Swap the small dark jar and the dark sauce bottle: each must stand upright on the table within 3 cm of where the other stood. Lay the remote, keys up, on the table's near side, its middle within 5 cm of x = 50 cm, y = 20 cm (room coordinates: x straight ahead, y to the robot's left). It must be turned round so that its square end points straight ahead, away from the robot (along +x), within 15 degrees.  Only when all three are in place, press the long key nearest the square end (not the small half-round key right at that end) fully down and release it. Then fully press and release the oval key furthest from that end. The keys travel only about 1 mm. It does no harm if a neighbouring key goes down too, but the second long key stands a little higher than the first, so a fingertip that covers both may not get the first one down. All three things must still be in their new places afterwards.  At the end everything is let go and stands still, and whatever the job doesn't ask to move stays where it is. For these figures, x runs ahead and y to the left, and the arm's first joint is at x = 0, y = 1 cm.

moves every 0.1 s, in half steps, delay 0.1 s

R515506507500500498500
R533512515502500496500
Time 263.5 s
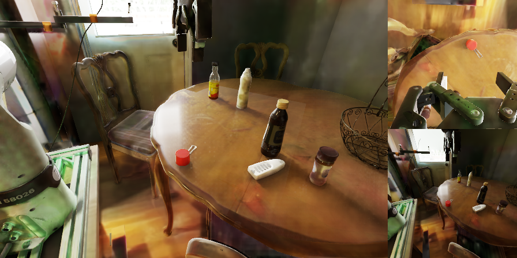C533 R496527360500600501462499593088e388444312

R566522527503500492500
R593532539505498488500
R622540552505498486500
R644546561505498486500
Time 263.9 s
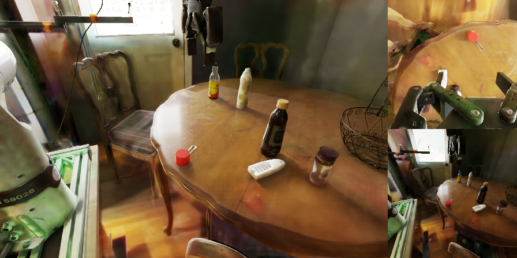C533 R506531364506600503462499593088e395442315

R657550566505496484500
R667552571505496484500
R669552571505496484500
R671552572505494484500
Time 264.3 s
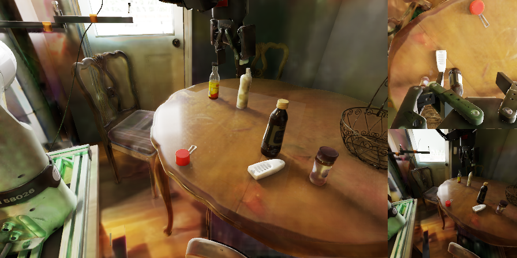C533 R527539373515599507462499593088e412441322

R671552572503494482500
R671550572503494482500
R659548567503494484500
R650544562503494484500
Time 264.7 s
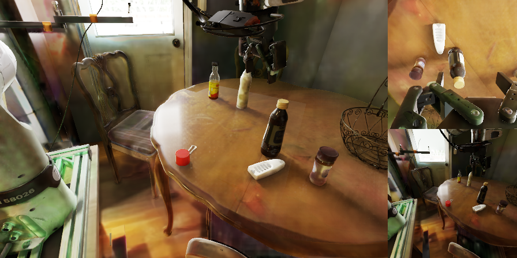C533 R549547382523597511461499592088e431444330

R628542552503494486500
R613542545503496488500
R582540532501496490500
R558538523501496492500
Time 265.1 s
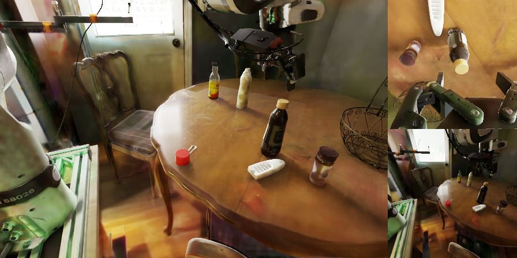C533 R564555389528595513461499592088e444450336

R537524513498496494500
R523508508
R518496505
R516490503
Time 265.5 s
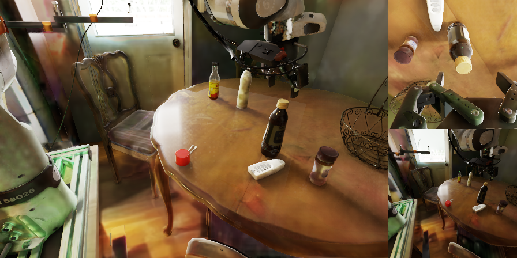C533 R567559390529595513461499592088e449452338

R514490503
R512490503
R510494503
R508498503
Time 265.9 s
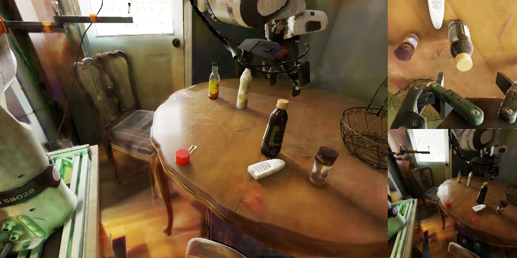C533 R568558390530594513460500592088e449452338

R504500500
hold
hold
hold
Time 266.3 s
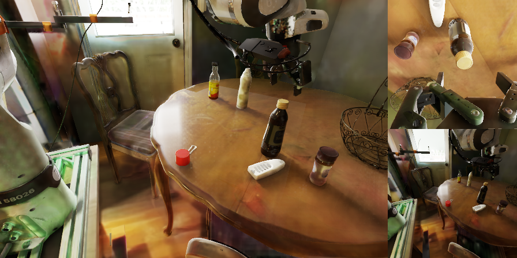C533 R569558391530594513459501591088e449453338

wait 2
R500516498500500502480
R500532496500500502480
R500548496500500502483
R502558494502502500493
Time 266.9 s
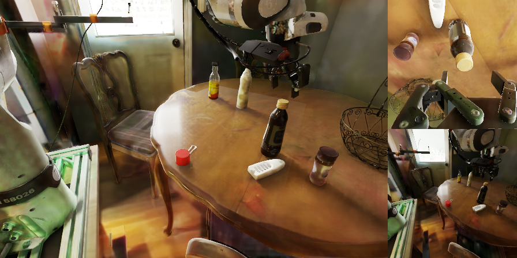C533 R569561390530595513459501591067e451454338

R500558494
R499554492
R495536492
R493518491
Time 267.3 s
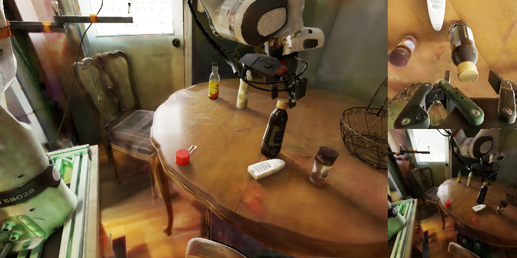C533 R570569390530595513459501591068e454456340

R492506493
R492498493
R490498493
R490498493
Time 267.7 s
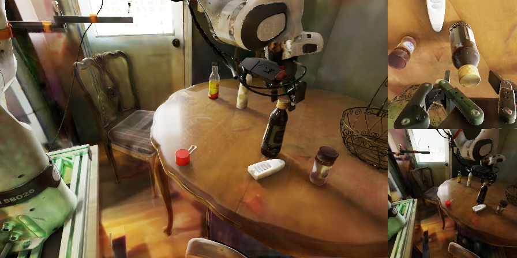C533 R570570390530594513459501591068e455457340

R490498493
R490496497
R492494499
R494494502
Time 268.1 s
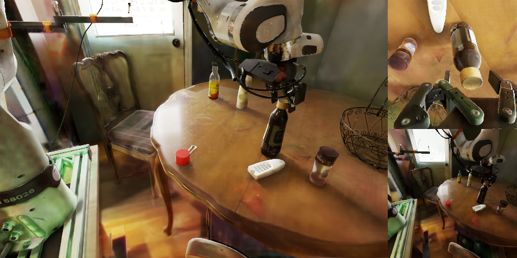C533 R569570389530594513460500592068e454456340

R496496502
R496498502
hold
hold
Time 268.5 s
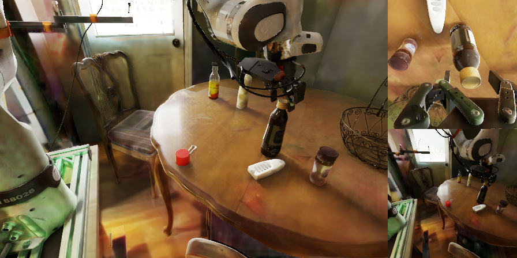C533 R569569389530594513460500592068e454456339

hold
hold
hold
hold
R502502500500500500460
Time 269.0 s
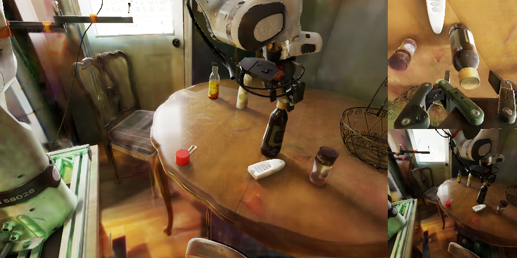C533 R569569389530594513460500592068e454456339

R502502500500500500460
R502502502500500500460
R502502502500500500460
R502502502500500500460
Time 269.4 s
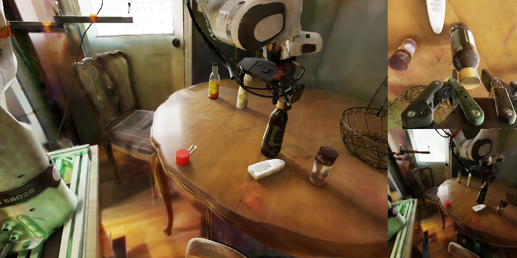C533 R569569389530594513460500592036e454456339

R502502500500500500464
R502502500500500500467
R502502500500500500467
R502502500500500500467
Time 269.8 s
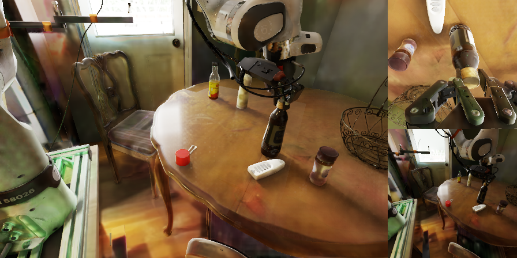C533 R569569389530594514460500592033e453456339

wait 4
R502480502
R502460504
R509428515
R514398523
R547398544
R572412558
R600438554498504500490
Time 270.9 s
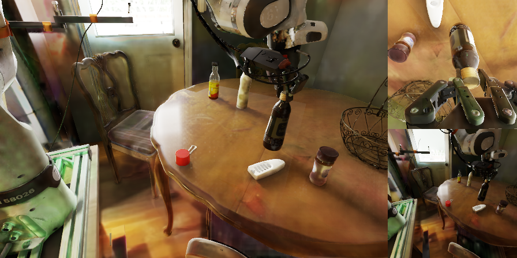C533 R572560393530594514459499591033e455457340

R623466548
R628490530498506500490
R625504514498506498490
R602520502498506498490
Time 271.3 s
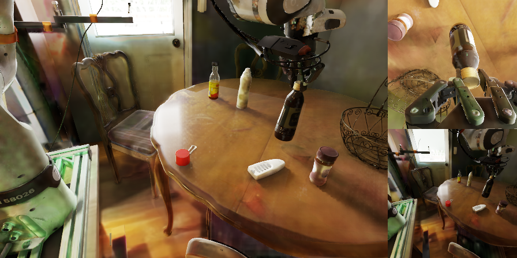C533 R586559398529595514459499591033e462463343

R578530498
R552530502
R534526507
R525504508
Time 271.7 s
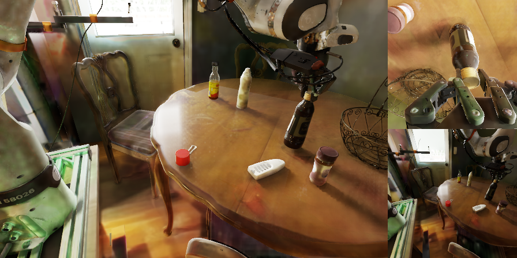C533 R593568397528595513461499592033e469471345

R521486508
R519476508
R518476505
R518476505
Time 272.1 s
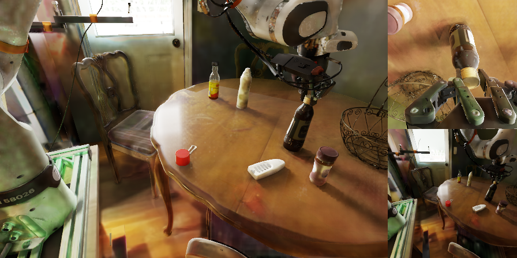C533 R594569397528595513461499592033e471473345

R518476505
R516478505
R510484503
R504492500
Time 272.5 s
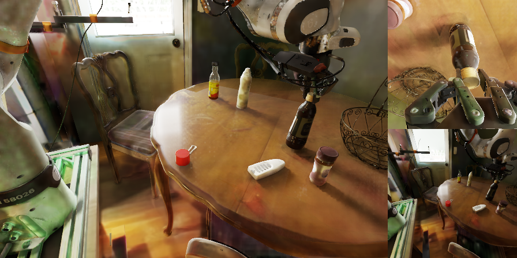C533 R596566398530594514461499592033e471473345

hold
R496502498
R496502496
R496500498
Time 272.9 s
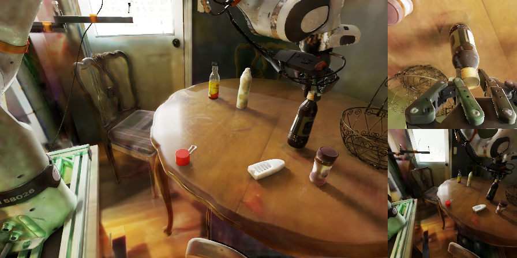C533 R596566398530594513461500592033e471473346

hold
hold
hold
hold
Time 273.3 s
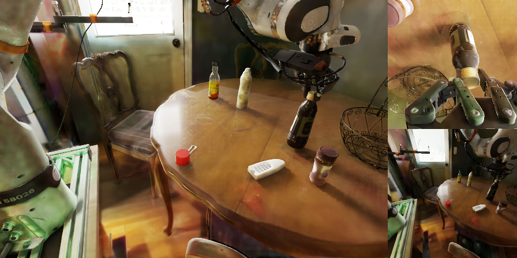C533 R596566398530595513461500592033e471474346

R502508500
R504516500
R508522503
R510528503
R510520503500502500535
R510514503502502498535
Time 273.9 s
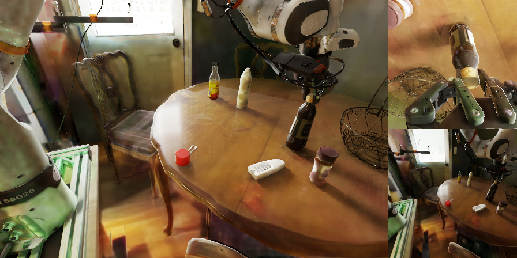C533 R596569398529595512460500592033e471475346

R508506503502502498535
R504512500500502500527
R498520498500502500518
R496524498500502502509
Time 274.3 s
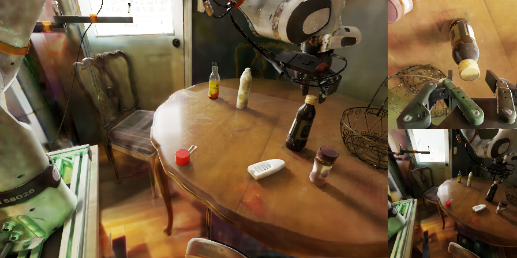C533 R598567399531594513460500592068e472475346

R496524498
R496518498
R498510498
hold
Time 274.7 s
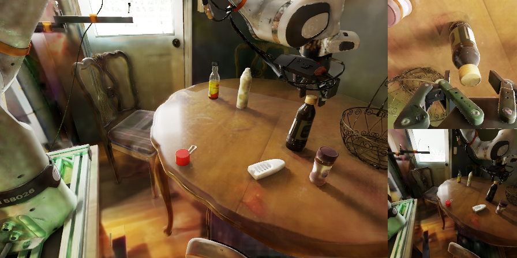C533 R597570399529595512461500592068e472476347

hold
hold
hold
R500478500
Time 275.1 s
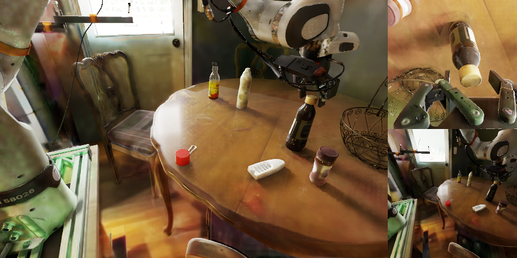C533 R597570399530595513461500592068e472476347

R498460500
R495428490
R490404479500502502500
R469416435497508508512
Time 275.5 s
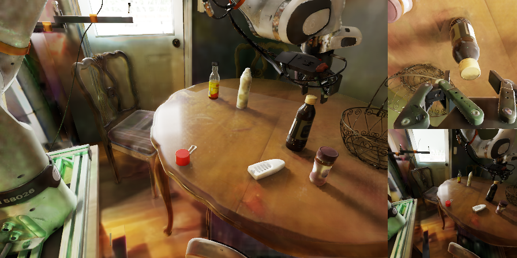C533 R598564398532594513462500592068e471474345

R452440394495514512512
R445470353495520516510
R441490329496522520500
R455508328496522520500
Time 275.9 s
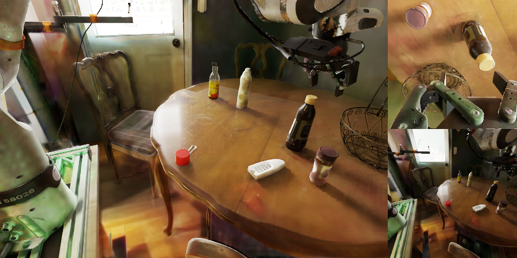C533 R597557380530595508470502595080e467467340

R471516337498522520500
R477554382501516516500
R482590420503510514500
R483614467505504510500
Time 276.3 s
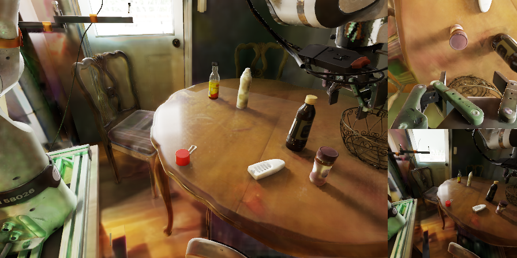C533 R595562356524597501481503598080e467466335

R492626493506498506500
R497608508506496502500
R499584512506496502500
R501544512506496500500
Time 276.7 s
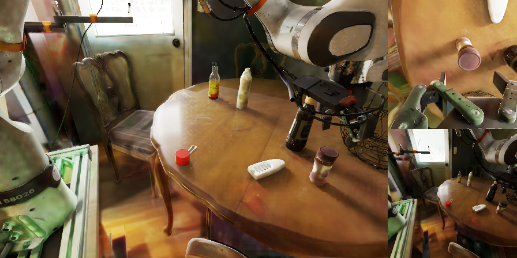C533 R594580354522598501483503598080e471470335

R501516512506496500500
R501500512508496501500
R499496512508496501500
R499496512506496500500
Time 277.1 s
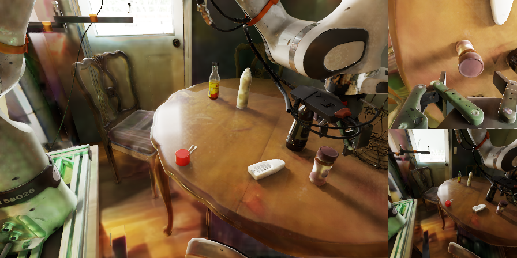C533 R594582354522598501483503599080e472472335

R499496512506494502500
R497496510506496502500
R498496506
R500496502
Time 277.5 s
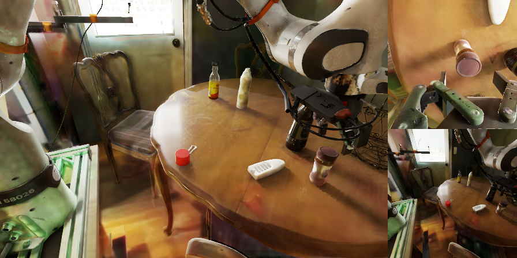C533 R594582355522598504481500598080e472472335

hold
hold
hold
R496500500
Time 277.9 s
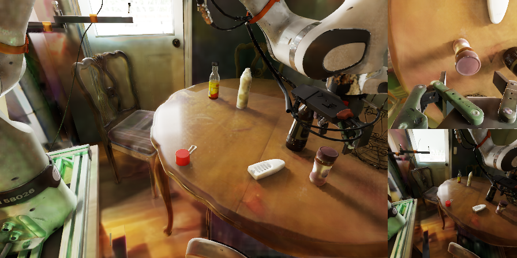C533 R594582355522597505481500598080e473472335

R496500500
hold
hold
hold
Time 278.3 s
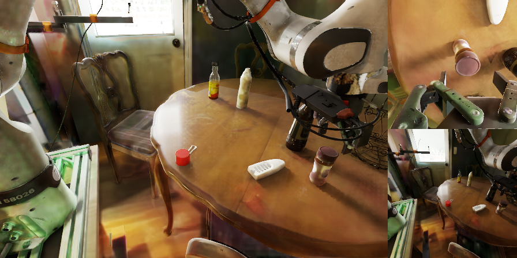C533 R594582355521598505481500598080e473472335

hold
R500516502
R500530502
R500548502
R502562504
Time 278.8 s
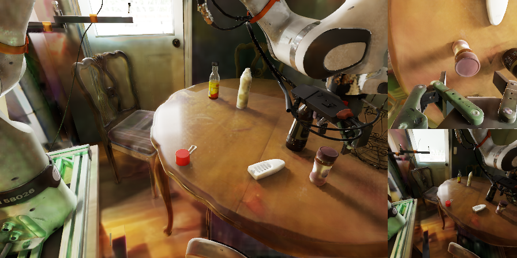C533 R593583356520598504481499598080e473472335

R504566504
R510562505498500494500
R514544503498500494500
R514528503498500494500
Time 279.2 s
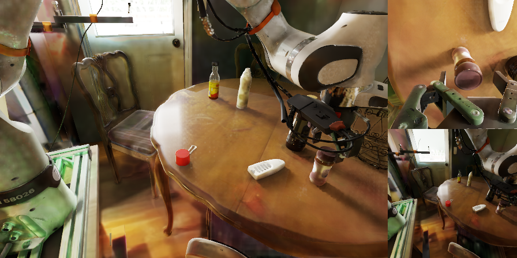C533 R592591356518598504481499598080e475475335

R514514503500500494500
R516508503501500492500
R516508503501500492500
R510510503
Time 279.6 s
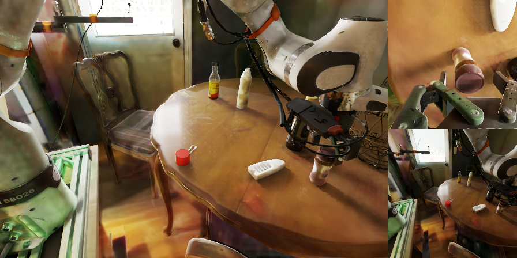C533 R593592356520598504481500598080e476476335

R506510502
R502506502
hold
hold
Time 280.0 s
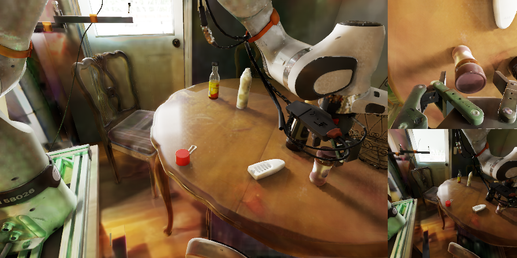C533 R594593356522598505481500598080e476477336

hold
hold
R498498500498500500460
R498498498498500500460
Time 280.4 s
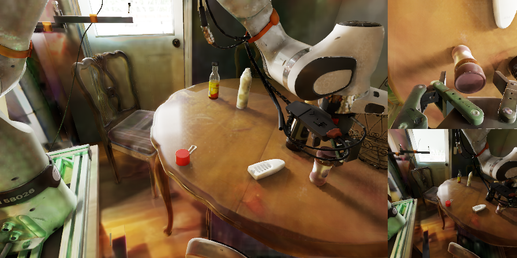C533 R594593356522598505481500598078e476477336

R498498498498500500460
R498498496498500500460
R498498494498500500460
R498498496498500502460
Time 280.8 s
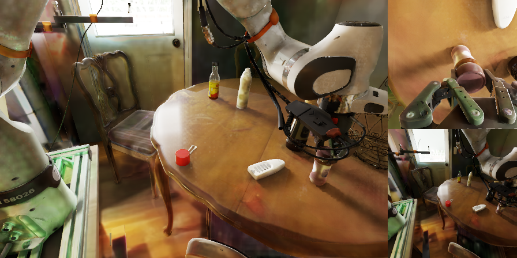C533 R594593357522597505480500598049e476477336

R498498496498500502460
R498498496500500502460
hold
hold
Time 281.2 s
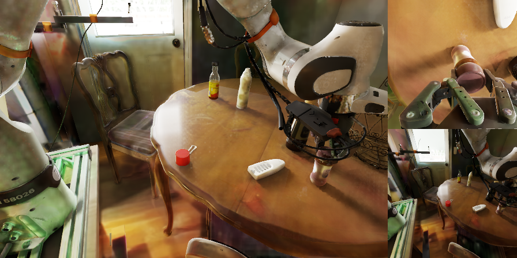C533 R594593356522598504481500598049e476477336

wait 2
R500480500
R502462502
R501432510
R501408516500498500490
R486418547500494500490
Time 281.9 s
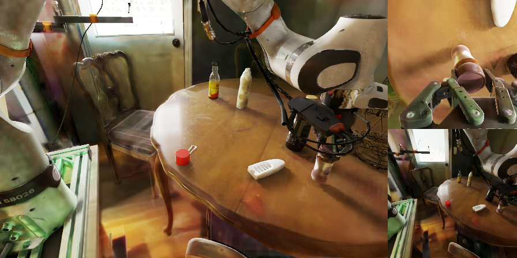C533 R595587357521598504480500598049e475475336

R470438574500490500490
R452466597500486500490
R437488607500484500490
R422498602500484500490
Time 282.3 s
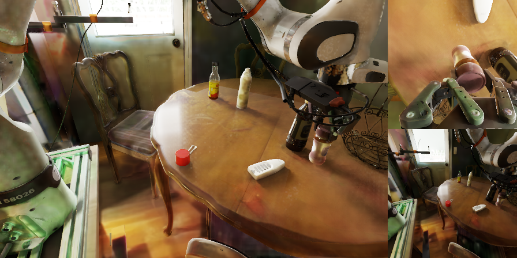C533 R591580369521598506473500596049e471471339

R414498594500484500490
R412494575500486498490
R413492563500488496490
R418500548500490494490
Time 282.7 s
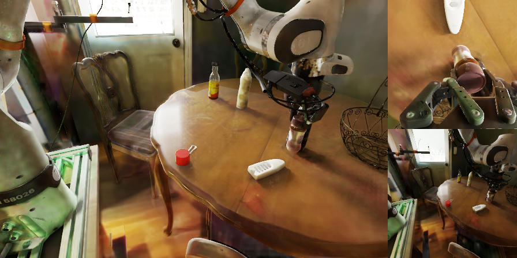C533 R579581383518598507464500593049e467467342

R425510538502492494490
R440524527502494494490
R454536519502496494490
R473540510
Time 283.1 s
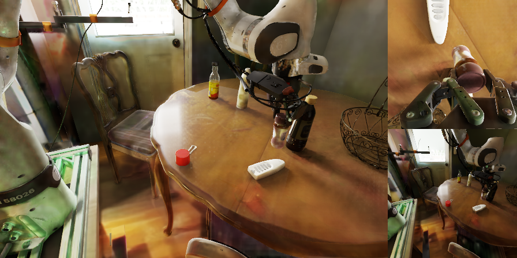C533 R570585389518598508460500591049e463465343

R486538505
R496526506
R502516506
R503508508
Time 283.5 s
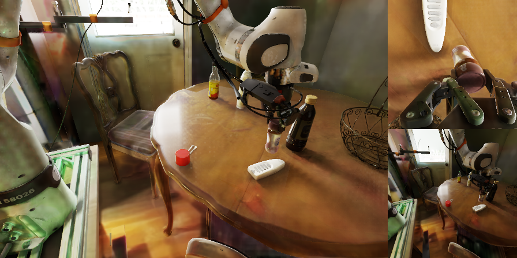C533 R568589388518598508459500591049e464465344

R505502508
R505502508
R505502508
R502502506
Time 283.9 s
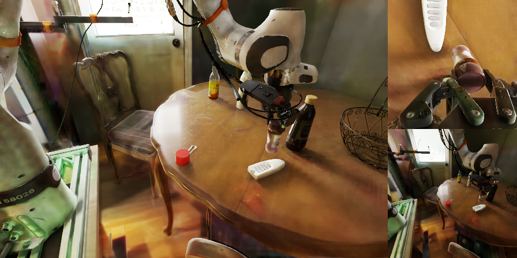C533 R568589389519598508459500591049e464465344

R500502504
hold
hold
hold
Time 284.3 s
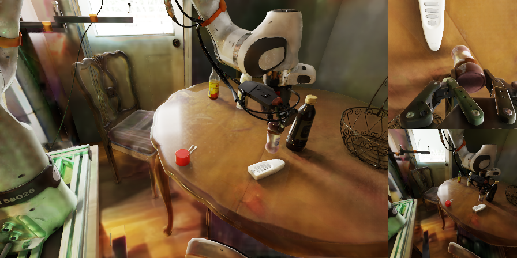C533 R568589389520598509460500591049e464465344

hold
R504506500
R504512500
R506516502
R508520503
R510522503
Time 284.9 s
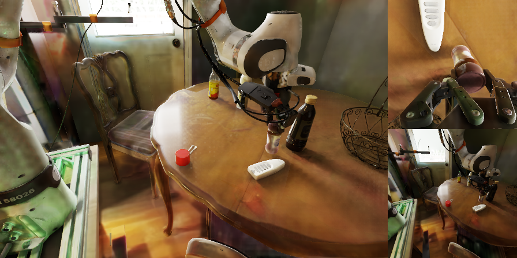C533 R568591389520598509460500592049e464466344

R512520505
R512514505500500500531
R514508505500500500531
R514504505500500500531
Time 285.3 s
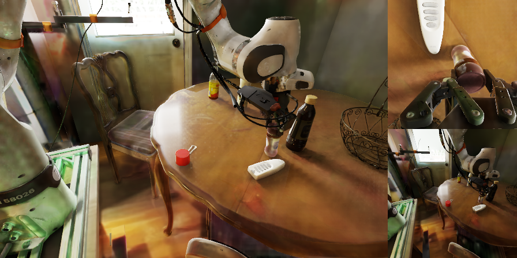C533 R568593389520598509460500592056e465467344

R512504505500500502524
R510506503500500502515
R508508503500500502506
R506508502
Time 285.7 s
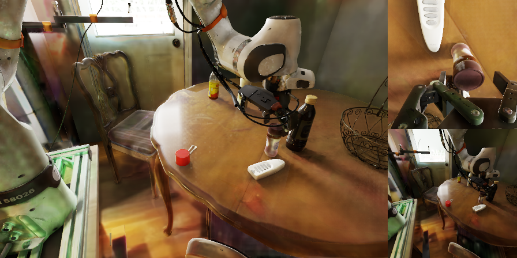C533 R569593390521597509460500592081e466467345

R504506502
hold
hold
R496498498
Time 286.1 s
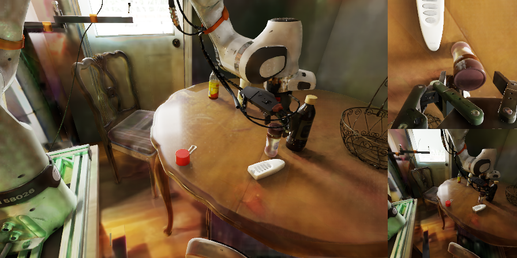C533 R570594390521597509460500592081e466468345

R496498498
R496498498
R496478500
R496456500
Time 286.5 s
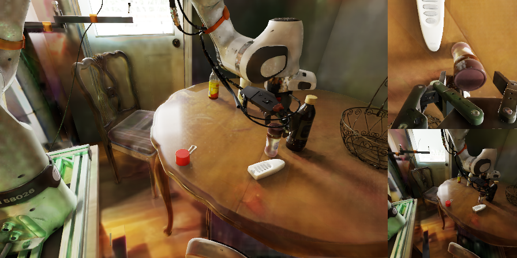C533 R570594390520598509460500592081e466468345

R502422500
R506392500
R533374509502500496500
R557368516503500492500
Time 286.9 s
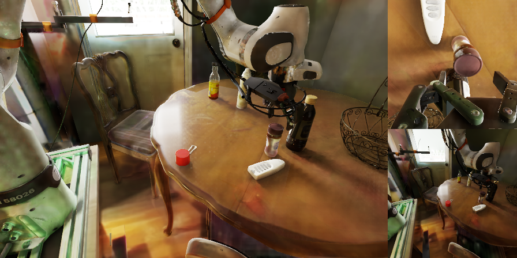C533 R573582391520597509460500592081e464466344

R582372526505500488488
R600378532505502488488
R600398532505502488490
R600418532505500490500
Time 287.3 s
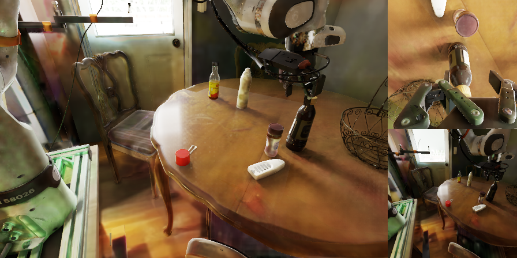C533 R585561394527596511461500592068e464465343

R580466528505500492500
R560506525
R539524519
R523524516
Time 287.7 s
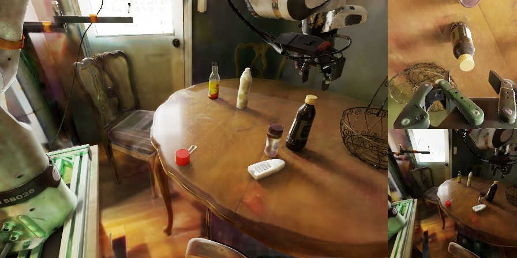C533 R594557396529595512462500592068e467468344

R515512511
R509502511
R507498509
R505498508
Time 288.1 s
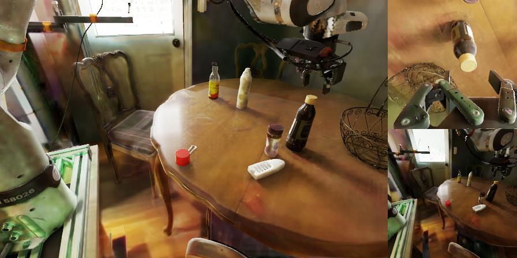C533 R596558397530595512462500592068e469471345

R503500508
R502502506
R500504504
R498502504
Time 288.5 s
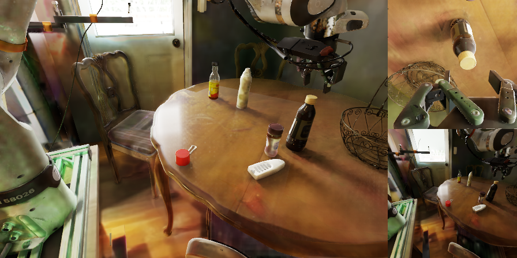C533 R596558398530595512461500592068e469471345

hold
hold
hold
hold
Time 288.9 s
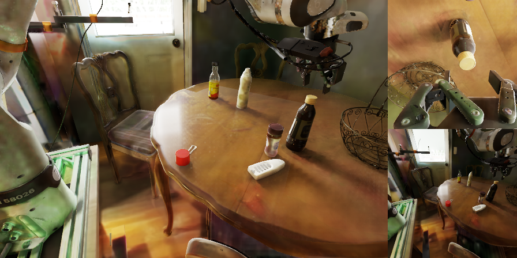C533 R596559398530595513461500592068e469471345

hold
R498514498
R498530498
R498546498
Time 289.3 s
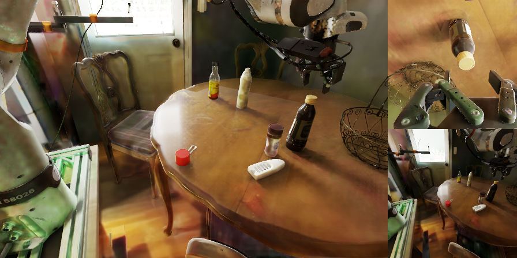C533 R596559398529595513461500592068e470472345

R498556498
R500556498
R500552498
R500536498
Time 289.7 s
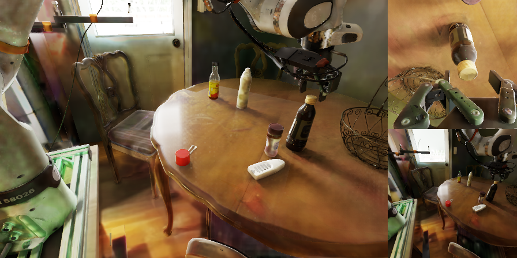C533 R596567398528595512461500592068e471474346

R500520496
R498506496
hold
R498500496
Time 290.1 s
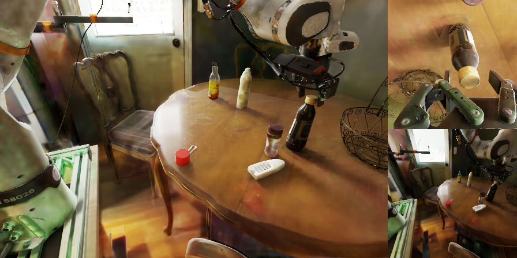C533 R596570398528595512461500592068e472475346

R498500496
R496500496
R494500496
R494496496
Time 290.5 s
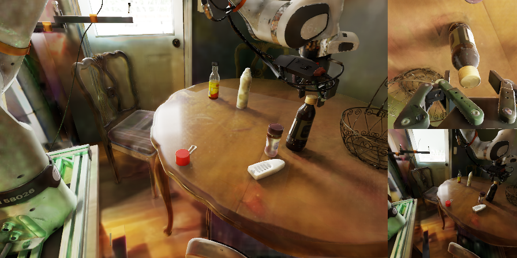C533 R596570398530595513461500592068e472475346

R494494496
R494494498
R496496498
hold
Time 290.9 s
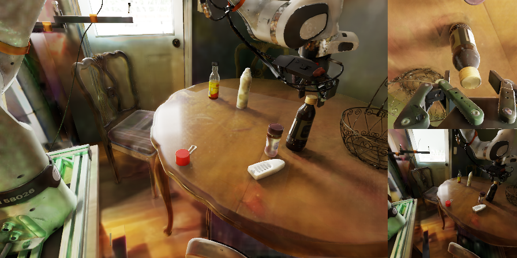C533 R596570398530595513461500592068e471475346

hold
hold
hold
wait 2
R502500502500500500460
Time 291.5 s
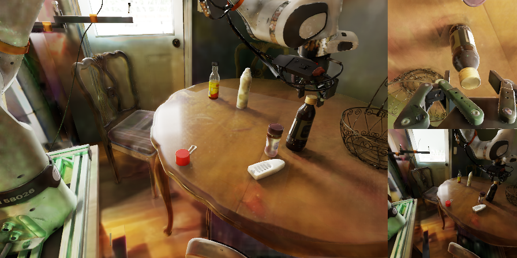C533 R595570398530595513461500592068e471474346

R502500502500500500460
R502500502500500500460
R502500500500500500460
R502500500500500500460
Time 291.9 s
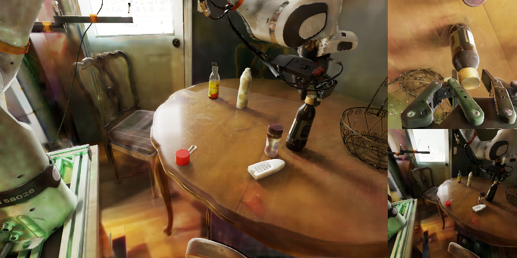C533 R595570398530595513461500592037e471474346

R502500500500500500464
R502500500500500500467
R502500500500500500467
R502500500500500500467
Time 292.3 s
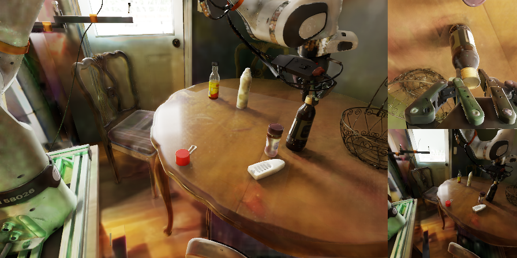C533 R595570398530595513461500592033e471474346

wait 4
R502482500
R502464500
R502434496
R501404490500502500490
R499402458500506500490
R494412427500510500490
R490438397500514500490
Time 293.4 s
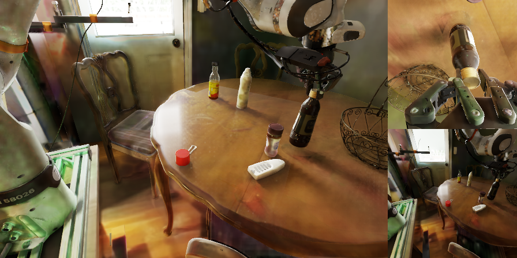C533 R597561394531594512463500593033e469471344

R483462378500516502490
R478476374500518502490
R476478376502516500490
R477476390502516498490
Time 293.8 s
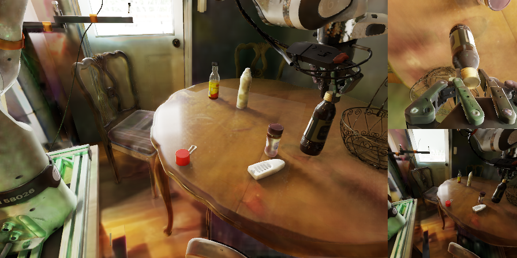C533 R597559375530595508471501596033e467467339

R478474402504514498490
R478482418504512496490
R481490430504510496490
R484506451502506496490
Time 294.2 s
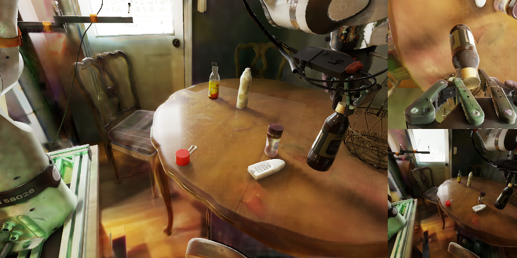C533 R596560361530595506479501598033e465464335

R487518465
R489520485
R494520496
R498508502
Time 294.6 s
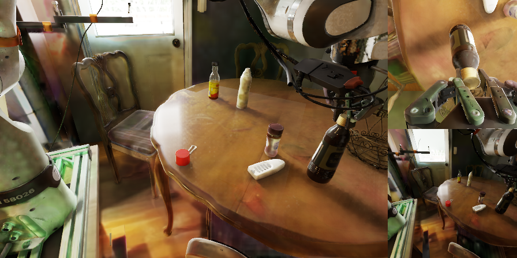C533 R594566356530595505480501598033e465463334

R504496504502500494490
R506486504502500494490
R506482504502500494490
R506480504
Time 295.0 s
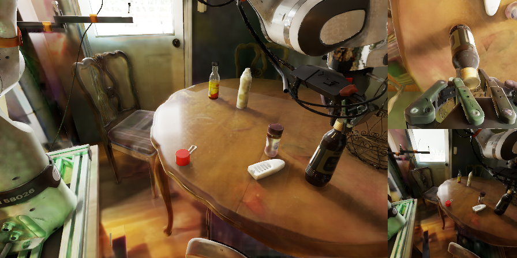C533 R594568356530595505480501598033e465464334

R506480504
R502482504
R500486504
R496488504
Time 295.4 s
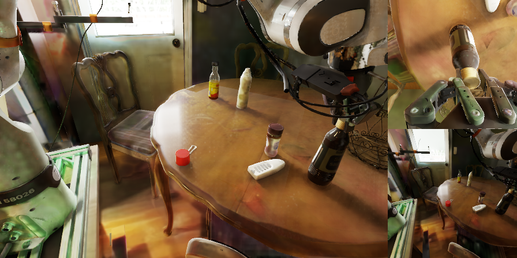C533 R595566356532595505480501598033e465463334

R496492502
R494496500
R494500498
R496502498
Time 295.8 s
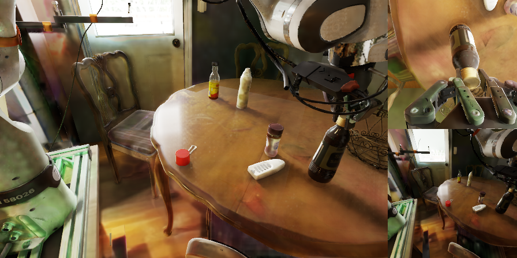C533 R595565356532594506480500598033e465463334

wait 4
R502506500
R504512500
R506518500
R510524503
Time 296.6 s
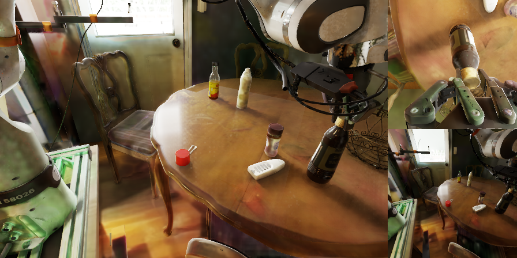C533 R594566356532595506480500598033e465463333

R514526503
R518530503
R518526501500500498535
R518520501500500498535
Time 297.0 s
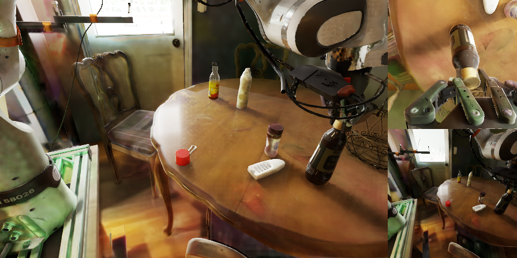C533 R594568356532595506480500598033e465463334

R516514501500500498535
R512516501500500500527
R508520503500500502518
R506522502500500504509
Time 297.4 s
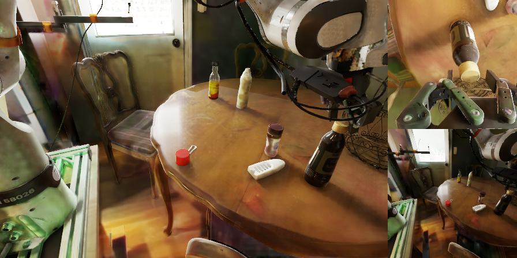C533 R595567356533594506480500598068e465464334

R506522502
R506522500
R508516501
R506510500
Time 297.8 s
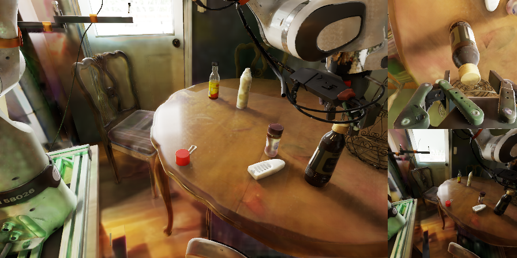C533 R595569356533594506481500598068e466465334

R504504500
hold
R498496500
R496474500
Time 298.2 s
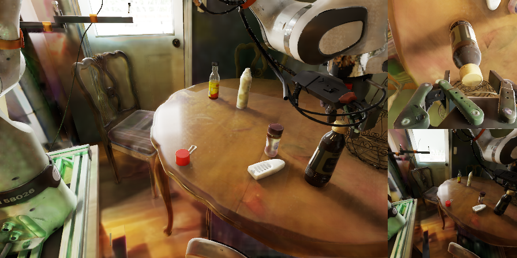C533 R596570357532594506481500598068e467466334

R496454500
R482426503500498502500
R464404503500496506500
R411422515497488514506
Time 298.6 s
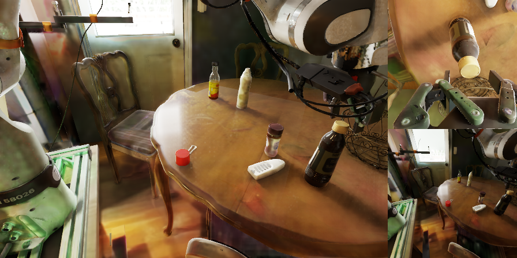C533 R597563357531595507480500598068e465464334

R364450525494482522506
R329504533492478527500
R309546531490478529500
R326596522488480525500
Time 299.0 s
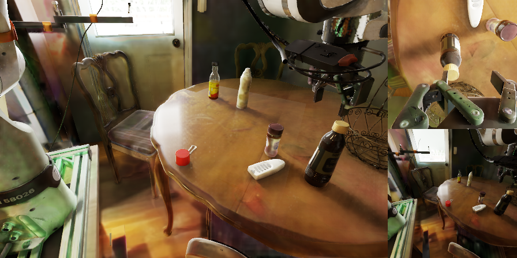C533 R579559363518598508470498596074e459458333

R344628514488482521500
R386656501489488513500
R424670492492492505500
R461666489492494499500
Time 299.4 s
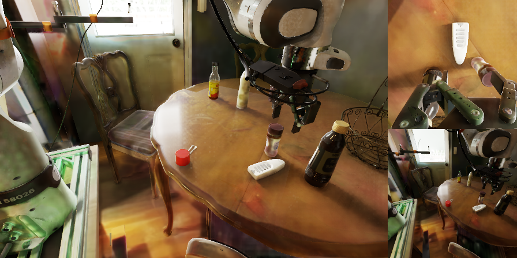C533 R560580367505600506464497593074e458458335

R483658489494496496500
R495624490494496494500
R499590492494498494500
R500548494496498494500
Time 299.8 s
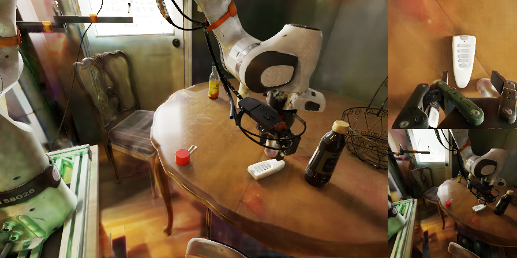C533 R558602366504600504463497593074e465464337

R504518496496498494500
R506500496497498492500
R506496498497498492500
R504496496496498494500
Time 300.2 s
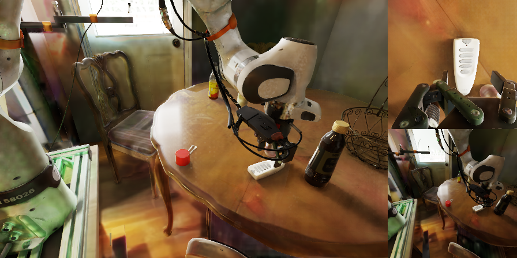C533 R558604366504600505463497593074e467466338

R502498496496498494500
R498498496496498496500
R496500496
R492500495
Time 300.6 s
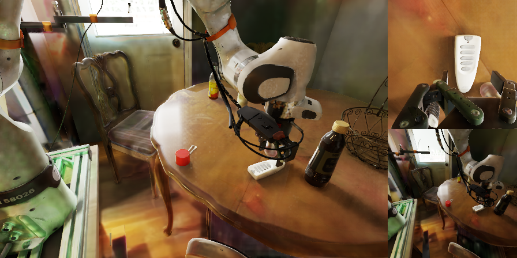C533 R559604366506600504461499592074e467466338

R492500495
R494498496
R496496496
R498494498
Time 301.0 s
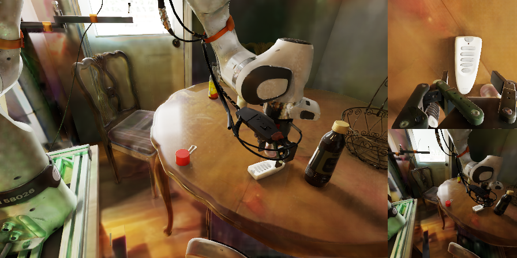C533 R558604366507600503462500592074e467466338

R498494498
R498494500
R496496500
R498514502
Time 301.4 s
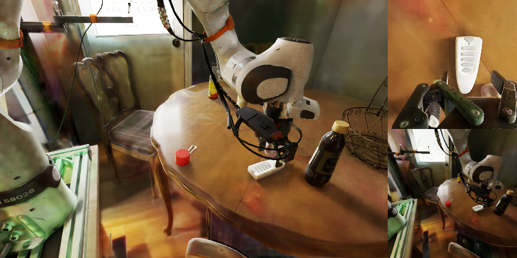C533 R558604366507600503462500593074e466466338

R500530502
R502548502
R506562504
R510568505500500498500
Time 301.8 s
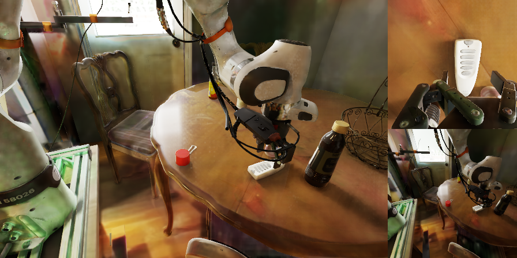C533 R557607365507600503462500593074e467467339

R511568507
R513550507
R516534505
R518520505
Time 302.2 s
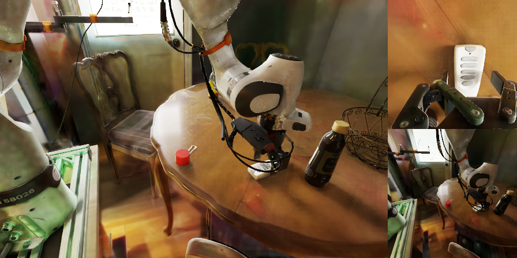C533 R556613366507600503462500593074e470470339

R520514504
R520512506
R518514503
R512512503
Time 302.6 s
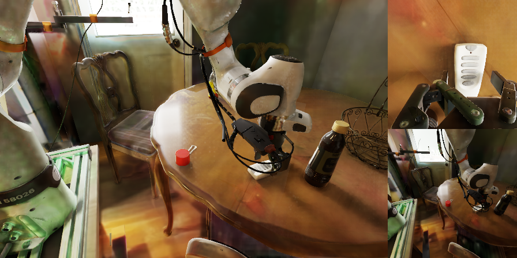C533 R558614366508600503462500593074e471471340

R508510503
R504506500
hold
hold
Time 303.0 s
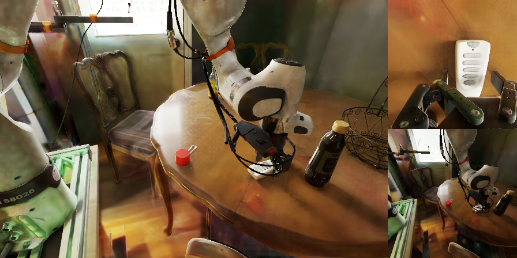C533 R559616366508600503462500593074e472472340

R498496500
R496496500
R496496500
R496496500
R496496500
R496496500
R496496500
R496496500500500500460
R496496500500500500460
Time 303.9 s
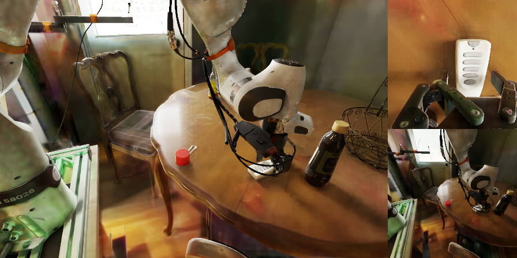C533 R559616366508600503462500593072e472473340

R496496500500500500460
R496496500500500500460
R496496500500500500460
R494498498500500500460
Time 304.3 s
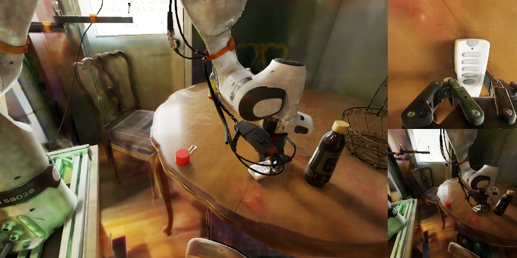C533 R559615366508600503462500593046e472472340

R494498498500500500460
R496498500500500500460
hold
hold
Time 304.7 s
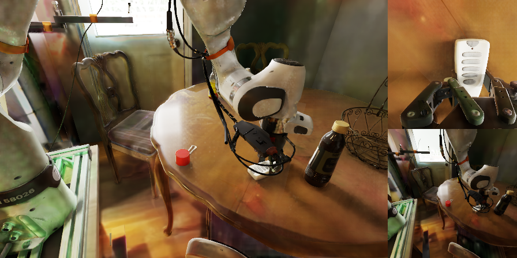C533 R559615366508600503462500593046e471472340

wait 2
R496482496
R493464491
R481434484500496500490
R469410480500490500490
R441422487500458502490
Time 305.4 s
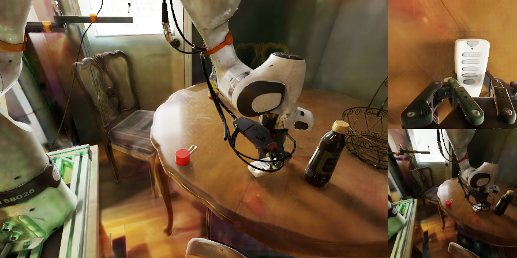C533 R558609366509600503462501592046e468468338

R414442495500428504490
R395468508500402506490
R388486517500386506490
R392494524500378504490
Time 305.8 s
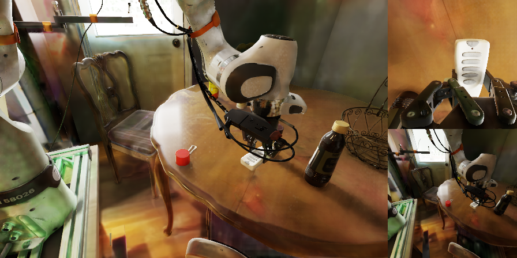C533 R545602367506600505428501570046e461460335

R399494530502374502490
R409494535502374500490
R415492537504374498490
R424492544504374498490
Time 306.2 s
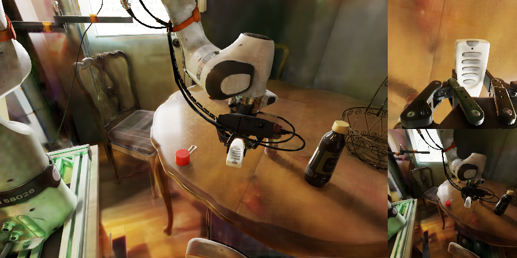C533 R530603373500600507401499514046e457456332

R430490549504374498490
R439490555502374498490
R443490562502374498490
R452490571502374500490
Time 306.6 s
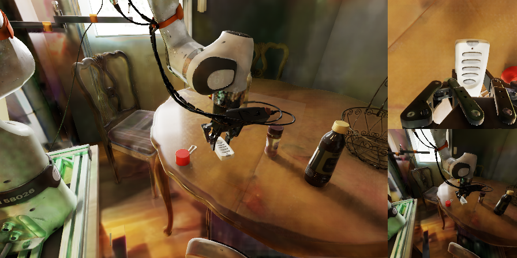C533 R518602382496600506412500452046e454455331

R462492579502374502490
R475492590502374502490
R488494603502376502490
R499498612504380504490
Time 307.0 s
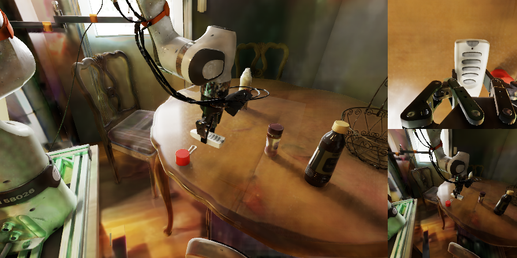C533 R510601393494600502458499409046e455455333

R505504619504384506490
R508514609504398506490
R510524601503410508490
R514544577503434508490
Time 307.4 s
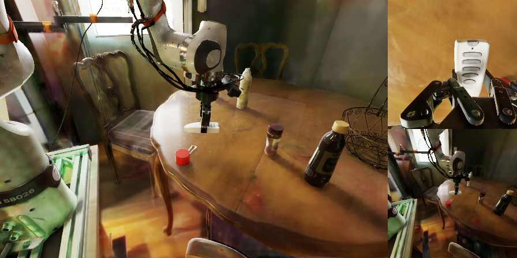C533 R507601407495600497511498401046e459459337

R515560561503452508490
R519564542503470508490
R520564530504482506490
R522546524504490504490
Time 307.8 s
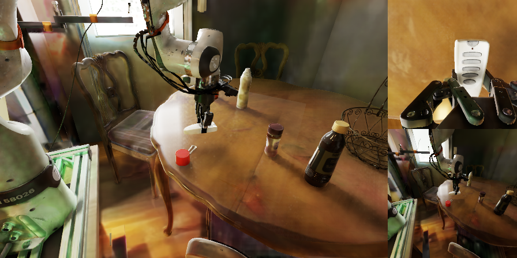C533 R506608412493600496529498404046e464464339

R522528522504494504490
R522514524506496502490
R522508524506496502490
R522506522506496502490
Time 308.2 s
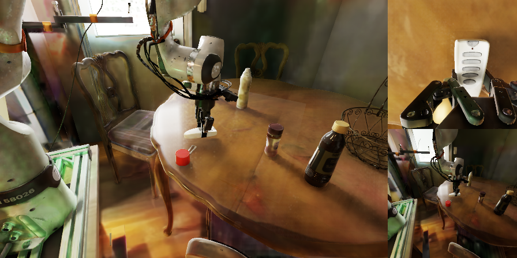C533 R507611412493600495530498405046e467467340

R520506522506496502490
R517508519
R509508515
R503506508
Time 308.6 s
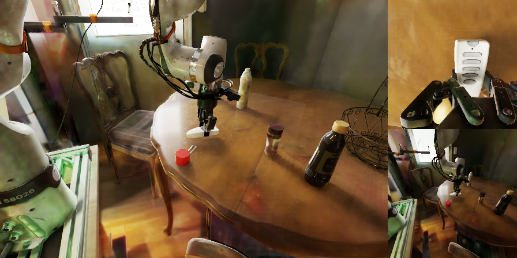C533 R509611414493600497532500405046e468468340

R500502504
R496498502
R496496500
R496494498
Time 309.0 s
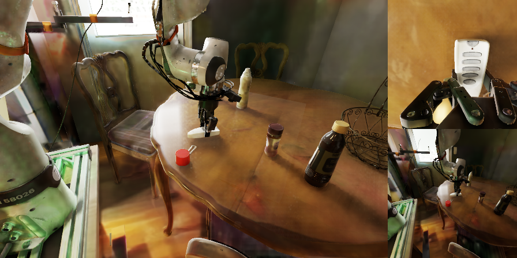C533 R509612415491600498532501405046e469470341

R498494498
R498494496
R498494496
R498494496
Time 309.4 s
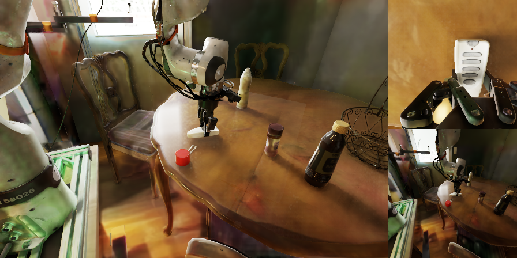C533 R509612415491600498532501405046e469470341

R500494496
R498494496
R498496496
R498498496
R496500496
R496508496
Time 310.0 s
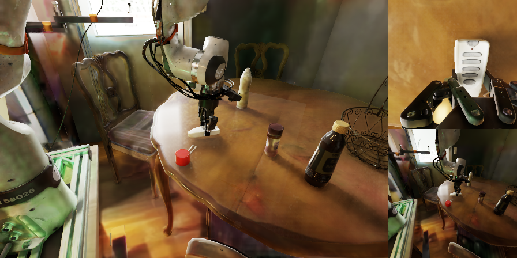C533 R510612415492600498532501405046e469469341

R498516498
R500522498
R504528502
R504526504498500500528
R504524506500500500528
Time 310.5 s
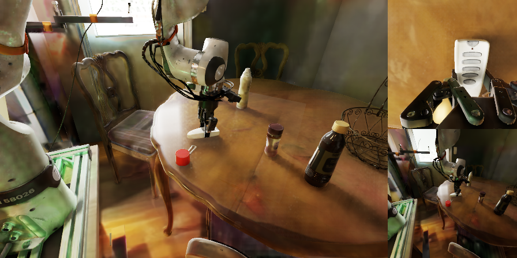C533 R509613414492600497532500405046e469470341

R503520508500500500528
R505518508502500498521
R507518509502502498512
R507518509
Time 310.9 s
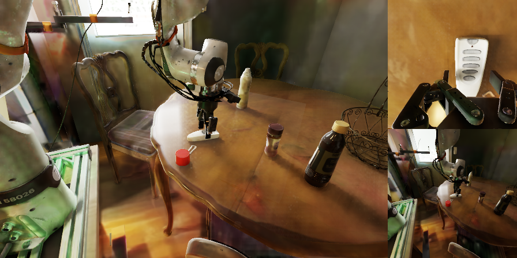C533 R509613414492600496532499405074e469470342

R507518509
R507514509
R505510508
R504504506
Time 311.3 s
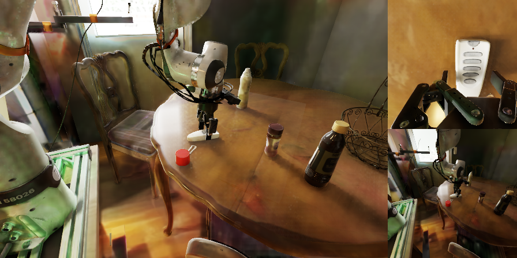C533 R509616414492600497532500405074e470471342

R504500504
hold
hold
R498478500
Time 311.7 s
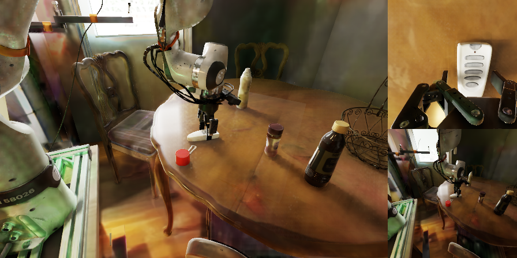C533 R510616415492600498531500405074e471472342

R498460498
R496438498
R494418494
R503416490495500508500
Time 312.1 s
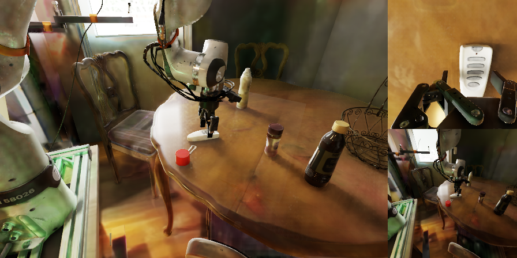C533 R512612418494600499531501405074e470470342

R511420487493498513500
R525444490490498521460
R536468499492496525460
R530498502494496526460
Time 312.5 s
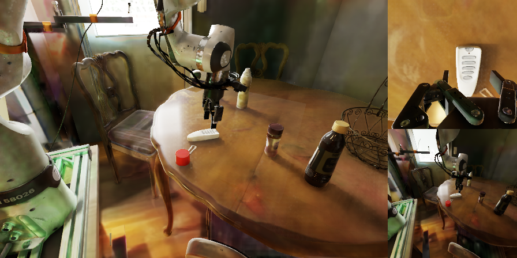C533 R516602416490599494530498405062e469469340

R519524510498496524460
R503542510500496520460
R493546510501496516460
R492530505501496512468
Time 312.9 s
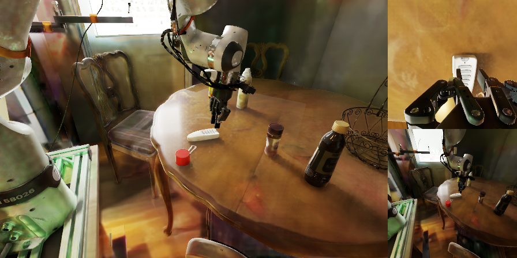C533 R520607417484599494529499404023e472474341

R492512501499494510477
R496500500500494506486
R496492498500494506500
R496492496500494506500
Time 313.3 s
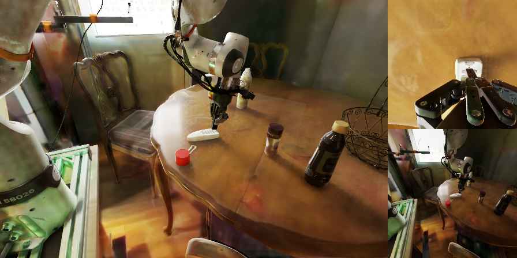C533 R519609418483598494529500404000e474477342

R494492496500494506500
R494494496500496506500
R492496497
R494496500
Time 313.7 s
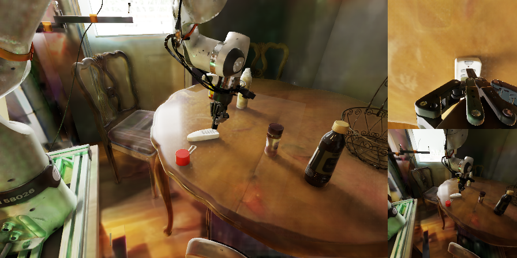C533 R519609418481598494531500405000e474477342

R496498500
hold
hold
hold
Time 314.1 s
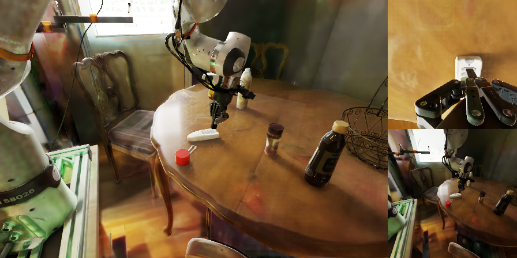C533 R519608418480598494531500405000e474477342

R500506498
R500514496
R502520496
R502526498
R502522500
R502518504
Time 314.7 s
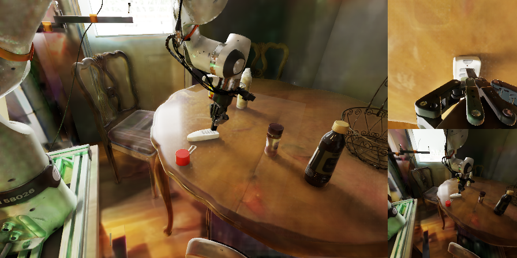C533 R518610416479598492531499405000e475477342

R504512506
R505510508
R507508509
R508508507
R506508506
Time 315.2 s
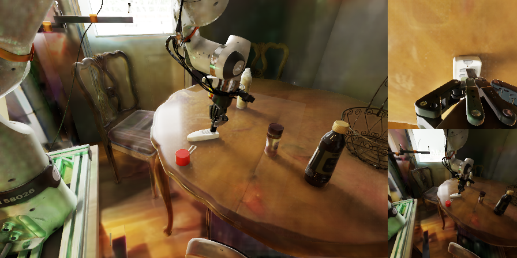C533 R518611417479598493531499405000e475478342

R506508504
R504506502
R504504500
R504504500
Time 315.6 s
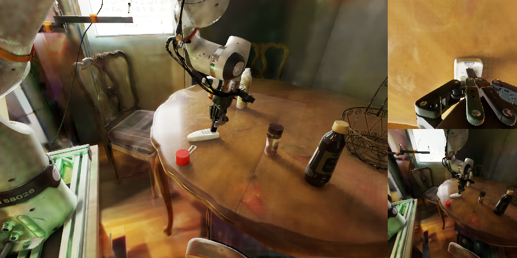C533 R519611417480598494531500405000e475478342

hold
hold
hold
hold
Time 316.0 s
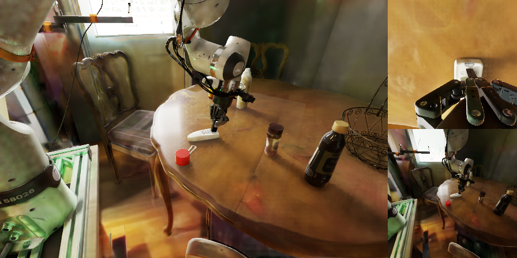C533 R519612417480598494532500405000e475478342

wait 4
R498490500
R498476500
R498464500
R498450500
R494438498
R489428493498500498500
R469432484499500492500
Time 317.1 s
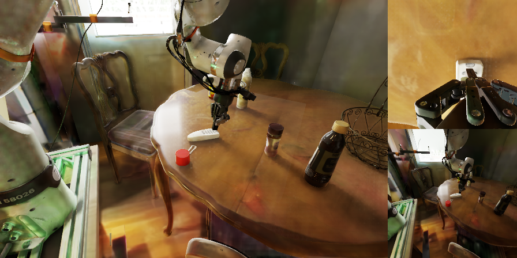C533 R521609419482598495531501405000e474476342

R448440472501498486500
R431456464502500480500
R421468456502500476500
R431486455502502480500
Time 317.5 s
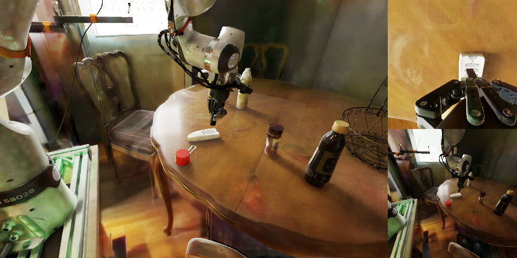C533 R515605419489599498533502406000e471471340

R445500456499502484500
R467508461497504488500
R483514467497504492500
R490504475496504494500
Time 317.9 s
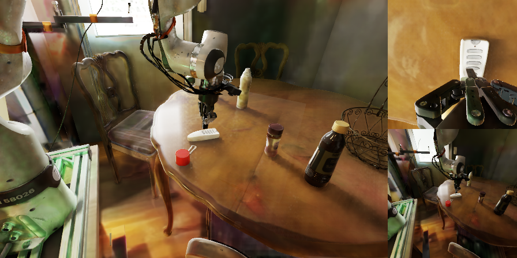C533 R510609416494600500534502406000e467467340

R493494483496504496500
R493488489
R493486491
R493486491
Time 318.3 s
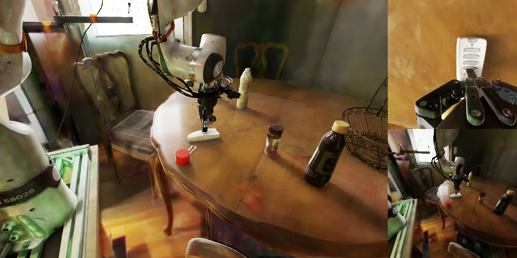C533 R509610415494600499534501406000e467467340

R495486492
R495486490
R497486490
R497488490
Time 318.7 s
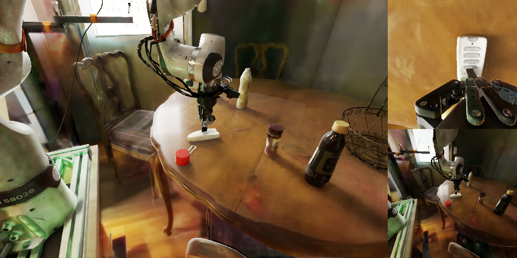C533 R509609415495600499532500405000e466466340

R498492494
R498496496
hold
hold
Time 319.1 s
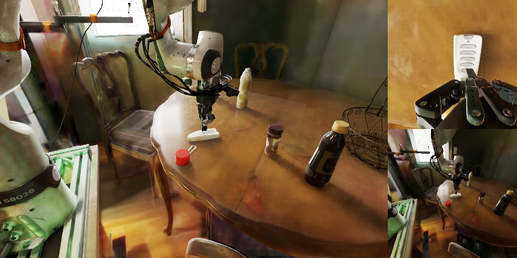C533 R509607413497600498532499405000e465465340

R500504504
R500502504
R500502504
R500502504
R500502504
R500502504
R500502504
R500510504
R500518504
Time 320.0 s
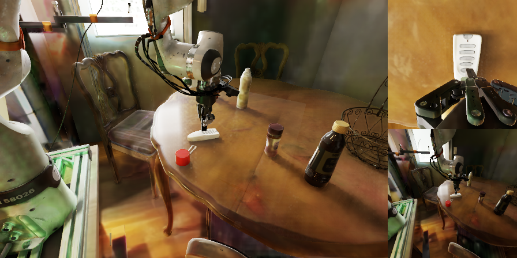C533 R509608413496600498532499405000e465465340

R500524504
R500530504
R502524504
R504518504
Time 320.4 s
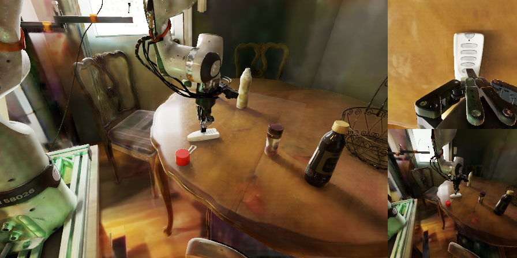C533 R508610413495600498532500405000e466466341

R506510504
R508508505
R508506505
R508506505
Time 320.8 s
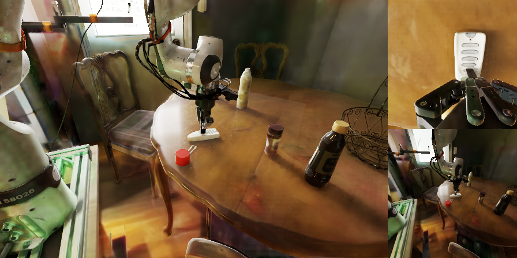C533 R508611414495600498532500405000e466467341

R506506502
R502506500
R500506498
R498506498
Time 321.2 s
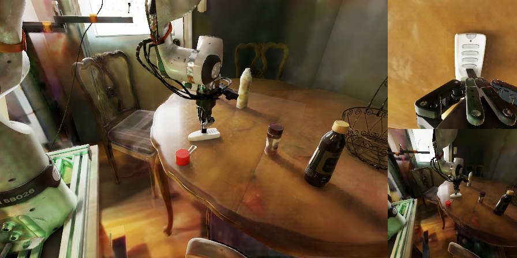C533 R509611414496600498532500405000e467467341

R498506498
R498506498
R498506498
R498506498
R498506498
R498506498
R498506498
R498490498
R498474498
R498456498
R496438496
R491404491500500502540
R485374485498500502540
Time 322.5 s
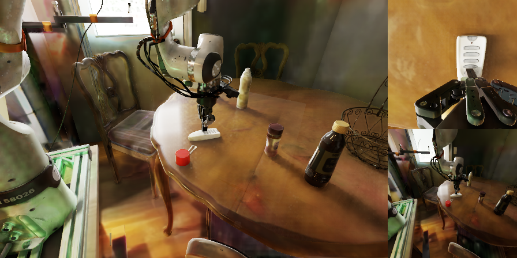C533 R510608416497600500531501405003e465465340

R480348478498498502540
R472336470496496502540
R469358463494496502540
R465388459492494501540
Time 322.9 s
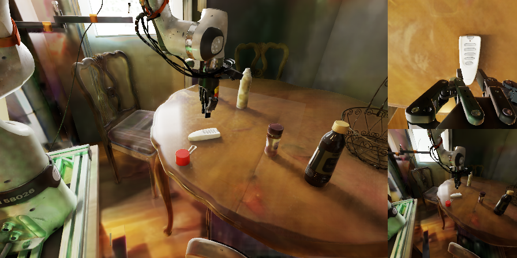C533 R510588418496600502530503405039e457458337

R467432459494494502540
R469462463494494502540
R472482468496496504530
R474488470496496504521
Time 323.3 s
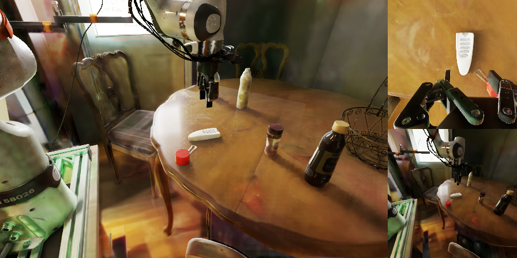C533 R509581416498600500530501405075e450453336

R476488474496496504512
R476486476498496504500
R480484478
R487486483
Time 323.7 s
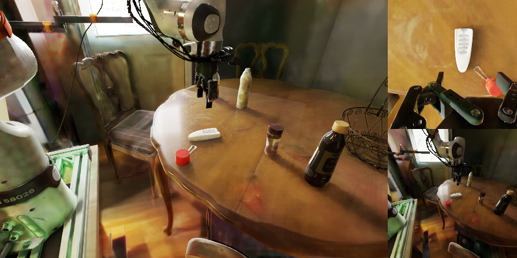C533 R507580414495600500531501405087e448452335

R493490489
R496496496
hold
R502502504
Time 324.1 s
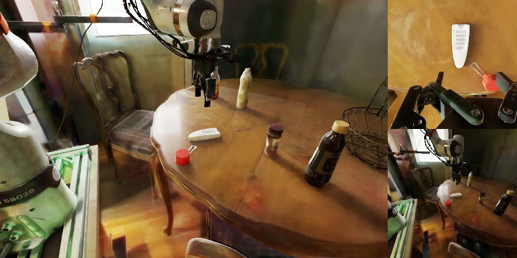C533 R506579412496600498532500405087e446450335

R504504504
R504504504
R504504506
R504504506
R502504506
R502504506
R504502506
R504502506
R504500506
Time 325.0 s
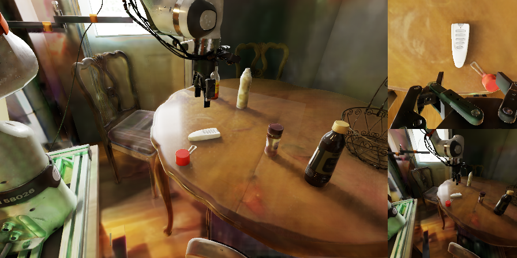C533 R506579412496600499532500405087e446450335

R504500504
R504500504
hold
hold
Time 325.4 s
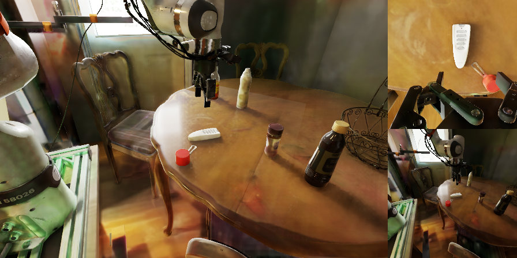C533 R506579413496600499532501405087e446450335

hold
hold
hold
hold
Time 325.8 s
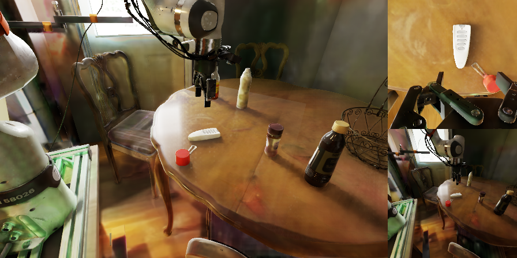C533 R506579413495600499532501405087e446450335

hold
hold
hold
hold
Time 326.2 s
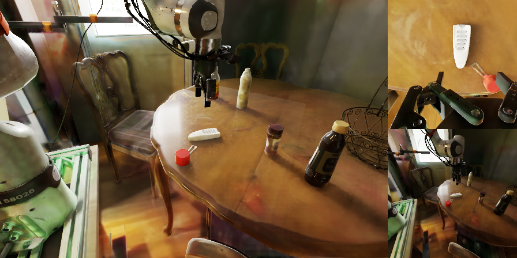C533 R506579413495600499532501405087e446450335

hold
hold
hold
hold
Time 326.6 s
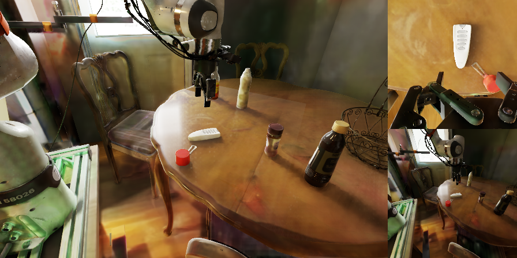C533 R506579413495600499532501405087e446450335

done
